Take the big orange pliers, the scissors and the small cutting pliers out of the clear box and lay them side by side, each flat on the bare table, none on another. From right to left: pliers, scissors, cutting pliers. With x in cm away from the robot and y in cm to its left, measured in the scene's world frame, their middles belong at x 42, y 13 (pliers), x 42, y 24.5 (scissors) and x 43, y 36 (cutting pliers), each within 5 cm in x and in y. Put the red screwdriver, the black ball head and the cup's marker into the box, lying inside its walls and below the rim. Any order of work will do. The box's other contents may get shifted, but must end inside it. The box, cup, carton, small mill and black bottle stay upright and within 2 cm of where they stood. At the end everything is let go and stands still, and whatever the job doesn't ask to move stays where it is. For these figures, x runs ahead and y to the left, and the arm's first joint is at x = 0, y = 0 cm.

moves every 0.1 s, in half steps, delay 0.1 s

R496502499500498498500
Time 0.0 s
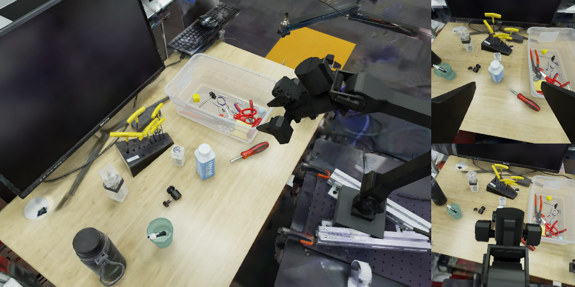C553 R535659392430565529539502592086

R480504498503494496500
R460508498505486493500
R440516496509478487500
R422526493509472483500
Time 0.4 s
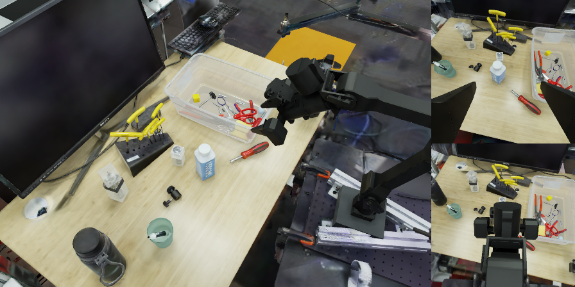C553 R529660392431568525533498594086

R409536488512468482500
R399548484512462480500
R392562481514458480500
R389576474514456480500
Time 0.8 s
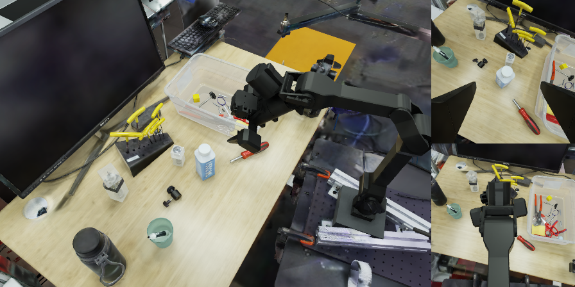C553 R511669389436575514509488599086

R392590467512456480500
R399598462512456480500
R406606457512456482500
R419608458511458484500
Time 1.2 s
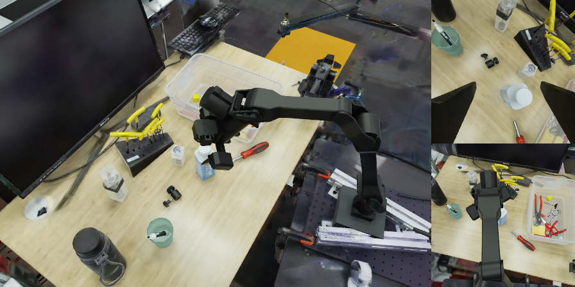C553 R490689383445583502476482595086

R431604458509460487500
R446596461506466489500
R460580466505472493500
R473560472505480495500
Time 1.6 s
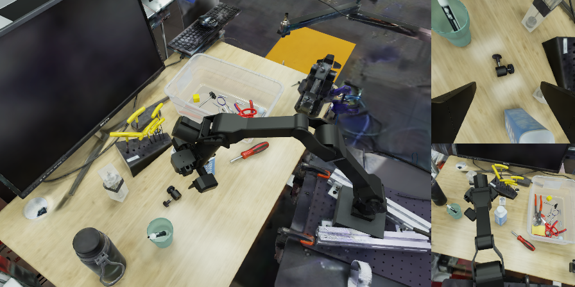C553 R477710375453588492450481584086

R485536485503488496500
R493512495
hold
hold
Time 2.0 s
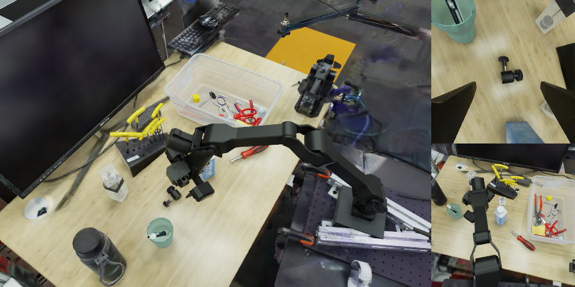C553 R475716372456589490443481580086

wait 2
R480528496
R449588488500502502500
R446610483500504502500
R471566490
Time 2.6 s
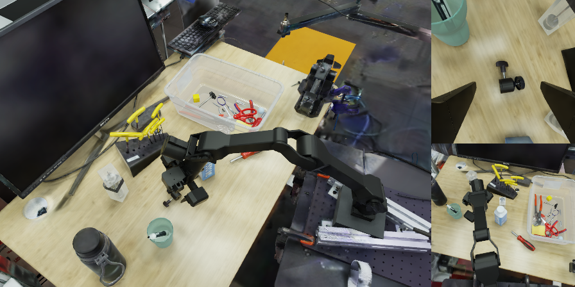C553 R469727370455589490444481580086

R492514498
R498494502
hold
hold
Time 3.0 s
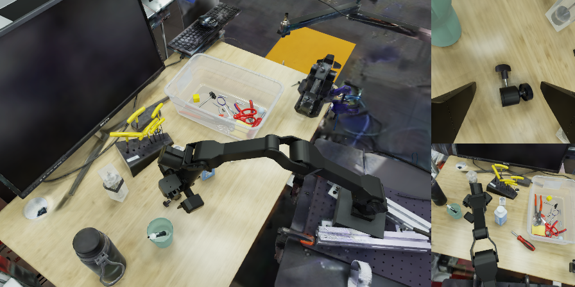C553 R467732370455589491445480581086

hold
hold
hold
R500500502500500502460
R500500500500500500460
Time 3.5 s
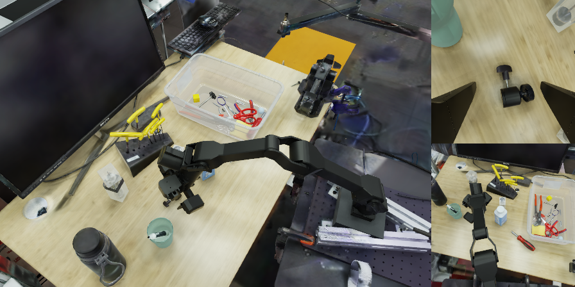C553 R467732369455589491445480581079

R500500500500500500460
R500498500500500500478
hold
hold
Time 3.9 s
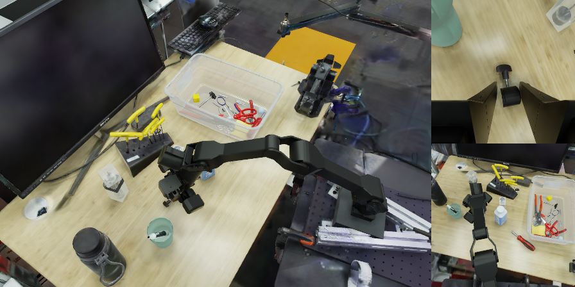C553 R467732370455589491445480581029

hold
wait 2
R494510499
R490520498
R488522500500498500500
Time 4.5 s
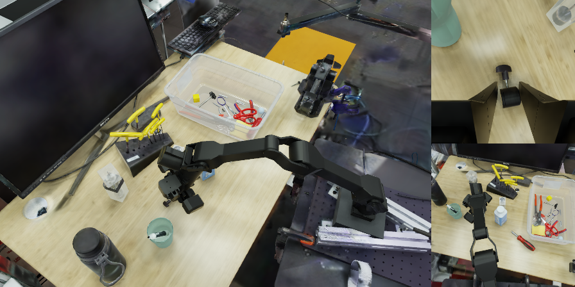C553 R467733369455589491445480581028

R488518498
R490514498
R490514498
R492514498
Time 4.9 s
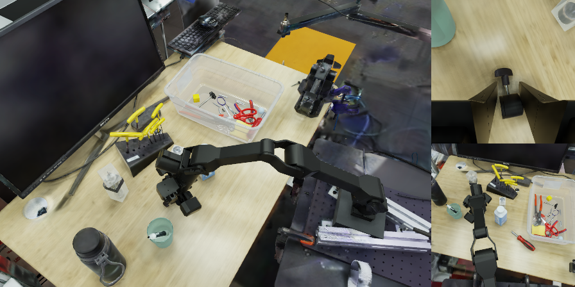C553 R465737369455589490444481581028

R494508497500500502472
R498502500502500502472
R502502500500500500480
R500502500500500500481
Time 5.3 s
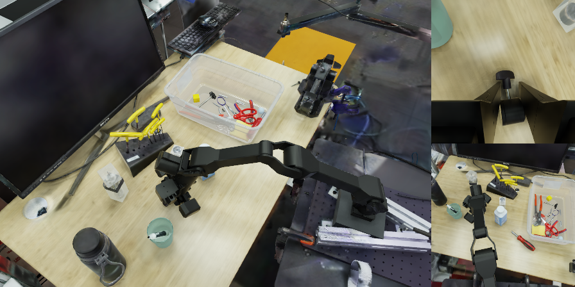C553 R464738369454588490444480581019

R500500500500500500481
R500500500500500500481
R506490501
R512480502
R513472505500500500483
R513472505500500500492
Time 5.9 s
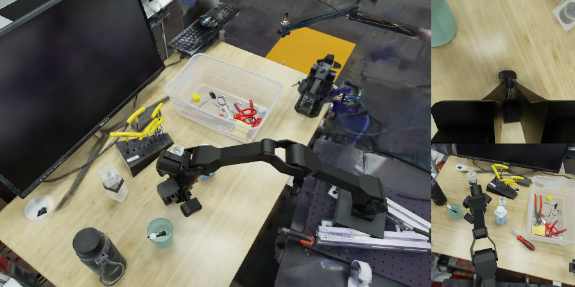C553 R465736369454589491444480581008

R512476502500500500492
R506486501500500500492
R500494500
hold
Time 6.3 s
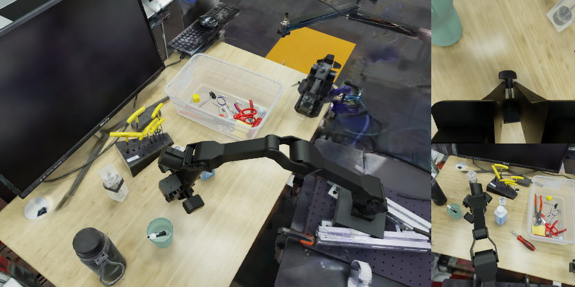C553 R467732369455589490445480581008

hold
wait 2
R499460526499504506492
R506372583499516518492
R520302626501526527492
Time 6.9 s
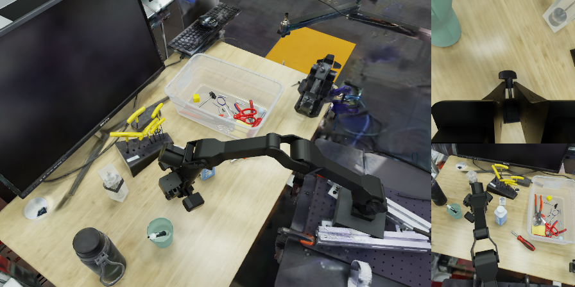C553 R467727373452587491447480582008

R529326612502524523492
R519418551500512510492
R505486505
R499506494
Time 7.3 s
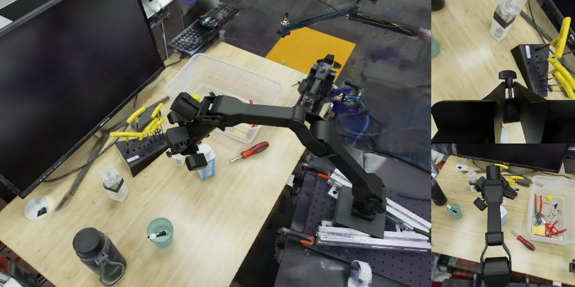C553 R470700390441581499461473588008

hold
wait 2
R501496539499512504492
R507484642501546516492
R533468761502584531492
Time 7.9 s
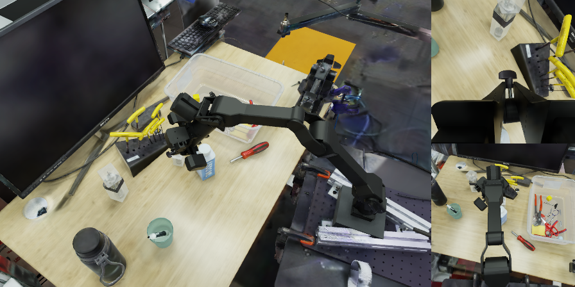C553 R470700395439579502467473590008

R576452839502610541492
R562466716501570527492
R586462696502568531492
R607458702505572536492
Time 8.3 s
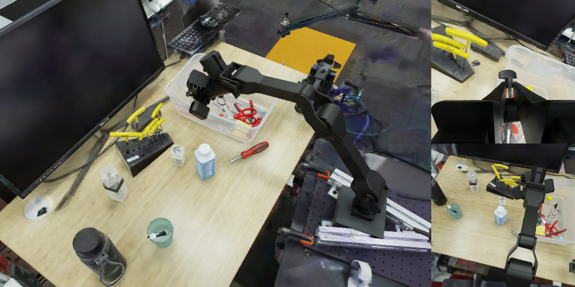C553 R482693447437565542529470591008

R612462687506566534492
R558480581503528515492
hold
R493500493
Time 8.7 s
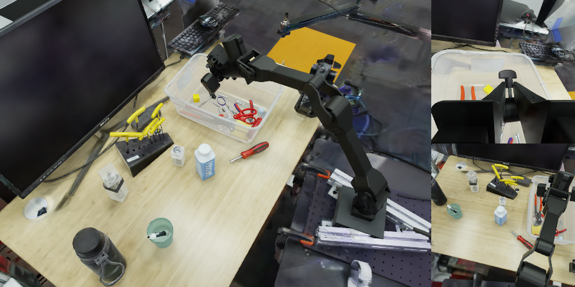C553 R498688474445554564561475575008

hold
hold
hold
hold
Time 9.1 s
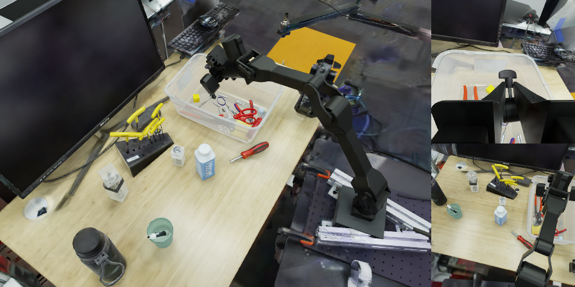C553 R498688473444554563561475575008

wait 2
R510550524496514499492
R534660566490546500492
R571750587485572503492
R575724564489562502492
R542604525496530501492
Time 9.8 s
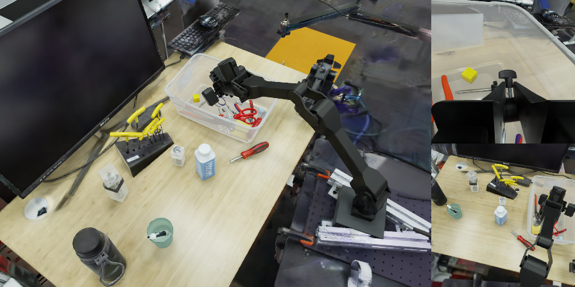C553 R507721484468559574582478553008

R507510505
R496486501
hold
hold
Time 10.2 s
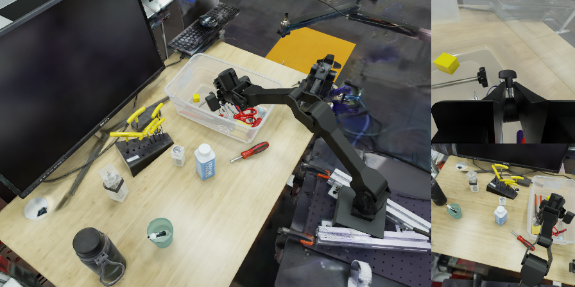C553 R510728485473559576586479547008

hold
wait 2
R499512506
R496520511
R496522511502502502492
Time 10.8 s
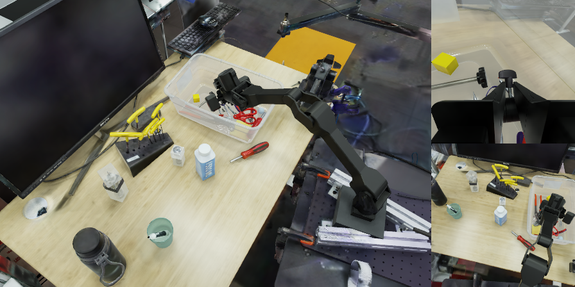C553 R510729486473559576586479547008

R497516507
R499512506
R497506504500500500518
R500502502500500500518
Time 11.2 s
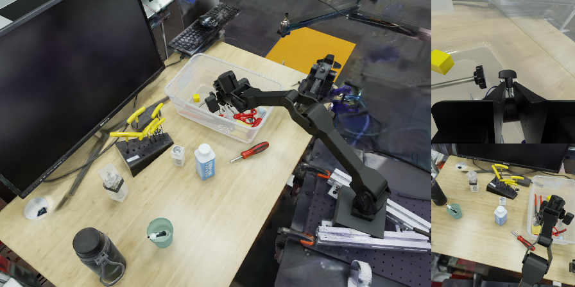C553 R509732488473558577587480546008

R500500500500500500516
hold
R503490494
R504478491
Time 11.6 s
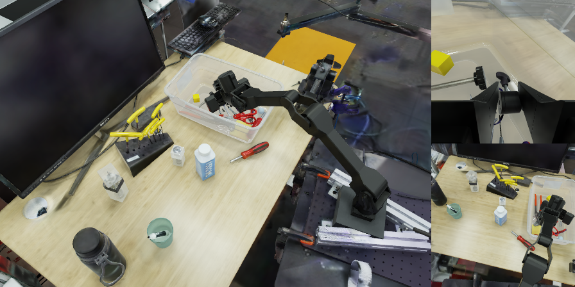C553 R509732488473558577587480546025

R502482490
R502482490
R502478488
R503482494
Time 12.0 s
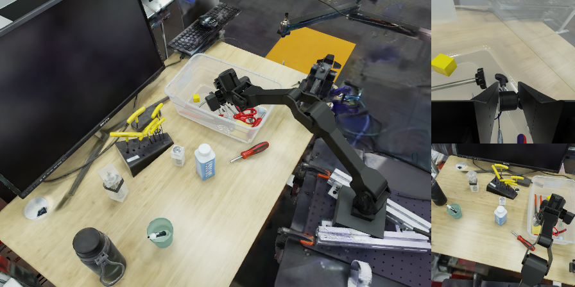C553 R510728486473558577587480546025

R503482493498500500540
R504480491498500500540
R503486493500500500540
R501496496500498500524
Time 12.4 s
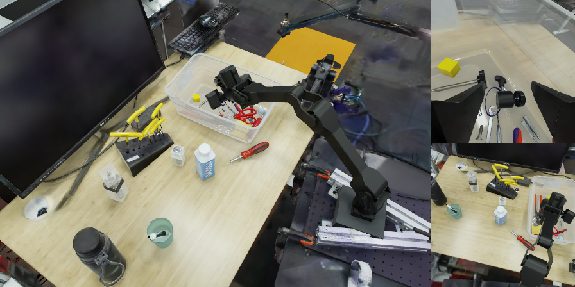C553 R511724485473558577587480546068

R500504498500500498510
hold
hold
hold
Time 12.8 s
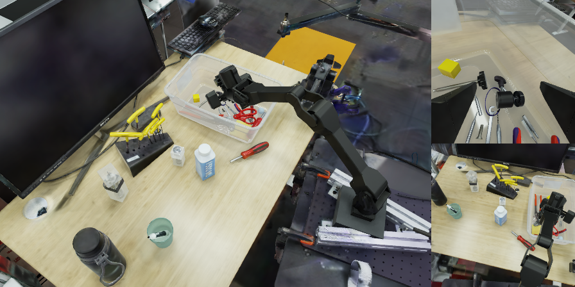C553 R511723485473558577587480546084

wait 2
R498502498498496500500
R500510492491488494500
R498520479482474486500
R498528469475464481500
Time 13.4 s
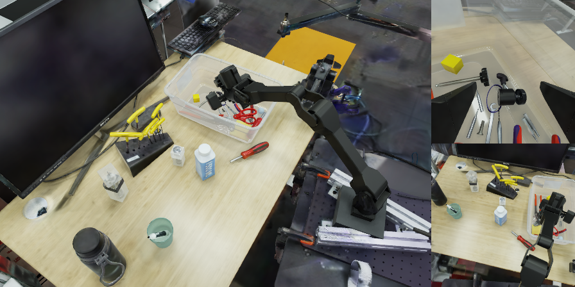C553 R511725483470562573583479551084

R499530455471456480500
R503528444467450483500
R506522436465448489500
R509512432465450493500
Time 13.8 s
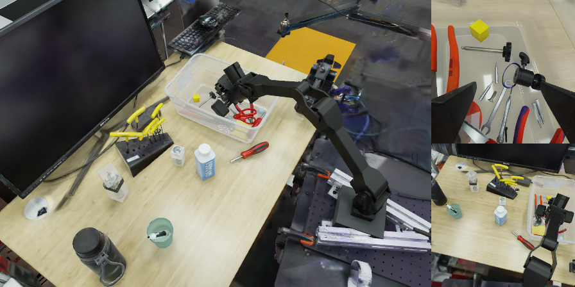C553 R511730474459579546561486578084

R511502433468456498500
R512496439471464501500
R509492453479472502500
R506496471487482502500
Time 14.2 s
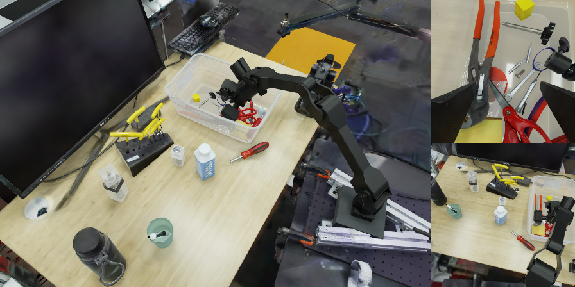C553 R513730462451586515537505593084

R502496488496492501500
hold
hold
hold
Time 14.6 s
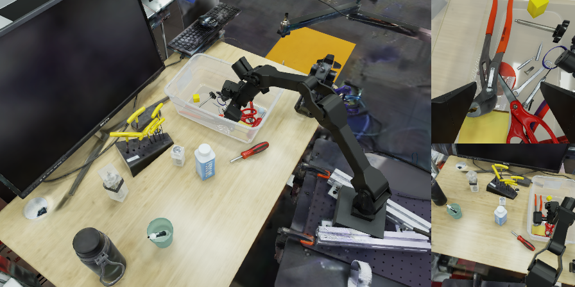C553 R514730459450586509531508595084

hold
R498512498494500497500
R497522493491498494500
R497520493493498495500
R496516499
R495520503
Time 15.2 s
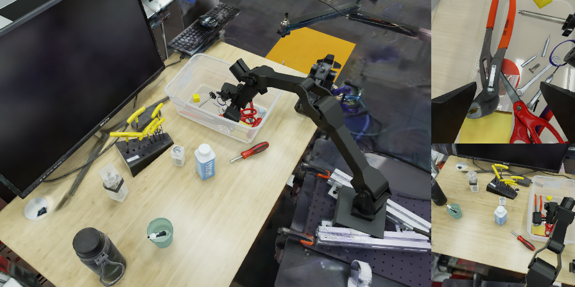C553 R513733458452588505531512594084

R498516502
R498514500
R498512500
R503510505500500500460
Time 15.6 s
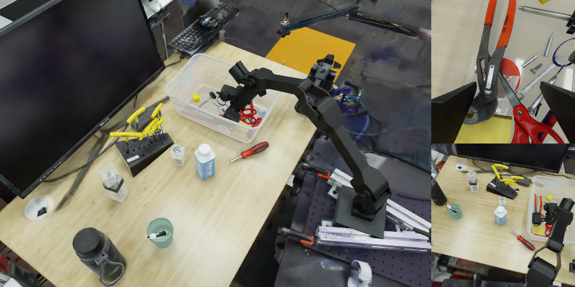C553 R513736458452588505531511594084

R508504510500500500460
R512500513500500500469
R513502515500502498490
R509504508500500500508
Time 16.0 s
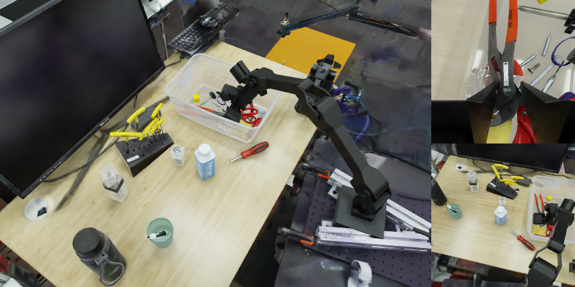C553 R514736460451587504530512595037

R507502505
R511502508
R509502508
R509502508
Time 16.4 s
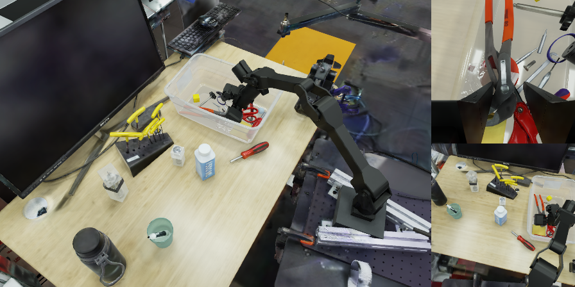C553 R515736461451587504530512595039

R509502508
R511504508
R507502505
R504504503
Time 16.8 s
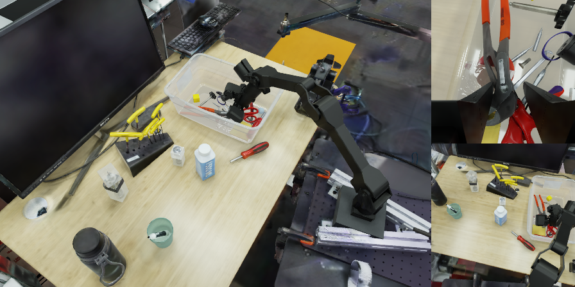C553 R516736462451587504530513595039

hold
R498498500500502498540
R496496497500502498540
R493494495500500500532
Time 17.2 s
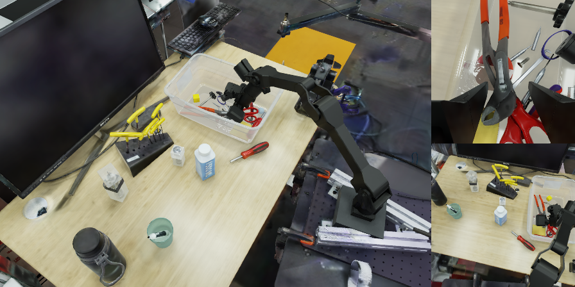C553 R517736462452587505530512595064

R491494492500500500510
R491492492
R491492492
R494496497
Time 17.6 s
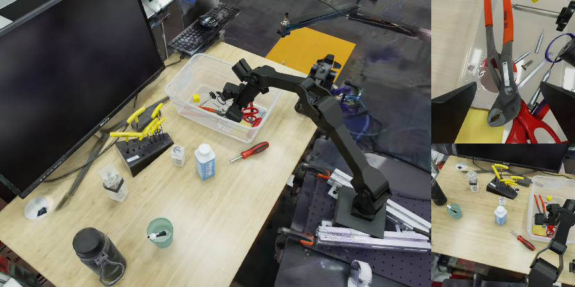C553 R515735461452588505531512594084

hold
hold
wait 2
R489500504505498505492
R478496508510494510492
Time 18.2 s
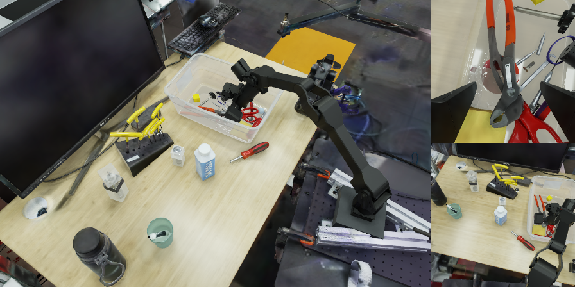C553 R515734461452587505531511595082

R475496511510494512500
R473494511510494512500
R471498511510494512500
R475498511510496510500
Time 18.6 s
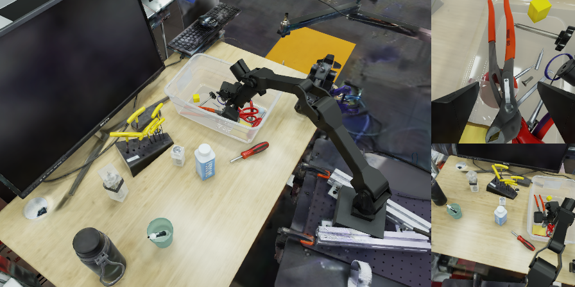C553 R510734463445583509527507596077

R474498509510496512500
R471496511512494513500
R474496509510494512500
R482508507505496507500
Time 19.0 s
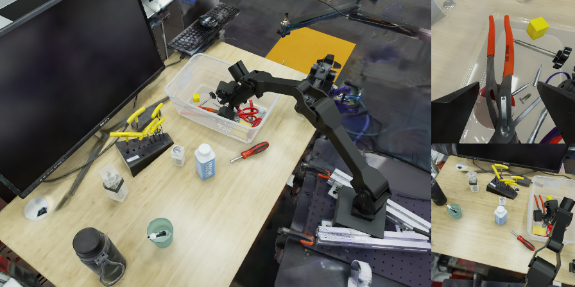C553 R504734465438577513523502597077

R489518504
R495514503
R494510501
R493508503
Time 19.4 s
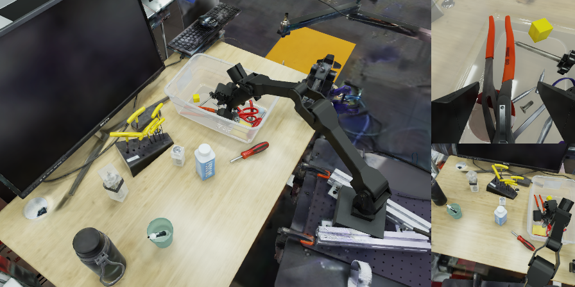C553 R502736466436576513522501598077

R496508501502500500460
R500504502502500500460
R500500502500502500460
R502500502500502498460
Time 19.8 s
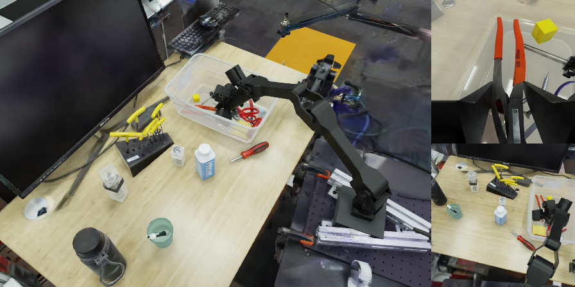C553 R501737465436575513521501598038

R502500502500500500463
R502498502500500500464
R502500502500500500464
R502488500
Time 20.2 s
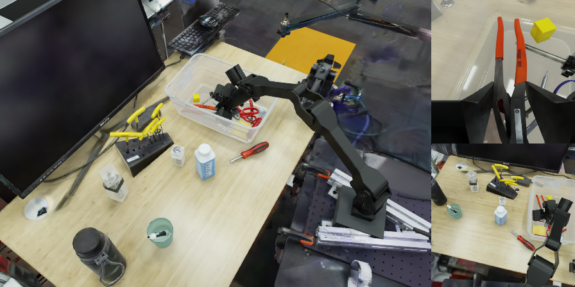C553 R501737465436576513522501598036

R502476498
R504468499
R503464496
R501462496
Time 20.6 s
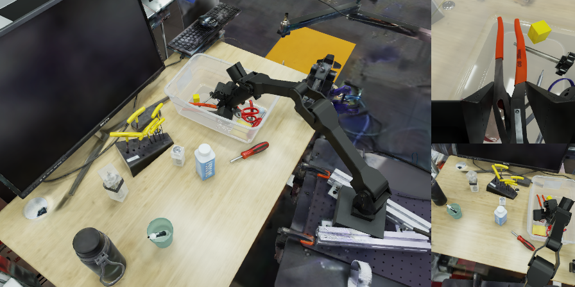C553 R503734465437576513522501598036

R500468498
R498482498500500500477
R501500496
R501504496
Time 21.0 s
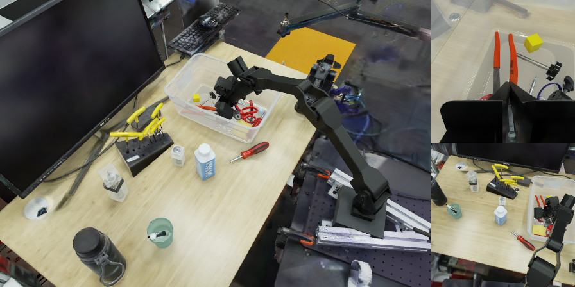C553 R502729465436576514522500598000

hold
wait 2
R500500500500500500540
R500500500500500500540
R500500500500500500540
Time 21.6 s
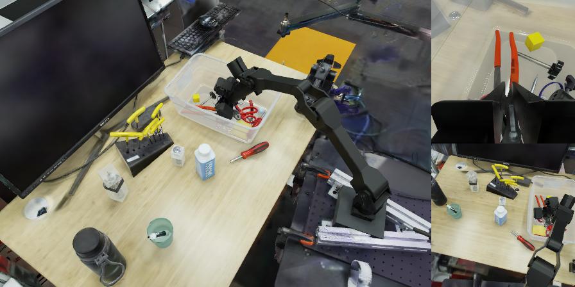C553 R503729465436576514522501598019

R500500500500500500540
R500500500500500500528
R500500500500500500516
hold
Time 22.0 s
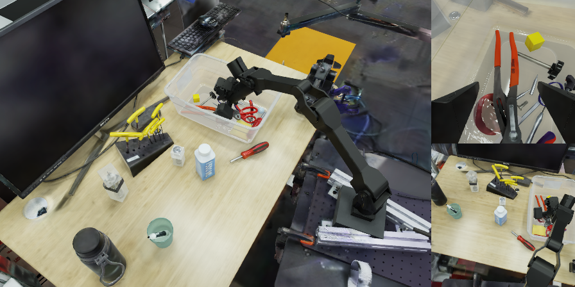C553 R503729465436576514522501598078

hold
hold
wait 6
R502512500500496498483
R504526499501492494483
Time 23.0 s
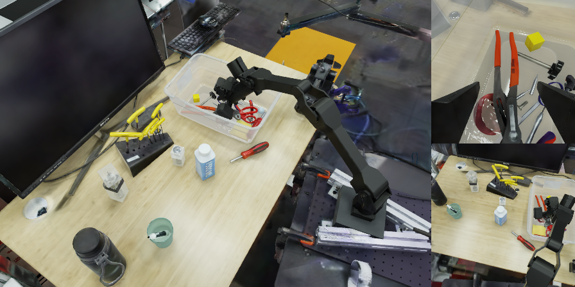C553 R503729465437576514522500598064

R504530499500490492495
R500518500499494496506
R494512501
R491516502
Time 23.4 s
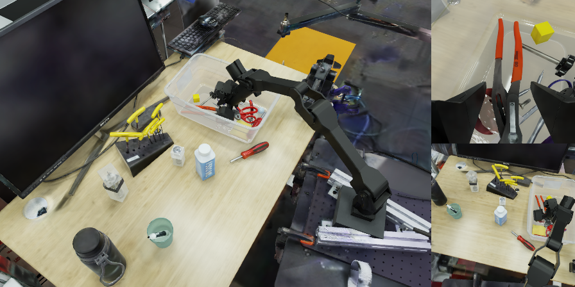C553 R503734465439578510517500599059

R494516501
R494512501
R495510503
R496508501500500500460
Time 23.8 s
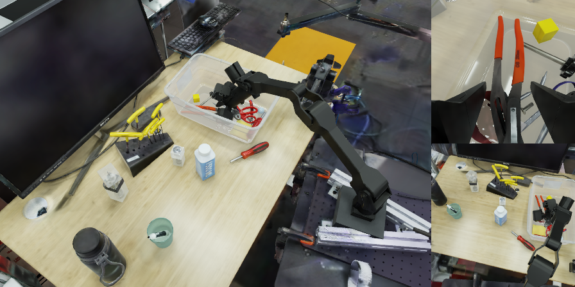C553 R502736465439578510517500599059

R498504500500500500460
R500498500502500500460
R500500500500500500463
R500502502500500500463
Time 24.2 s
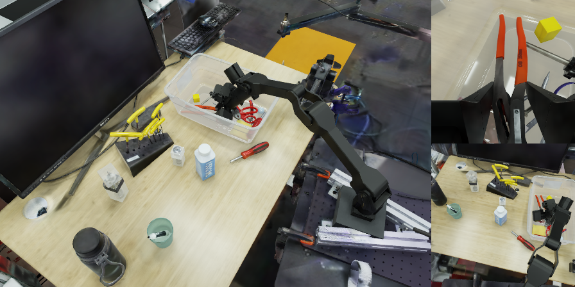C553 R502737465438578510516500599037

R500500502500500500463
R500488498
R502476498
R503470496
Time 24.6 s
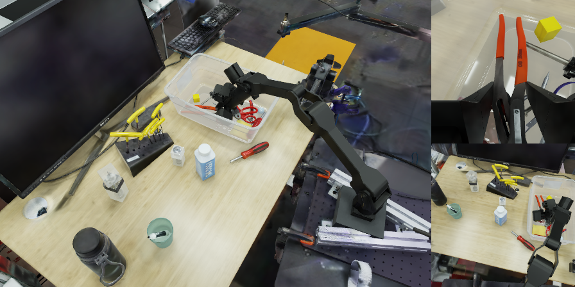C553 R502737465439579510517500599037

R502462498
R500462498
R500468498
R500480500
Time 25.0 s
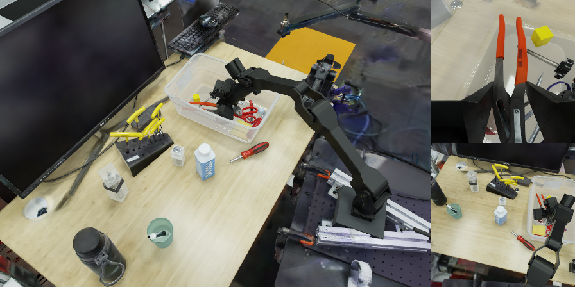C553 R503731464439579510517501599037

R500490502
R500496502
R498496500
R498496500
R498496500
hold
R498496500
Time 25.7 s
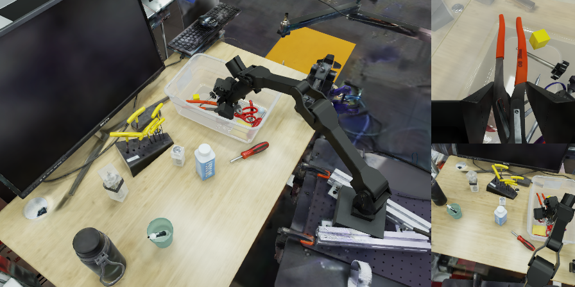C553 R503729465439579510517500599037

hold
hold
R500486500502504502490
R500448502504514509490
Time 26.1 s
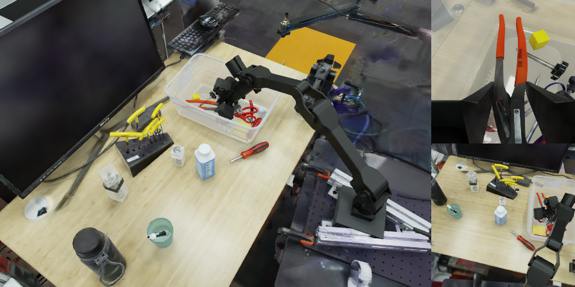C553 R503729465439578510517500599037

R500400498507526516490
R508368491508534524490
R515364485509534528490
R520388481507528526490
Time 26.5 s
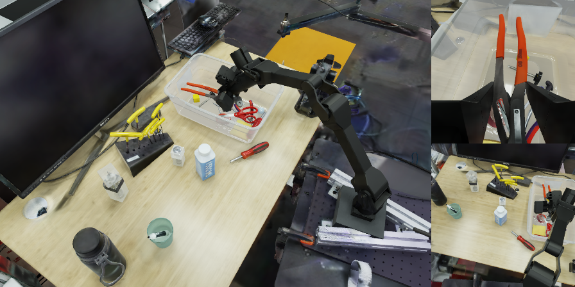C553 R503709464433570526534498594037

R515428485502518519490
R507472493500508508490
R502496498
hold
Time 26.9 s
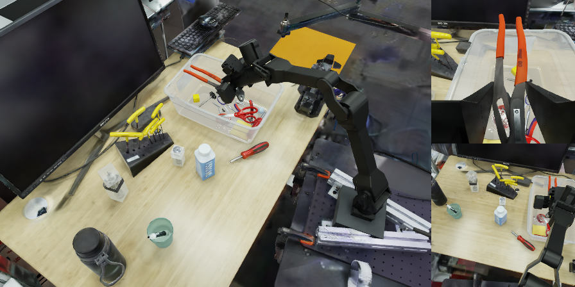C553 R505696462430562535545500589037

hold
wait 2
R494500487
R473496448502494498490
R453490395507484497490
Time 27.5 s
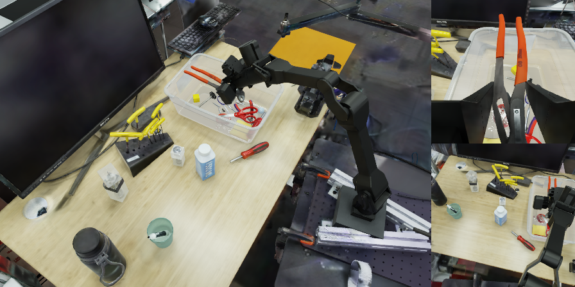C553 R505697460430562535545499590037

R440486346508478500490
R445486312508474500490
R457490292510470500490
R477492284510470502490
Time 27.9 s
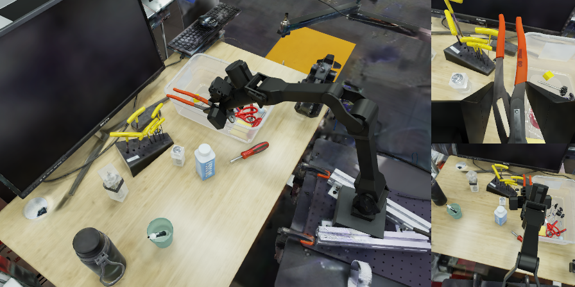C553 R494694428426561527529493595037

R500496292510472502490
R516498314510474502490
R528502347509478504490
R529504385506482503490
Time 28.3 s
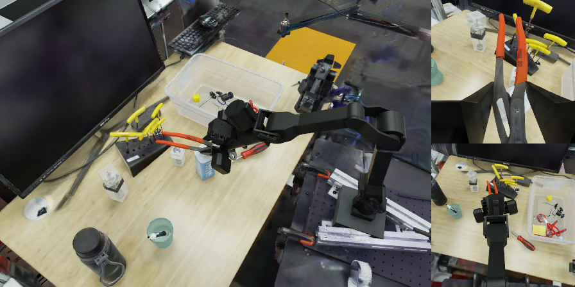C553 R494693388421559515509486599037

R519502432504490503490
R509502475
hold
hold
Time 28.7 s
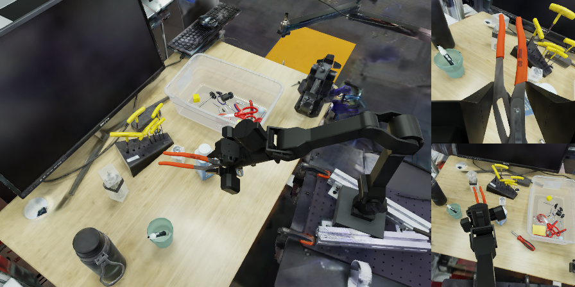C553 R497693376419557512503484599037

hold
hold
R503526493495502495490
R514594480486508487490
R537670466476516475490
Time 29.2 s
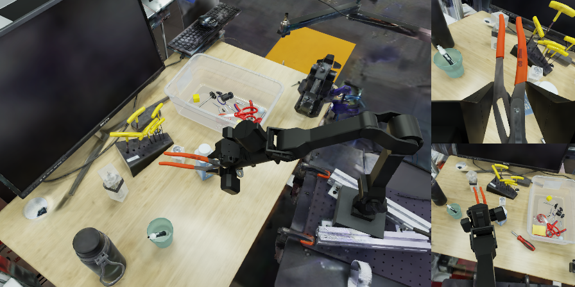C553 R498696375420559511504486599037

R563706457474520468490
R575682460477520471490
R560618475485514481490
R528548491494506491490
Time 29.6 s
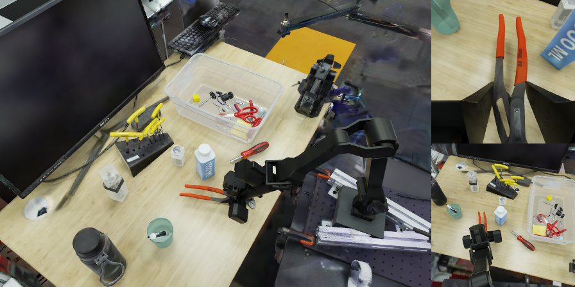C553 R510731367434574511516500599037

R506508499
hold
hold
hold
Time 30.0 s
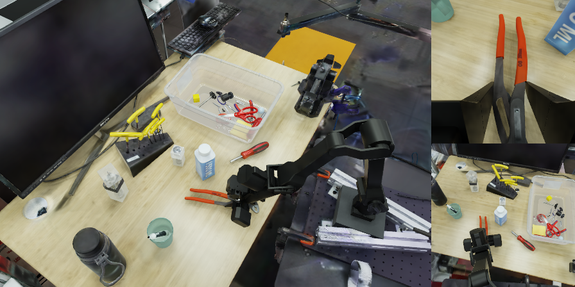C553 R512734366436576511517501598037

R498512502502502502490
R496518501
R496522501501502504490
R498514500
R498514500
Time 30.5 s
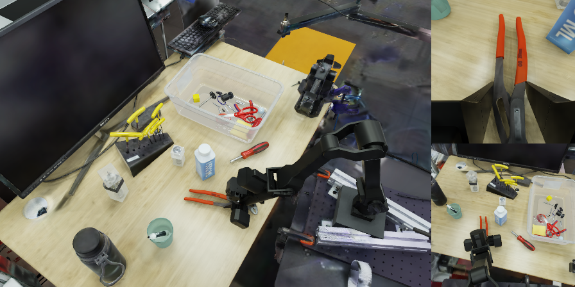C553 R512737367434574512518500598037

R498514502
R498510502500500500519
R498502500500500500519
R500500500500500500519
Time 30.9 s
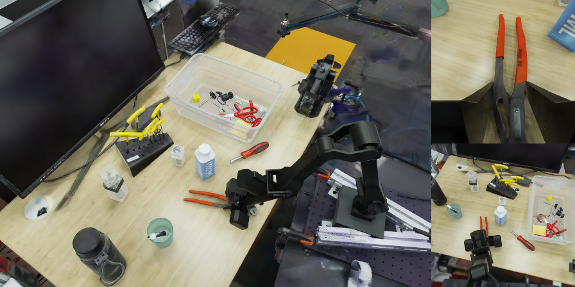C553 R511739367434574512518500598045

hold
R509492498
R511482498
R511478498
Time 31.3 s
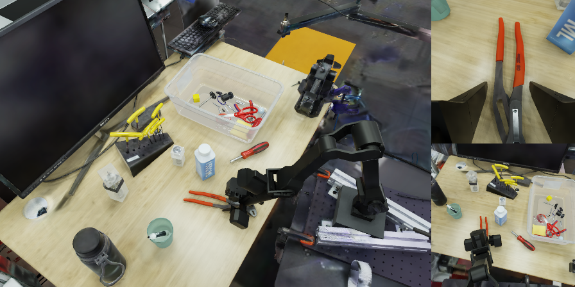C553 R511737367433573512518500598055

R511478498498500498487
R510478500498500498487
R508488500
R502498498500500500505
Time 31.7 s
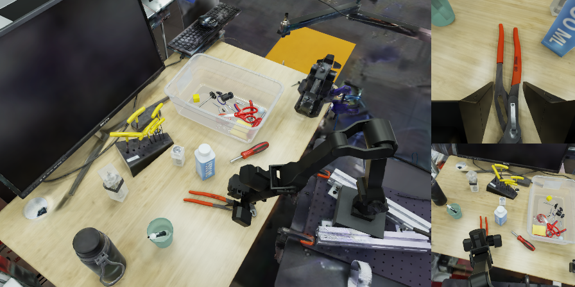C553 R513732367434574512518500598041

R502502498
hold
R502504498
R502504498
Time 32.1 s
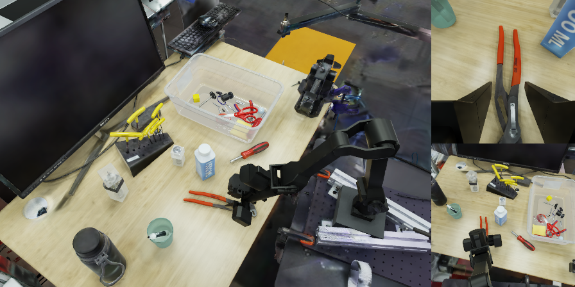C553 R513732366433574512518501598043

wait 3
R497490516502502500500
R491462557506506503500
R486422611509514506500
R498386658515520507500
R522360688517524507500
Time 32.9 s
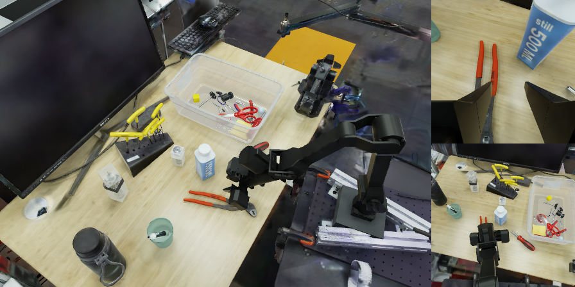C553 R511722382433572520525497597043

R555346696521526506500
R583344679522526504500
R596358645520522502500
R591388606516518499500
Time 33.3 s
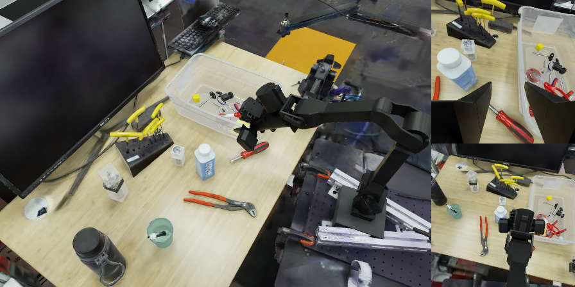C553 R523692419436565541543486589043

R562430559511510498500
R526472521
R504494503
hold
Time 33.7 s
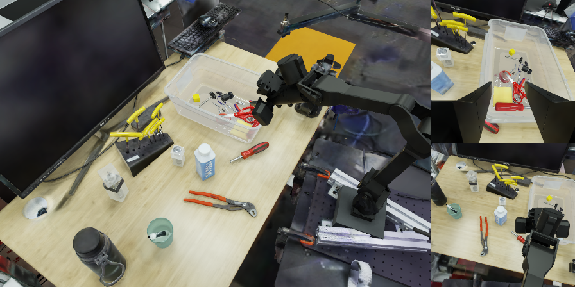C553 R533680430439563549548480585043

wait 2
R497502504
R491508515496502497500
R484518531493504493500
R477528546490506488500
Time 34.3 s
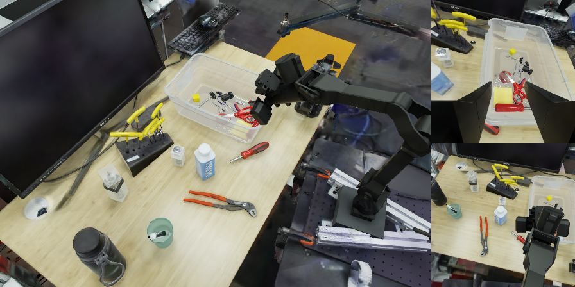C553 R532681432440564548548481586043

R472542558487506483500
R470556568483506480500
R473570574481508480500
R477582577482510478500
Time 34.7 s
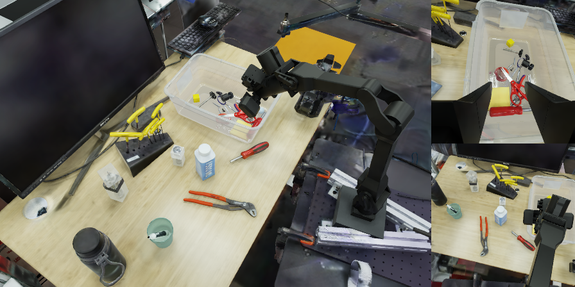C553 R526691443450575543550484585043

R481592574480510478500
R487598569480508478500
R496604562481508480500
R500602553483508482500
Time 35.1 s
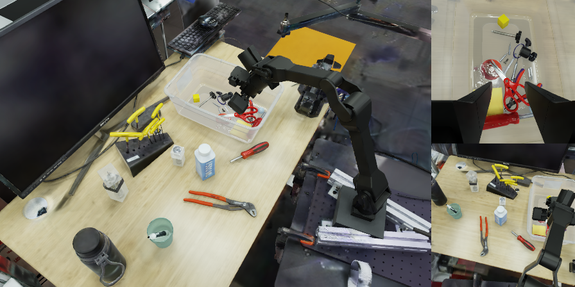C553 R523709458465587535553488584043

R506594542485508485500
R508580532486506487500
R510560522490504490500
R506536513493502495500
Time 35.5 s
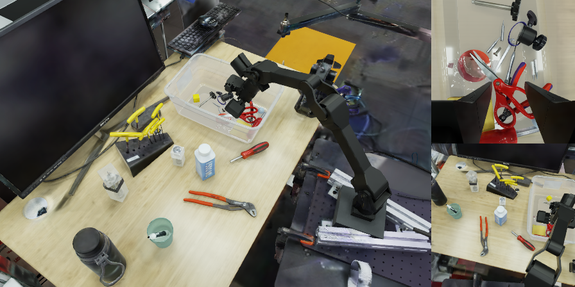C553 R525727465475593526555491583043

R503514507
hold
hold
hold
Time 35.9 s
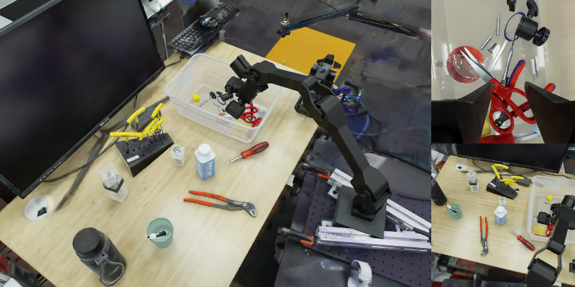C553 R525730466477594525556492582043

hold
R500500498500496498500
R497502493500484498500
R496502491500468498500
R496502487500456500500
R495502485500450500500
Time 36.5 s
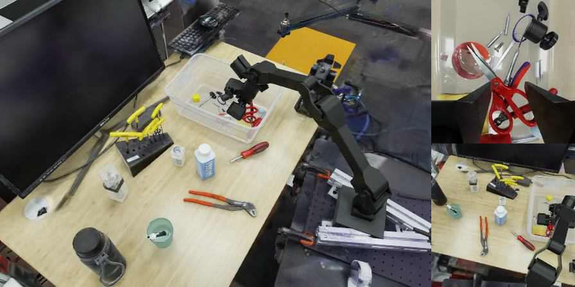C553 R525731465474594521543492590043

R495500485502448500500
R494498487504452503500
R494498489504462503500
R497500493502476502500
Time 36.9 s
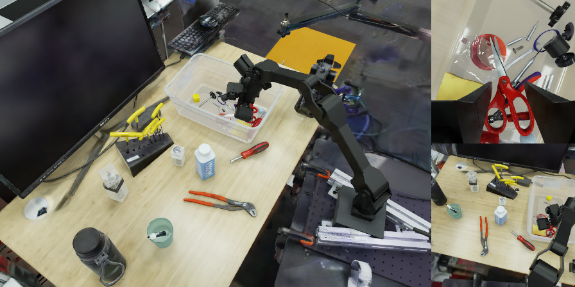C553 R524731462466593512511492599043

R498498498502490500500
hold
hold
hold
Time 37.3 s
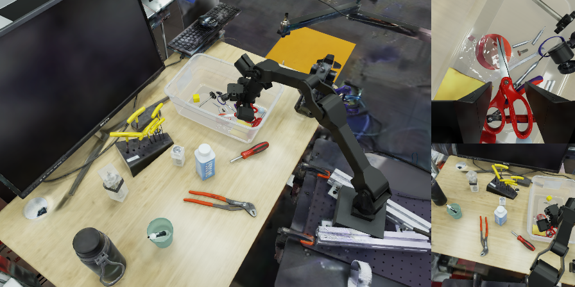C553 R523730462465593510504491600043

hold
hold
R498510502500494502485
R495522503499490504485
R495528503501488504495
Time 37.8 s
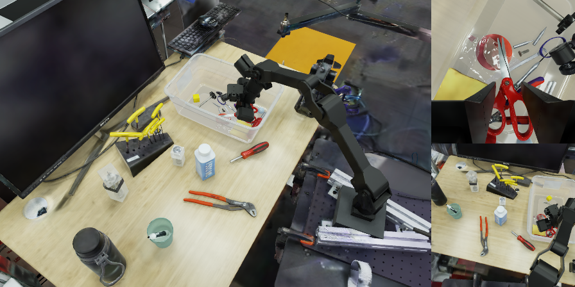C553 R523732462464593509502492600027

R495524503501488504506
R498514502500492502500
R498510502
R498512502
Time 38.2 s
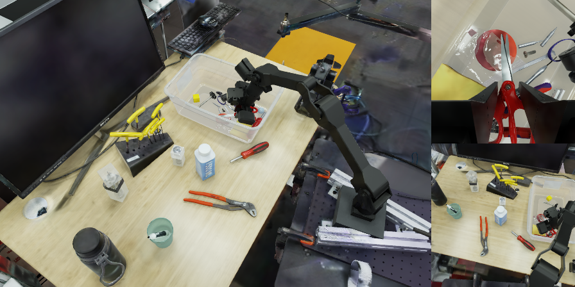C553 R522736462461592506496492600027

R498508502500500500472
R500504500500500500472
R502502502500500500481
R500502500500500500482
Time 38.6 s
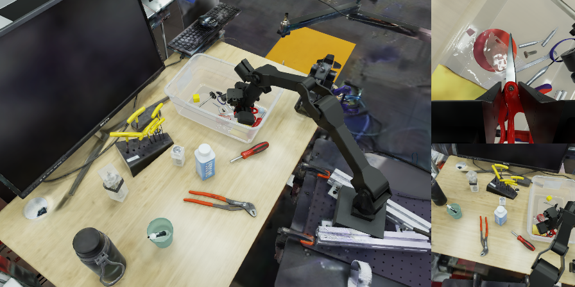C553 R522737462461592506496492600018

R500500500500500500482
R500502500500500500482
R498490502
R498478502
R496470501
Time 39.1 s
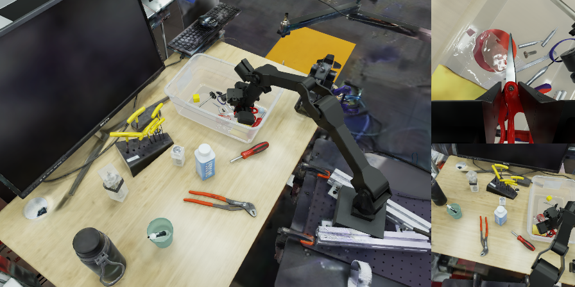C553 R522736462461592506496492600018

R495468503
R493466503
R495470503
R497482504
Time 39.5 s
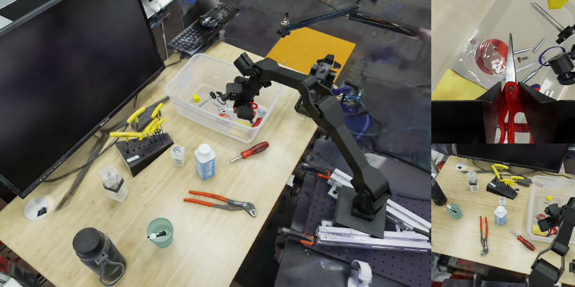C553 R521730463461592506496492600018

R498494502
hold
hold
hold
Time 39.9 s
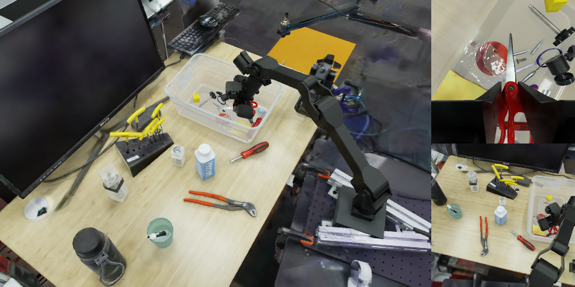C553 R521729463461592506496492600018

R493482493502502502490
R473444470501506504490
R449392437502512509490
R437350404503516515490
R440328378502518519490
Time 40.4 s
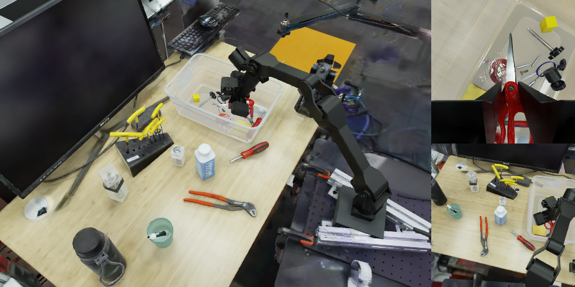C553 R514715455458590510502490600018

R454324361498518522490
R473334356495518524490
R491358368494516521490
R502390394495512517490
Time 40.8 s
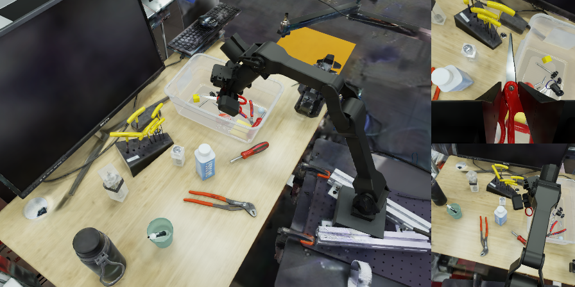C553 R505680428447583515515492598018

R507434434496508511490
R505476474
hold
hold
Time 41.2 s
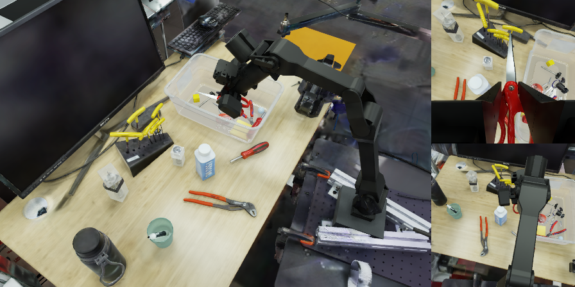C553 R505668417443580516521495598018

hold
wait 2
R490510490
R466538463496498497490
R440576423491496494490
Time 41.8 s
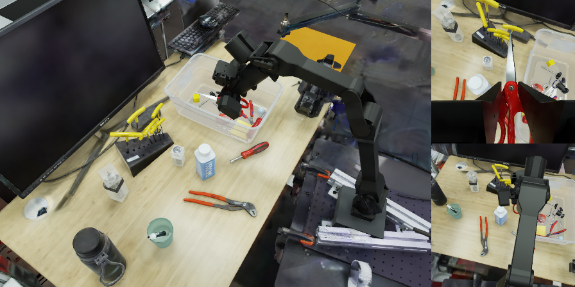C553 R504670416443580516521495598018

R423614381487494491490
R424642347488494489490
R440658319488494489490
R465664304490496490490
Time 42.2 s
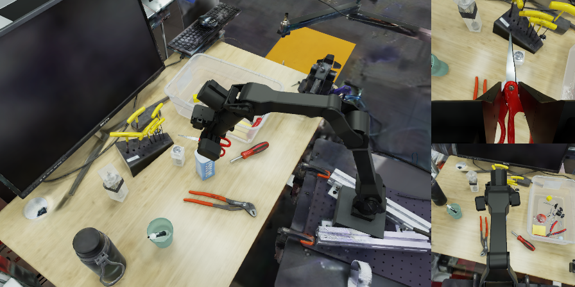C553 R490694390448585508517501599018

R494660303492496488490
R519644318496496491490
R538620348497496493490
R540590390497498495490
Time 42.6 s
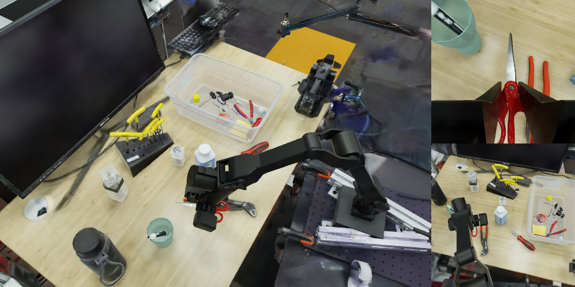C553 R491725352454589503513504599018

R529554434
R511520476
hold
hold
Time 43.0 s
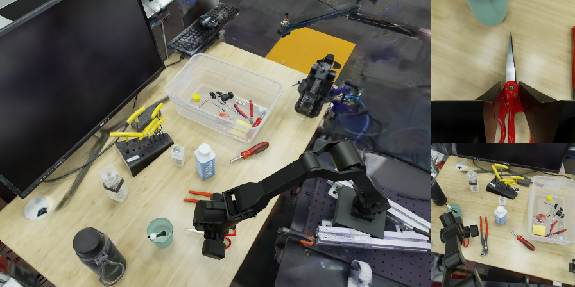C553 R496734340456590502513504599018

hold
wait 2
R496508501
R496518499
R496520501
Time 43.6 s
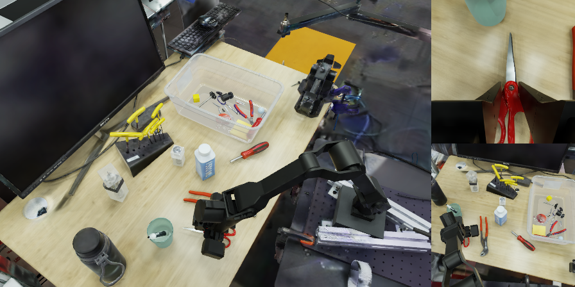C553 R495736340456590502513504599018

R498512502
R498512500
R498514500
R498510500500498498519
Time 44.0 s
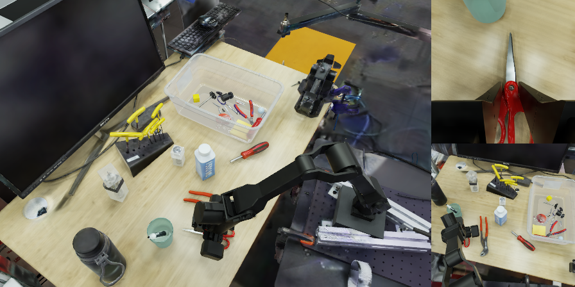C553 R495738341456590502513504599018

R500504500500498498519
R500498500500500500517
hold
R504488501
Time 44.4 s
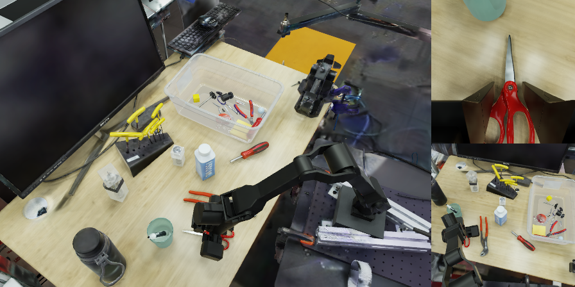C553 R495739341456590502513504599035

R506478499
R506474499
R506476499500500500491
R504474499500500500491
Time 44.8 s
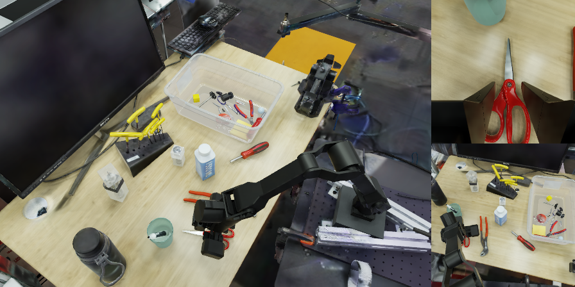C553 R496735341456590502513504599032

R504484501
R502494500
hold
hold
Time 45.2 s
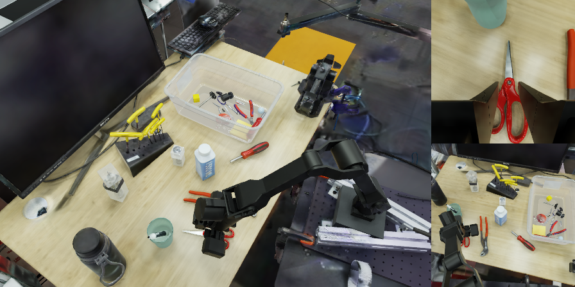C553 R496732341456590502513504599025

hold
R486490497497494504500
R452464495493478513500
R418430494490460522500
R403408497490450531500
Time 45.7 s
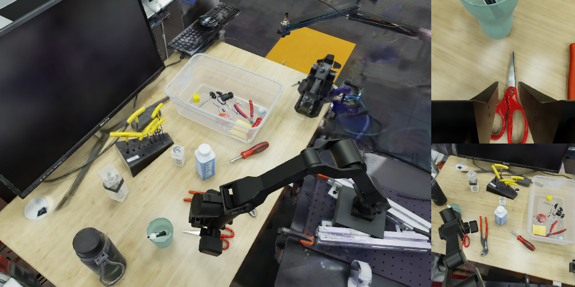C553 R490728340452587495503508600025

R412406503493452533500
R444434505497468526500
R477472502500486512500
R496496497
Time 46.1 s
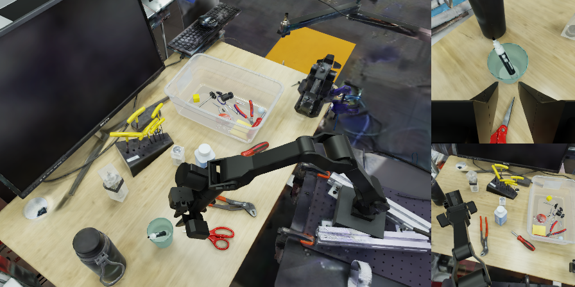C553 R475713341440576475475511596025

hold
hold
hold
hold
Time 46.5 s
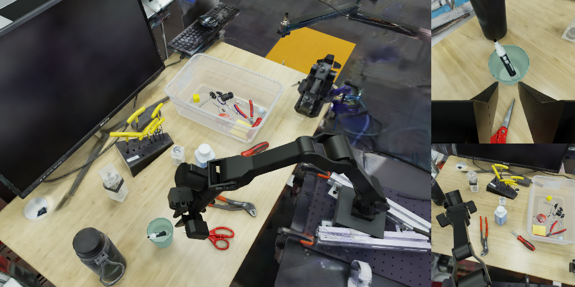C553 R475713340440576475474511596025

R496500499502496500500
R487502495507486503500
R477504493513474509500
R470508488518462512500
R464510487520458514500
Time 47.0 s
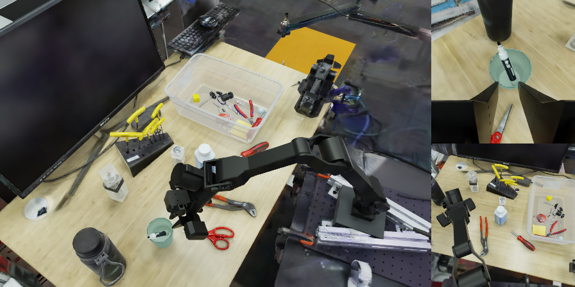C553 R471714339440575472462504592025

R464508485521456516500
R470508488519460516500
R476508489515468515500
R485506495508480510500
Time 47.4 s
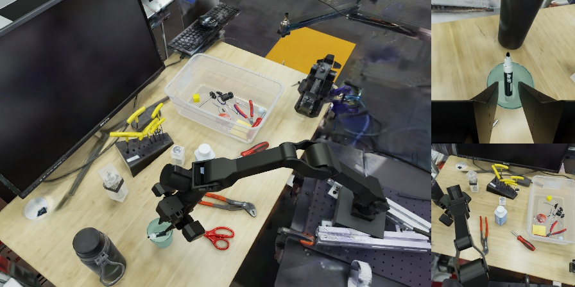C553 R465716337442573464437488577025

R494500499504492503500
hold
hold
hold
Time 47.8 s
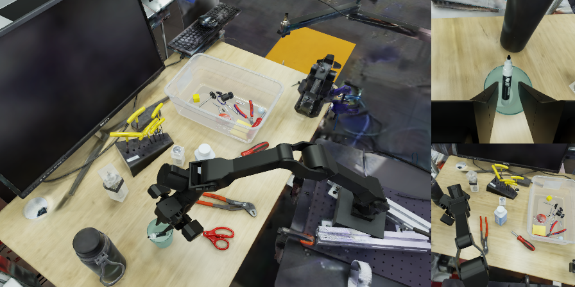C553 R464716337442573462433484572025

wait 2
R491508494500498502500
R483516491
R489516492500496500500
R489514492
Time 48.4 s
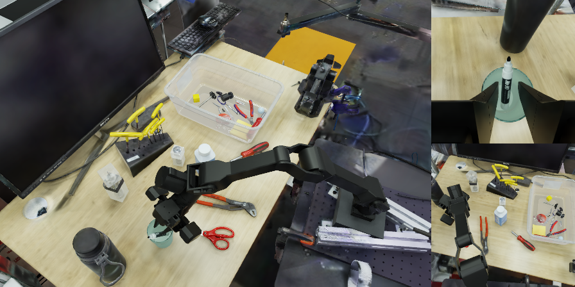C553 R462719335442572462432484572025

R485516491500496500500
R487514493
R493512495
R493510495
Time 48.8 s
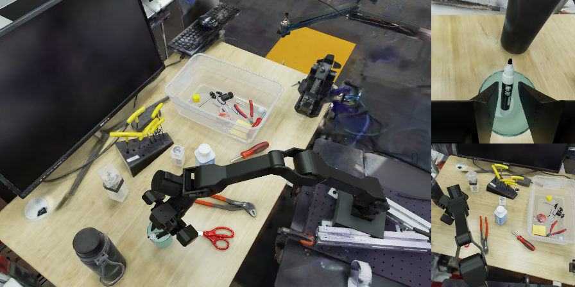C553 R460721334443572461431484571025

R495504495500498500474
R498502498500498500474
R500500500500500500488
R502500500500500500490
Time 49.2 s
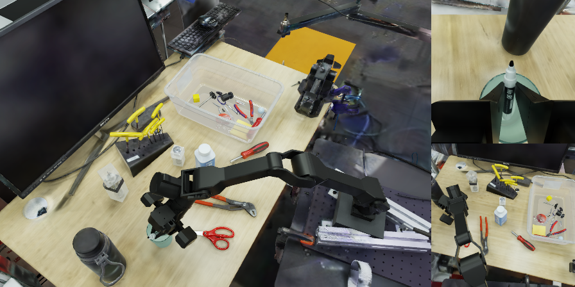C553 R459722333443572460430484570010

R502502500500500498490
R500500502500500500490
R496490497
R498480491
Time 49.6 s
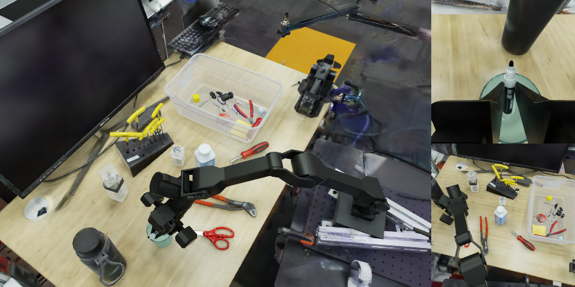C553 R459722333443572460430484570010

R496470491
R499470496500500502490
R498468500499500504490
R500470498
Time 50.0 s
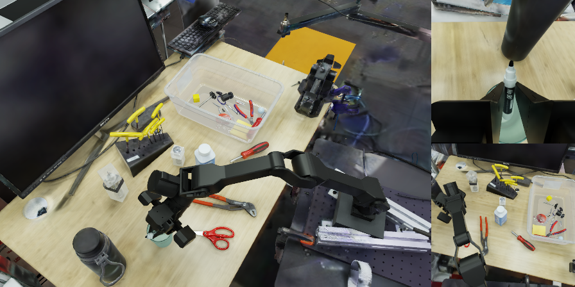C553 R458717332443572460430483570010

R498468498499500504490
R498468500499500506490
R498470498
R500480498
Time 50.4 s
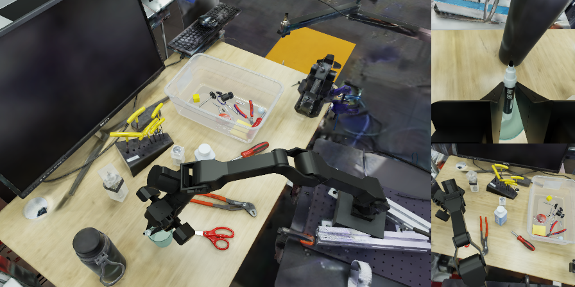C553 R457711332440570460431481570010

R500478498500500502490
R500472498499500504490
R499468496499500506490
R498468498
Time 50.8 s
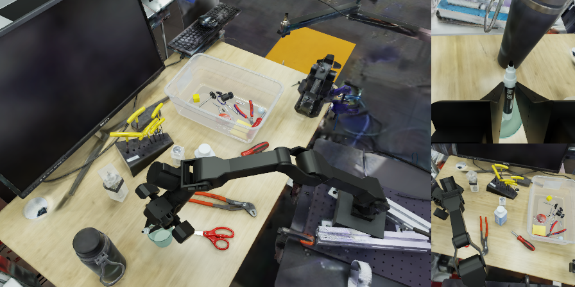C553 R457706332439568460431480570010

R500472498499500504490
R500470498
R498470500499502504490
R498476498
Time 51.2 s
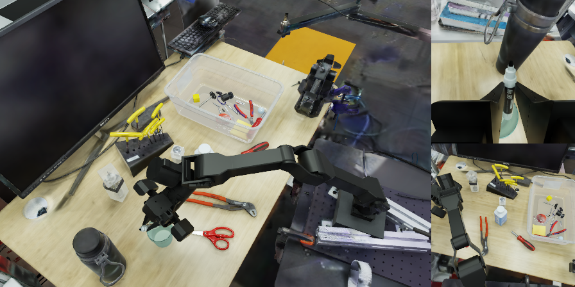C553 R457699331437566459432478570010

R500490500
hold
hold
hold
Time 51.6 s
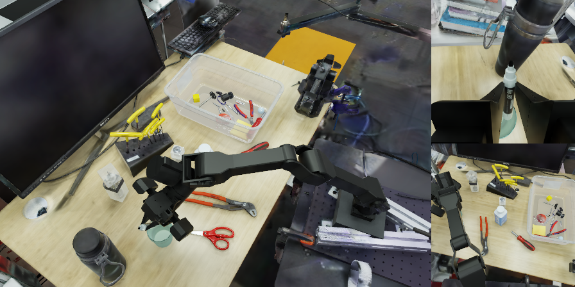C553 R457698331436566460433478570010

R501500506
R500500520504498501490
R498496542511498506490
R498494565517498507490
R500494586521498508490
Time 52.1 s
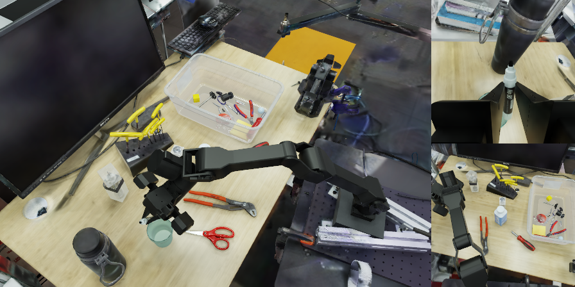C553 R457697336435566462432474569010

R504492603524496511490
R510492618528496512490
R516492627533494510490
R522490639535494509490
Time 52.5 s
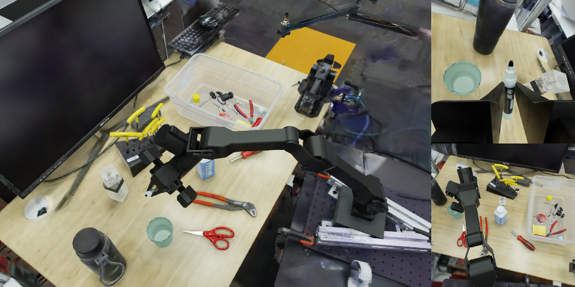C553 R458696358432567471433458561010

R531490645537494507490
R538492648540494506490
R548490648542492504490
R557492648542492502490
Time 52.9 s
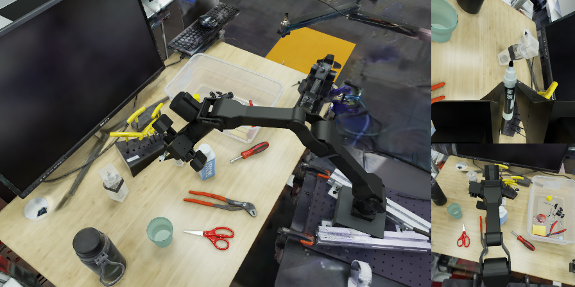C553 R465694387430569485432441544010

R564490643541492500490
R571492638541492498490
R576492631540490496490
R578492621538490495490
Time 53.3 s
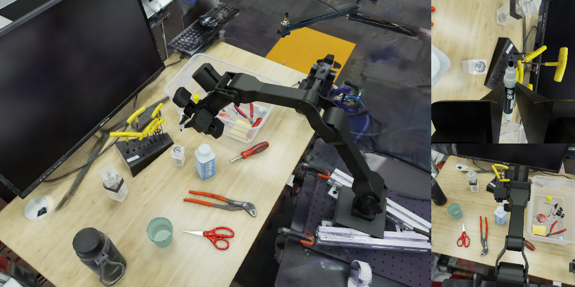C553 R478692415430571500430432521010

R579492609536492495490
R577494597532492492490
R573494584528492491490
R568494570526492491490
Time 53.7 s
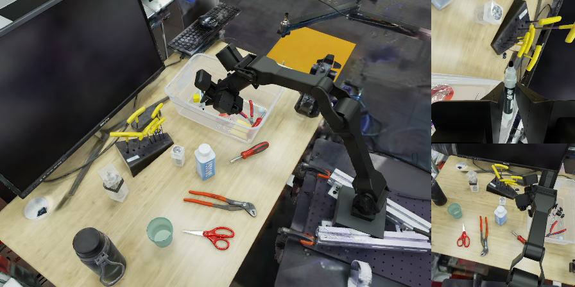C553 R494690437433573512427432501010

R560496559522494492490
R550496546518496493490
R537498532511496496490
R521500518507498497490
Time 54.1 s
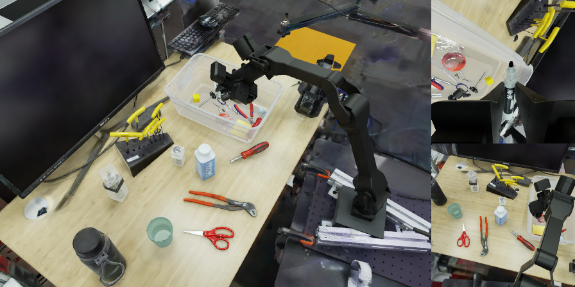C553 R505689448435574519424436488010

R507498505
hold
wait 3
R498518510500498498490
R495560534504498491490
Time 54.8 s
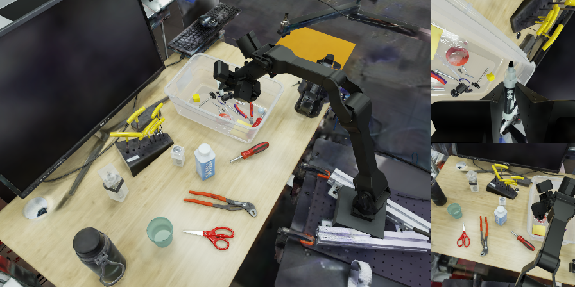C553 R507689449436574520423437487010

R494612560505496483490
R498652573507494477490
R507664571507492475490
R514646556506494479490
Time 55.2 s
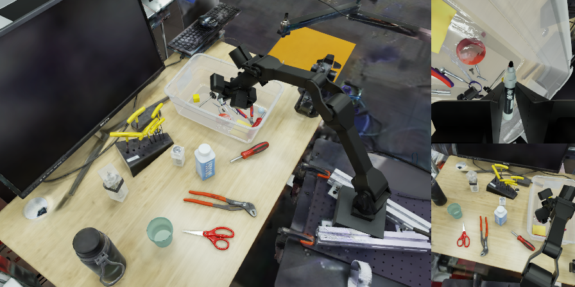C553 R507713460445581520417448482010

R512596535505496487490
R505540515
R499504504
R498494502
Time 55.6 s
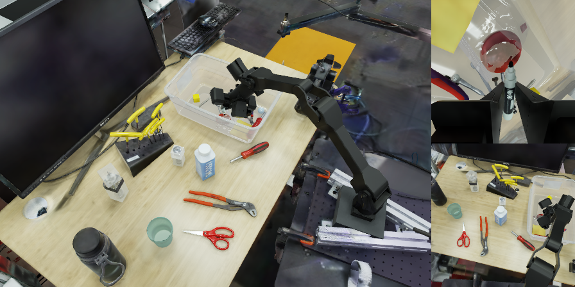C553 R509730465452585520413455479010

hold
hold
hold
hold
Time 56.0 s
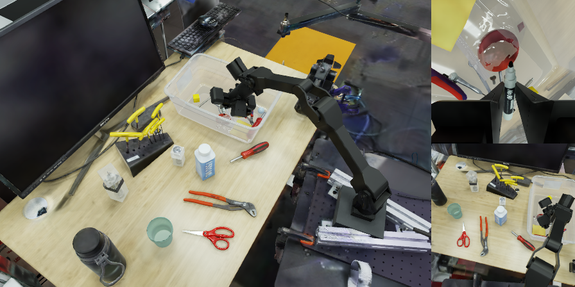C553 R508730465451585520413455478010

R500510502494506501490
R496518499490512500490
R496520501488514500490
R498514502492510500490
R498510500
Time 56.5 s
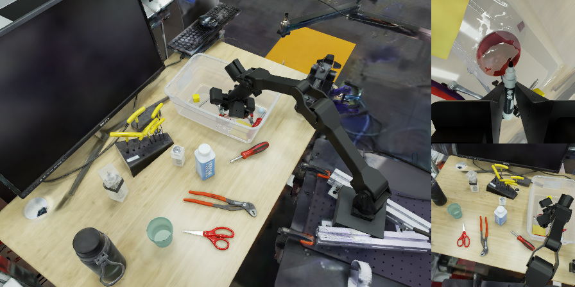C553 R508733466453586519412455487010

R498512502
R500512500500500500518
R500504500500500500518
R500500500500500500516
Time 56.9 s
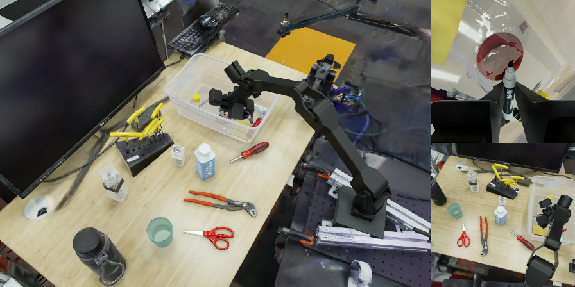C553 R508734466453586519412454488020

hold
R502490498
R505476497
R507472497
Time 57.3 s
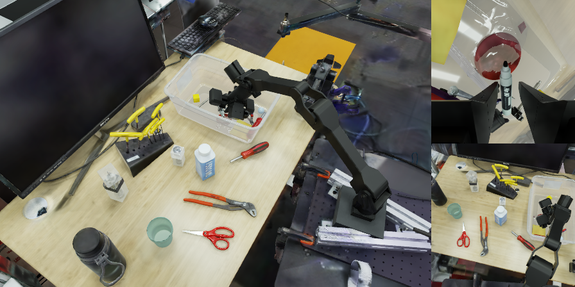C553 R508733465453586518412454488027

R507474497
R507476497
R504486499
R502494500
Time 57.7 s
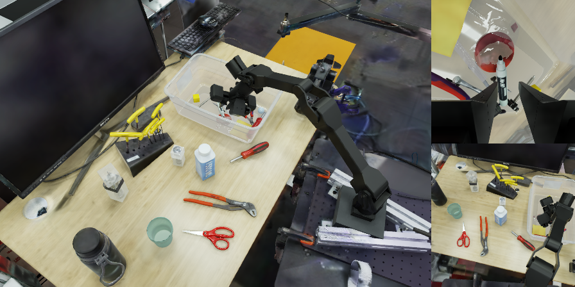C553 R509728465453586519412454489027

hold
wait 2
R500500500498502500500
R502496498496508501500
R504488499491518502500
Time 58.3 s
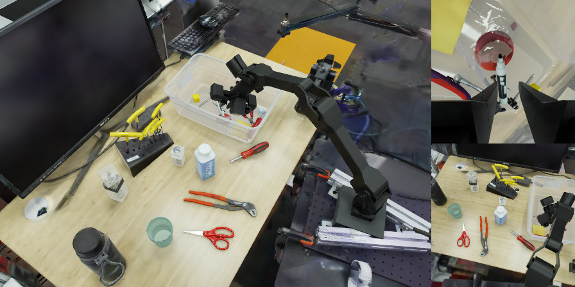C553 R509728465453586519412454490027

R509482498487528504500
R509478498483536505500
R511474496480542508500
R511472496480548508500
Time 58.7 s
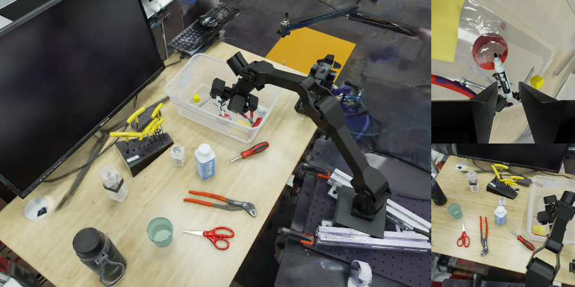C553 R511723465455587520414452516027

R515470497478550508500
R515470495478550510500
R515470495480550510500
R515470495482550509500
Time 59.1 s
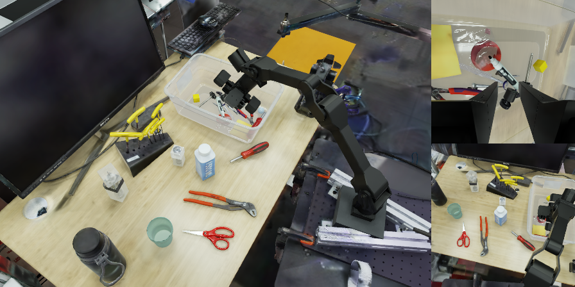C553 R514718464458588523426452547027

R515474495482546509500
R511478494484540509500
R509482496486532508500
R509486496491526504500
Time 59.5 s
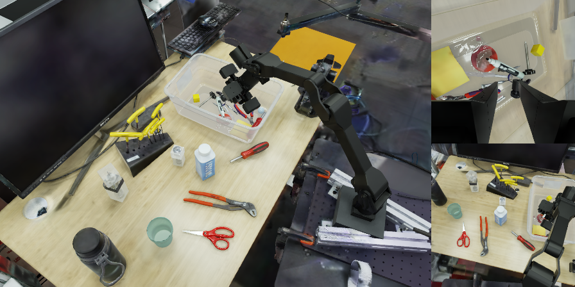C553 R516713463461588526447455572027

R507490497495516503500
R502496498498506502500
hold
hold
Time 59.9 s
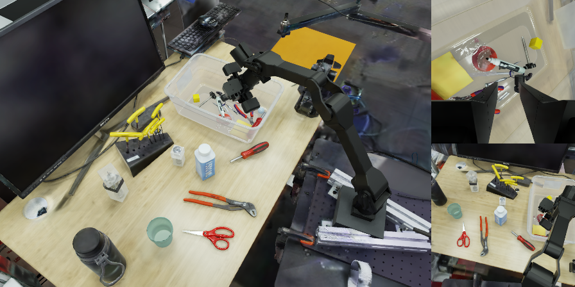C553 R517712463462589527455457578027

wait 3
R500502500498502500500
R502504500496508501500
R506508501493516503500
R508516502489524504500
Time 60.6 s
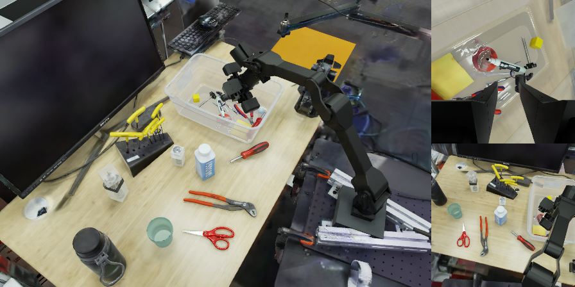C553 R517712463462589526458458580027

R510518502487530506500
R513522505485536505500
R515526505483540505500
R516528503482544507500
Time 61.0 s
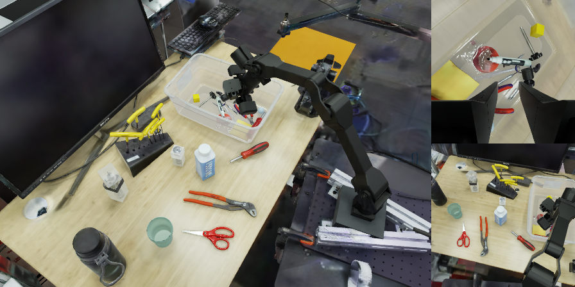C553 R520716463465590526478465591027

R516530501480550508500
R516530501480552508500
R518528501482552509500
R520530502482552507500
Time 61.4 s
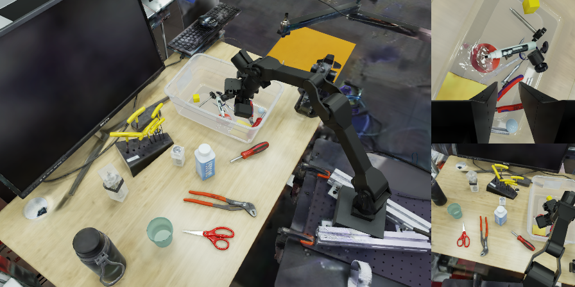C553 R523721463470592526512477596027

R520530502482552507500
R518528501484552507500
R518528501484550507500
R516526501487546506500
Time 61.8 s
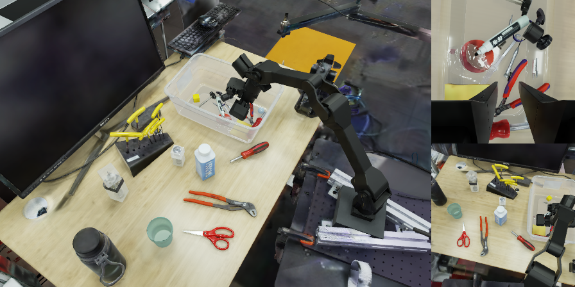C553 R527727463476594526547488588027

R515522499489540506500
R515520499491534504500
R510516500493528503500
R508512500495522503500
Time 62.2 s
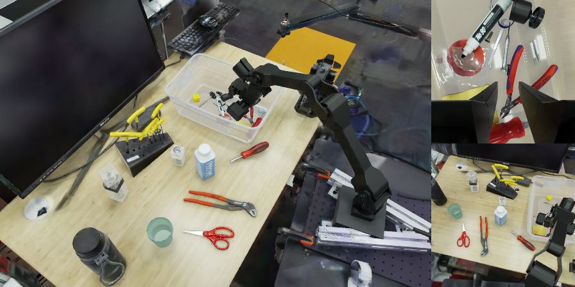C553 R529731462480595525568495573027

R504506501498514502500
R504504501
hold
hold
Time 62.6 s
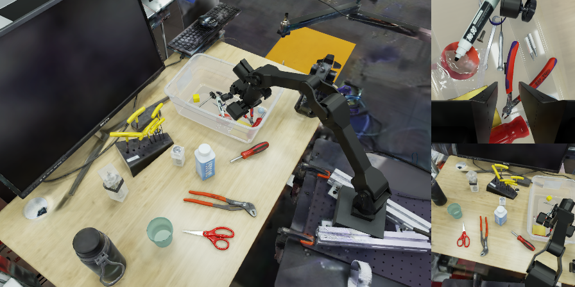C553 R530732462482595526574496567027

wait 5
R499510504502500502500
R497522506503500505500
R497528507505502505500
R498524508505502505500
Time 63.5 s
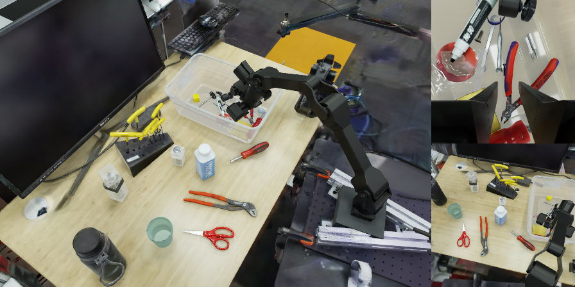C553 R530734463480594528575496566027

R499518504
R500516502
R498514502
R498510502500500500472
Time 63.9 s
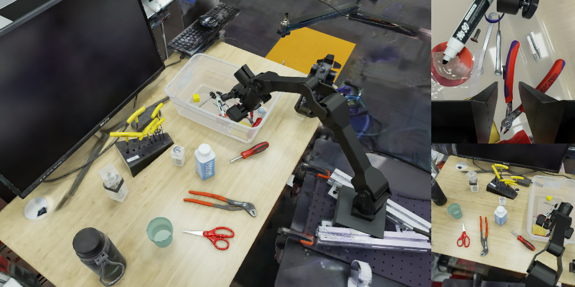C553 R530738464479593529575496566027

R500504500500500500472
R500500500502500500487
R502502500500500500490
R500500502500500500490
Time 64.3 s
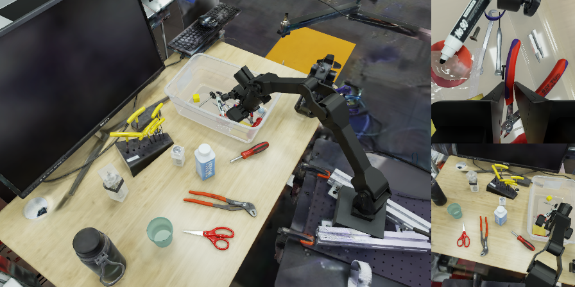C553 R530739464479593529575496566010

R500500502500500500490
R498488502
R496476501
R493470503
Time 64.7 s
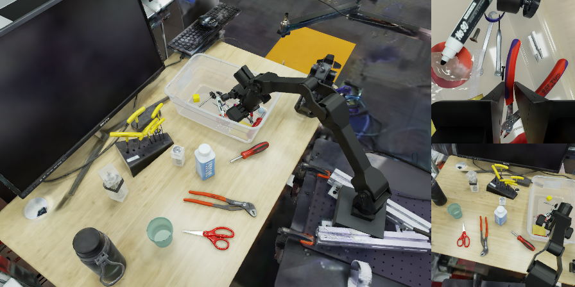C553 R530738464479593529575496566010

R493468503
R493470503
R498480502
R500492502
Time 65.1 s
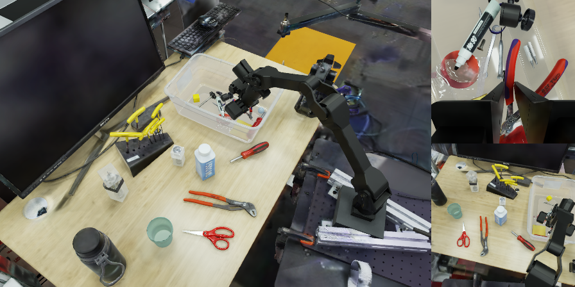C553 R528732465479593529575496566010

hold
hold
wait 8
R461442468498494512490
R391312389493478535490
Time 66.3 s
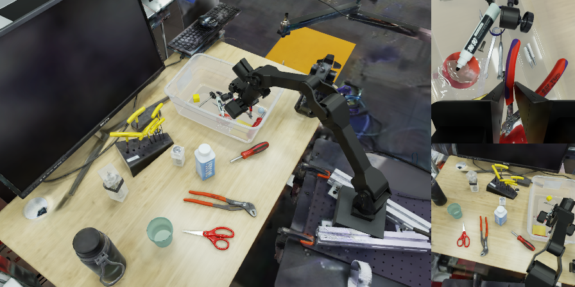C553 R527729464478593529575497566010

R407336404494480531490
R412298358491472537490
R446324361488474530490
R464376401494482521490
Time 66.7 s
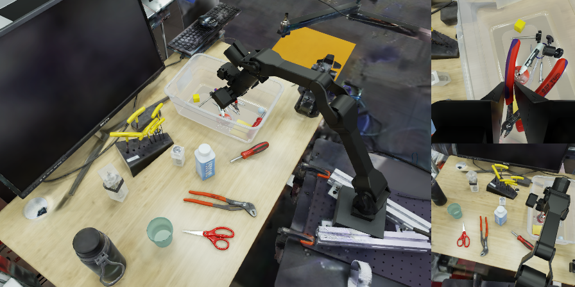C553 R509695443454587519563517576010

R490464478500496508490
R506512509
hold
hold
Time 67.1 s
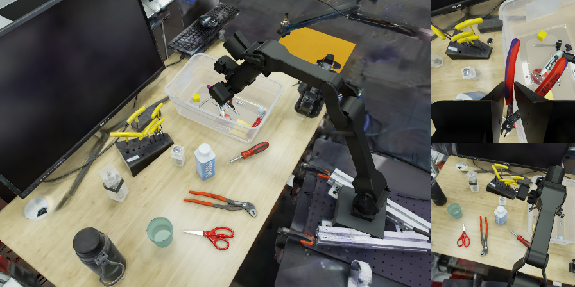C553 R506685435448584515558522578010

hold
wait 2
R492504488500496500490
R472508464500490498490
R448516425503480496490
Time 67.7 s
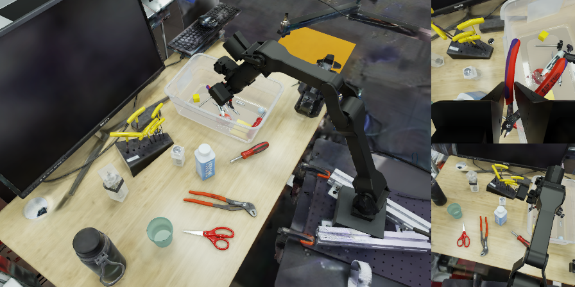C553 R505685433447584515557522579010

R427524384505470495490
R417534351505462493490
R415540320507456493490
R420542293509452494490
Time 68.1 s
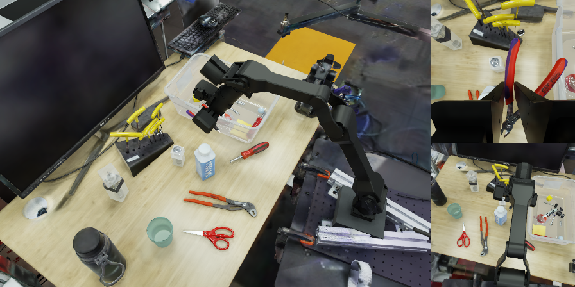C553 R490690409448585505538518591010

R436546274511448494490
R455548261511446494490
R478546259511448496490
R499544267511450498490
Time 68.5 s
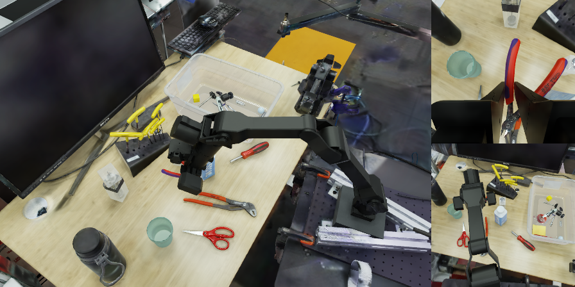C553 R478699363452587492503510599010

R516540285511454498490
R529536312511458498490
R534530348510466500490
R530522388506474501490
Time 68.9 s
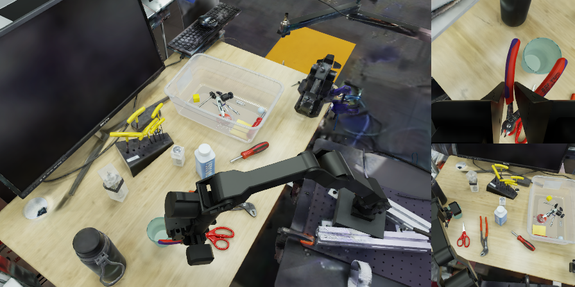C553 R482707321457589484472504596010

R519514436504486501490
R507504477
hold
hold
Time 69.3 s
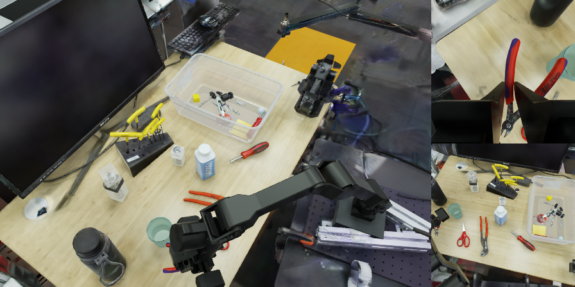C553 R485710309459589482463501593010

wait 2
R494550499499510494490
R488644498499528484490
R492676500500534482490
R502604500500520488490
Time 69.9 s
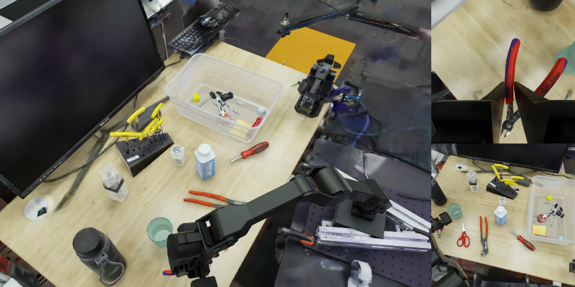C553 R484726309462592487474503597010

R500522500
R496492501
hold
hold
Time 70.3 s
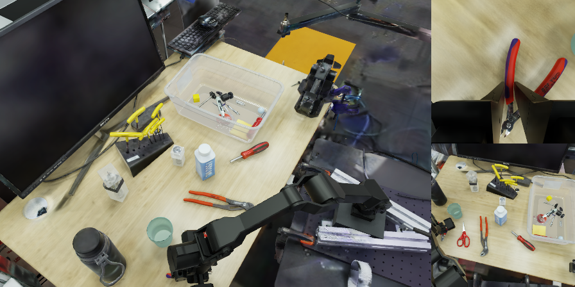C553 R484734310464593489480504598010

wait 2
R500510500
R498518498
R498522500
R498514500
R498510500
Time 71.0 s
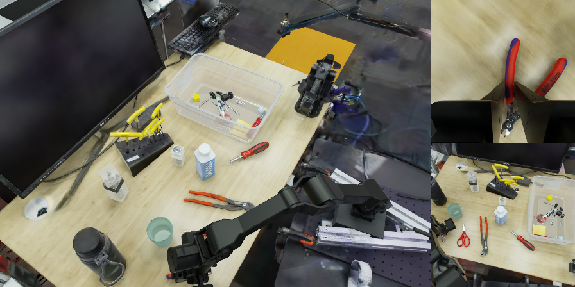C553 R484737309464593489480504598010

R496510499
R496508499500500500518
R498502500500500500518
R500502500500500500516
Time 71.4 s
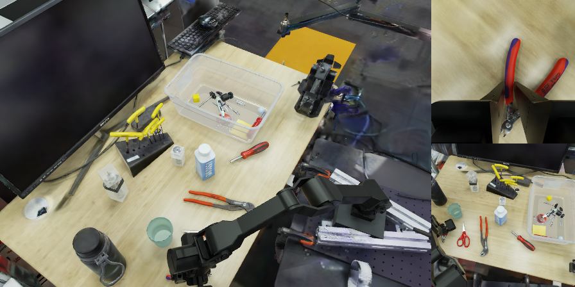C553 R484739309464593489480503598020

R502500500
R504488501
R504474501
R506474501
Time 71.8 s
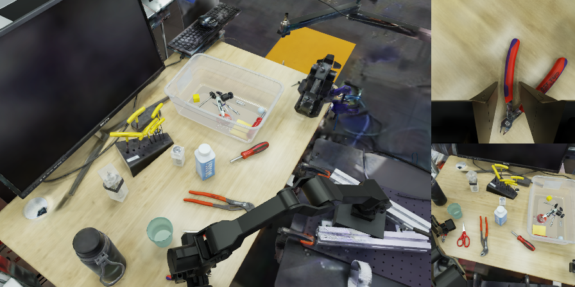C553 R484738309464593489480503598026

R506474501500500500512
R506476503500500500512
R504486503500500500505
R500496502
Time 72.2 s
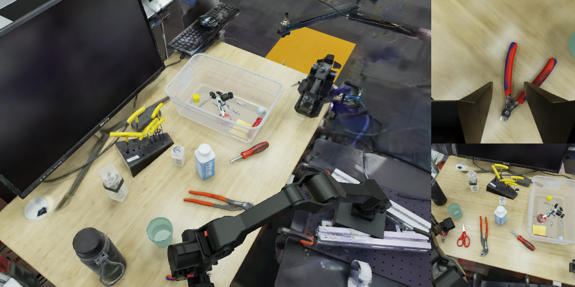C553 R485732310464593489480504598039

R500500500
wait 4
R502500502500502500500
R499498514498508500500
R499494524496516497500
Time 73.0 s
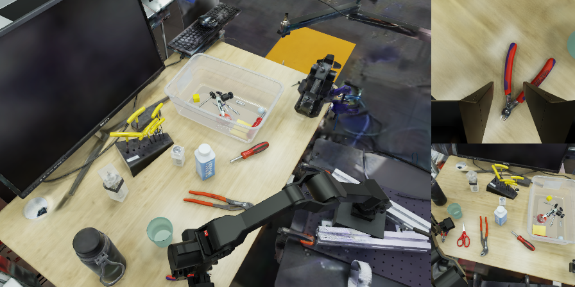C553 R485732310464593489480504598038

R499490536494526497500
R501486547493534497500
R503484556490542498500
R505482566488548498500
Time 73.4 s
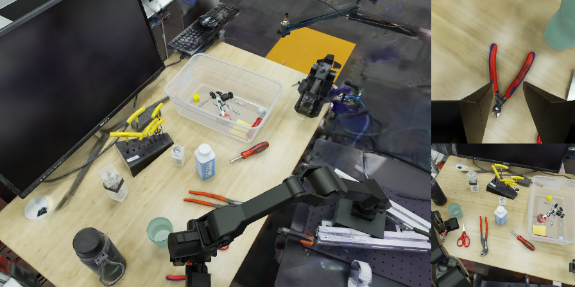C553 R485730317464593492500508600038

R508482575488554498500
R511480582486558497500
R514478584486562497500
R518478585484566499500
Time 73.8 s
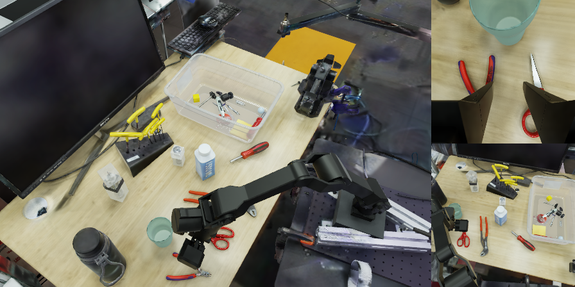C553 R487726332464593499537515592038

R523478590484568501500
R529478591484570501500
R531478590485572503500
R536480587485572503500
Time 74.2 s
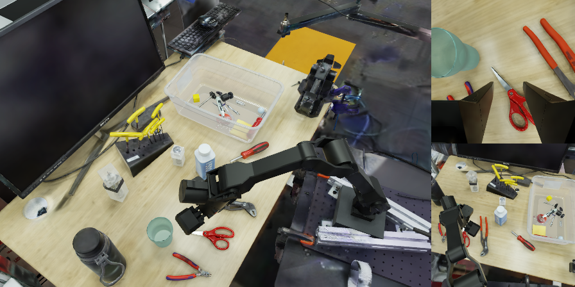C553 R491721350465593507575523562038

R539480583485570505500
R542482579485568505500
R544482578487568506500
R545484572486564508500
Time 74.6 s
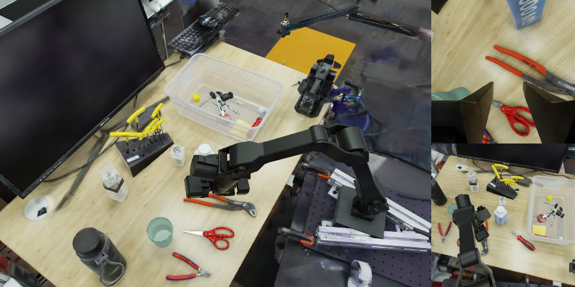C553 R499717366468593516594530516038

R545486564488560508500
R542490557489556506500
R539490550491552506500
R536492544493546507500
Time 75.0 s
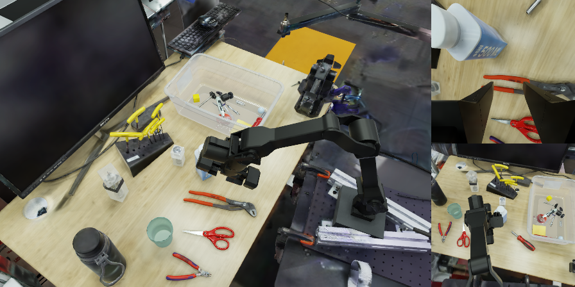C553 R507714378471593522591534475038

R534494537495538507500
R527494528495530505500
R520496520495522503500
R512498511498512502500
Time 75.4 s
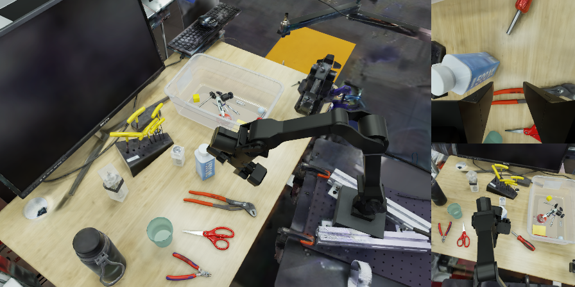C553 R513712385474593525580536452038

R506500503
hold
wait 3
R503524527502516498500
R510576584505552493500
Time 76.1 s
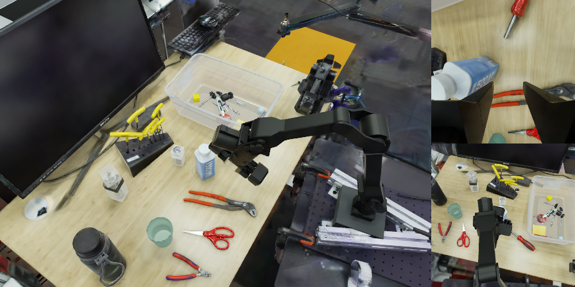C553 R514713387475593527577536447038

R526618625510578490500
R532602608510568492500
R517548550505532497500
R502508511502506500500
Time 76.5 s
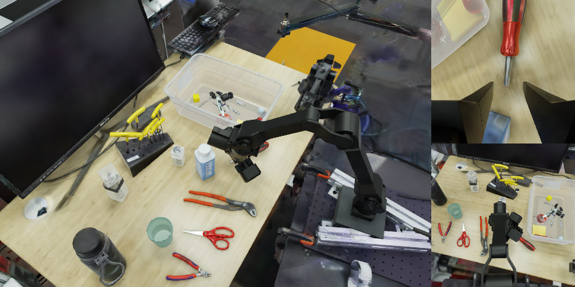C553 R519731405495592539552536423038

hold
hold
hold
hold
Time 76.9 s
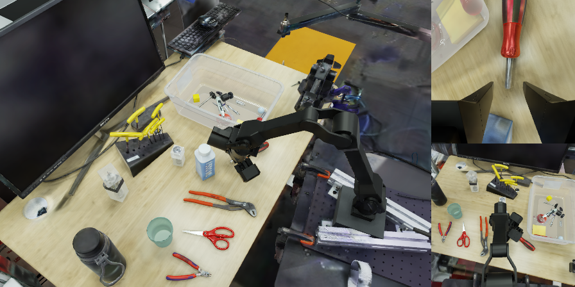C553 R519731405495592539552536422038

R499512504500500500486
R498520508500498500486
R500524510
R500522508502498500505
R498516508
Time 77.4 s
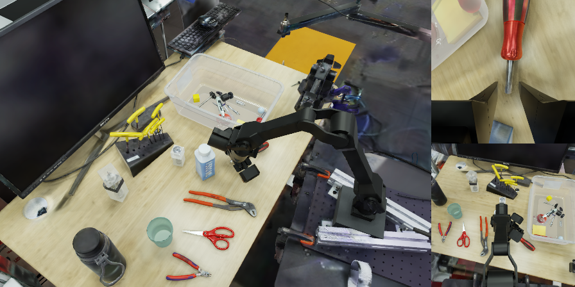C553 R519735407494592540552537423025

R497514506
R499514506
R497508504500498500475
R500502502500498500475
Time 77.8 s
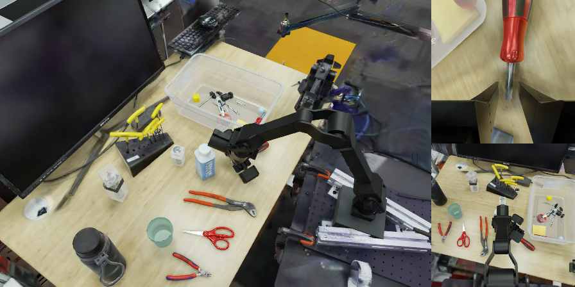C553 R519738408494591540552537423017

R500500500500500500489
R500500500500500500492
R500500500500500500492
R500500500500500500492
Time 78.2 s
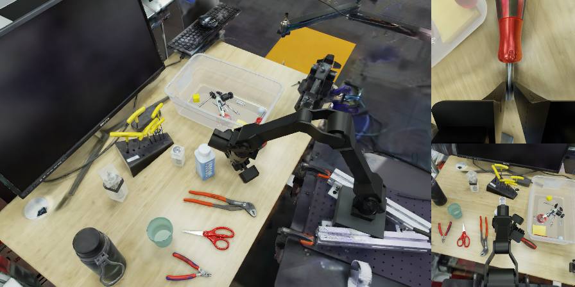C553 R519738408493591540553537424007

R501490494
R502478490
R502472488
R500470488
R500474490
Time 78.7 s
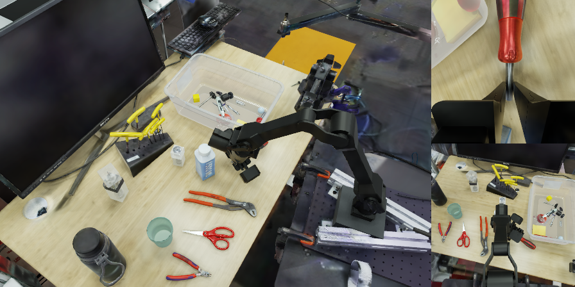C553 R519734406494592540553537424007

R499484494
R500494500
hold
hold
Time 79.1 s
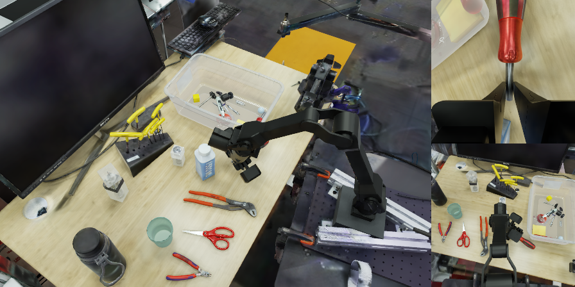C553 R519732405494592540553537424007

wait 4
R505484495
R519444485496500499492
R541398476494500499492
R561370467492498498492
R575370462492498498492
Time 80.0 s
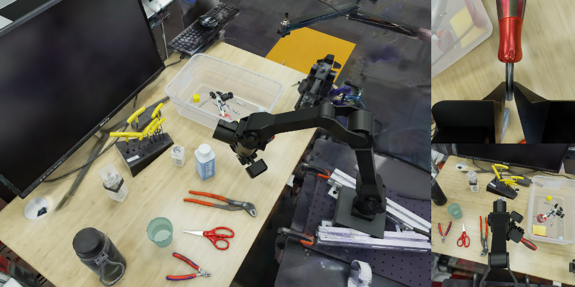C553 R525718402494593537553535423007

R572392463493498497492
R552430473494500497492
R523470488
R505494497
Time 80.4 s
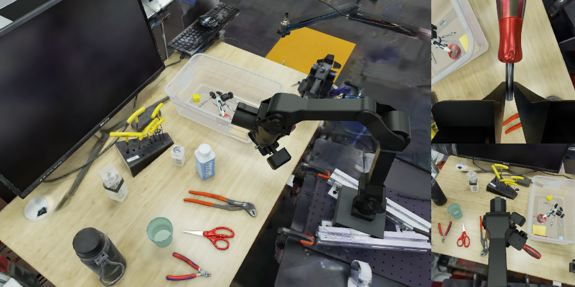C553 R536699396496594533555530422007

hold
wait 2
R491498513502498502492
R469492543503496507492
R444480589506492511492
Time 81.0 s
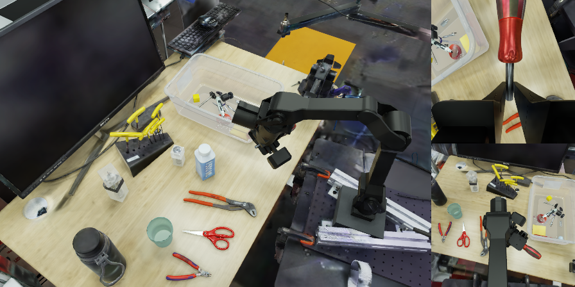C553 R535698398494594534555531422007

R430472631511490516492
R434468658515488517492
R450468672520488514492
R469470667522490510492
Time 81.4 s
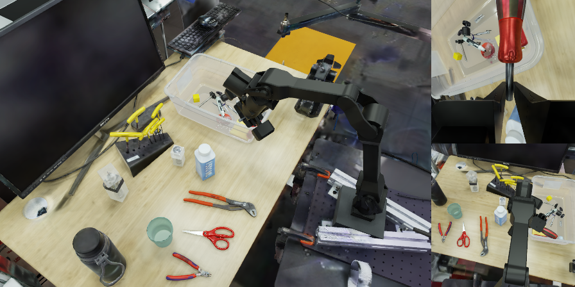C553 R523694425482590539556542429007

R485474640521492508492
R493482588513494505492
R497492536506496501492
R497498506
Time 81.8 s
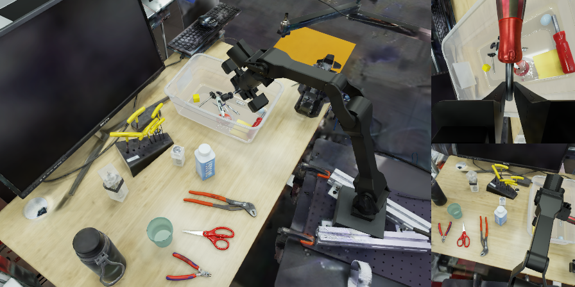C553 R520691449476584548557552437007

hold
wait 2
R495514503498496498492
R482560511492480486492
R468612516487462473492
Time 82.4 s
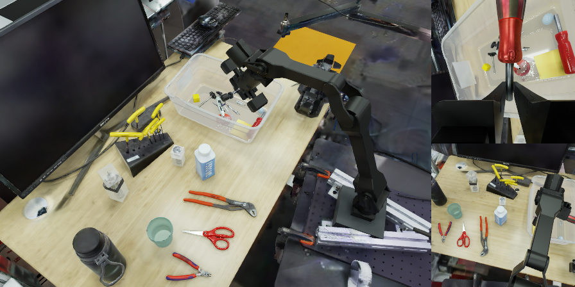C553 R519693449475585547560551438007

R466650516484450468492
R472662509481448470492
R481644502482454476492
R492594500489468486492
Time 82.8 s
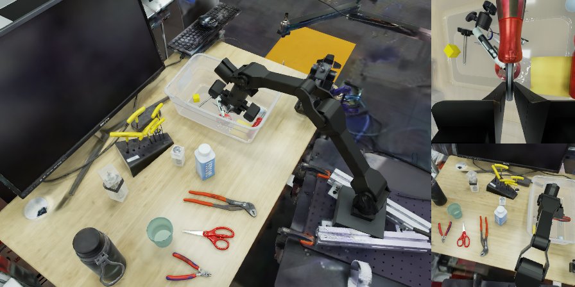C553 R514722451480594528585530457007

R498538502495486495492
R498504502
R498496502
hold
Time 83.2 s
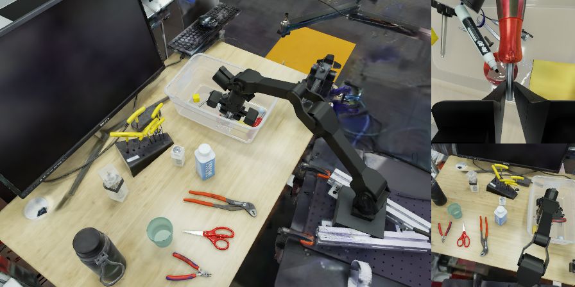C553 R514730451482596522590525465007

hold
R498508502
R498516502
R498522502
R500516500
R500512502
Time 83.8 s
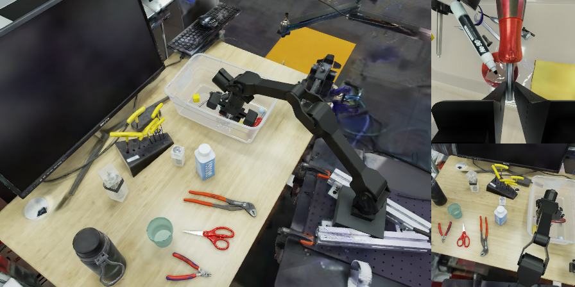C553 R514733451482596522590525465007

R500512502
R498508500500500500514
R498502500500500500514
R500498500500500500513
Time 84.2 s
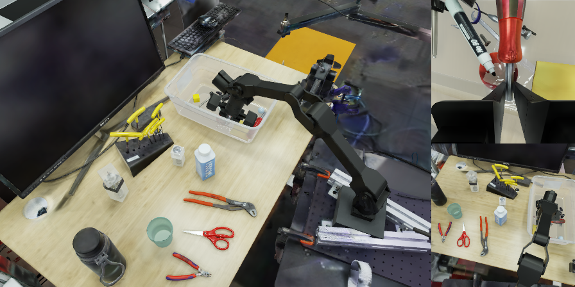C553 R513735452481596522590525465016

hold
R502490498
R505478497
R503470496
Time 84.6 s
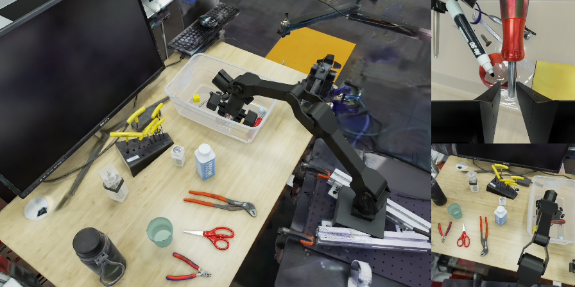C553 R514733451482596522590525465020

R502480498
R502484498500500498540
R502480498500500498540
R502484498500502500527
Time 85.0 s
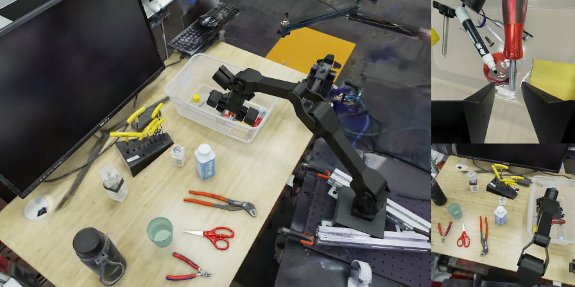C553 R514729451482596522590525465045

R500494500500500500505
hold
hold
hold
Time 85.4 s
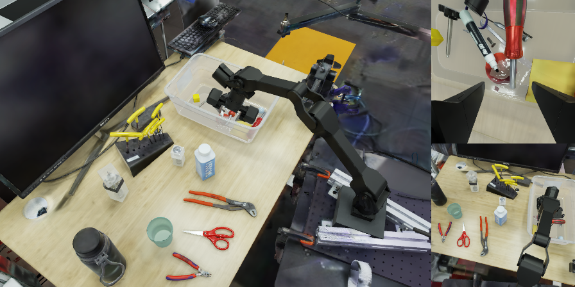C553 R514727451482596522590525465062

hold
R502472498502500502500
R505392493508500510500
R518308483515500517500
R532266470519500520500
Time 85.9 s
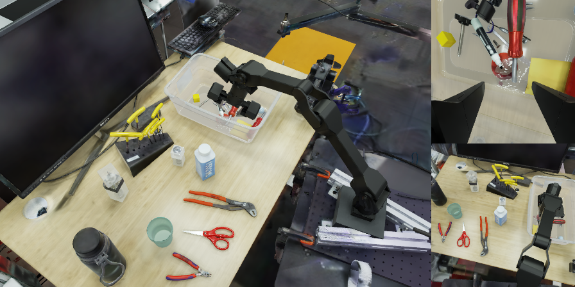C553 R515714450478594525589530466062

R547286460517500518500
R539360465510500512500
R520442483
R505492497
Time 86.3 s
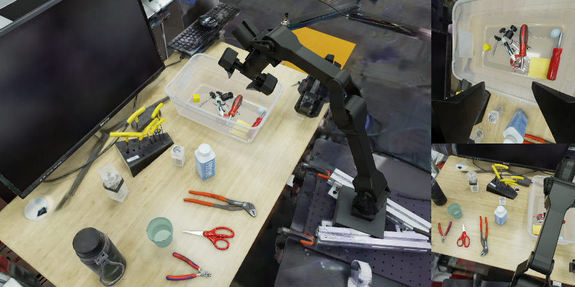C553 R521678445468588535585543469062

hold
hold
hold
hold
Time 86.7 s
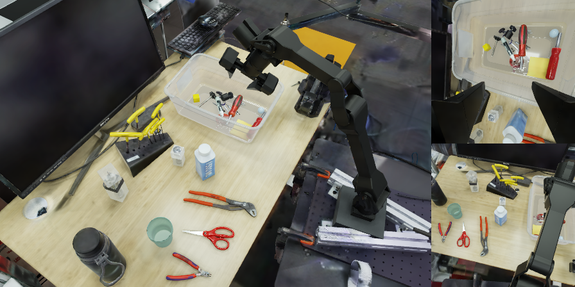C553 R521678444469588534585542469062

hold
hold
hold
hold
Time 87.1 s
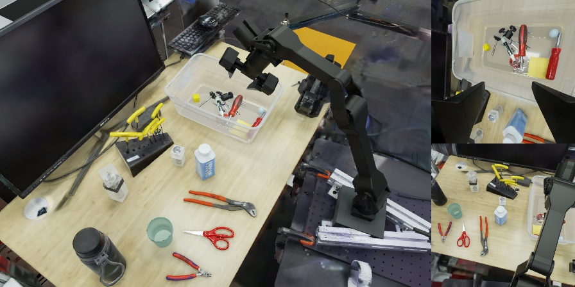C553 R521678444469588534585542469062

hold
hold
hold
hold
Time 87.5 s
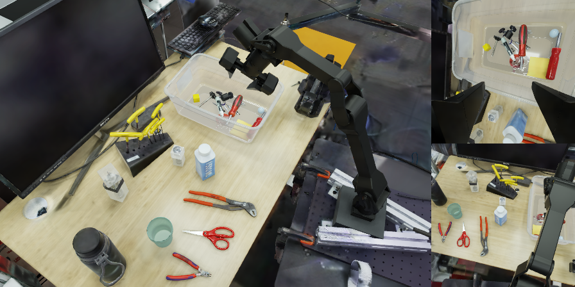C553 R521678445469588534585542469062

hold
hold
hold
hold
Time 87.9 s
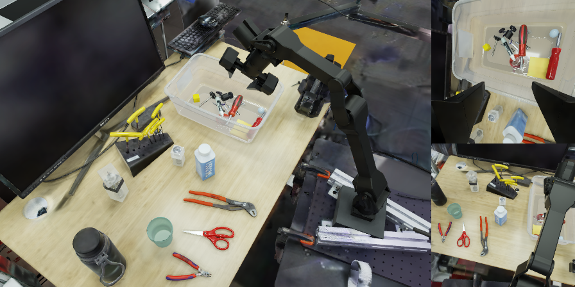C553 R521678445469588534585542469062

done
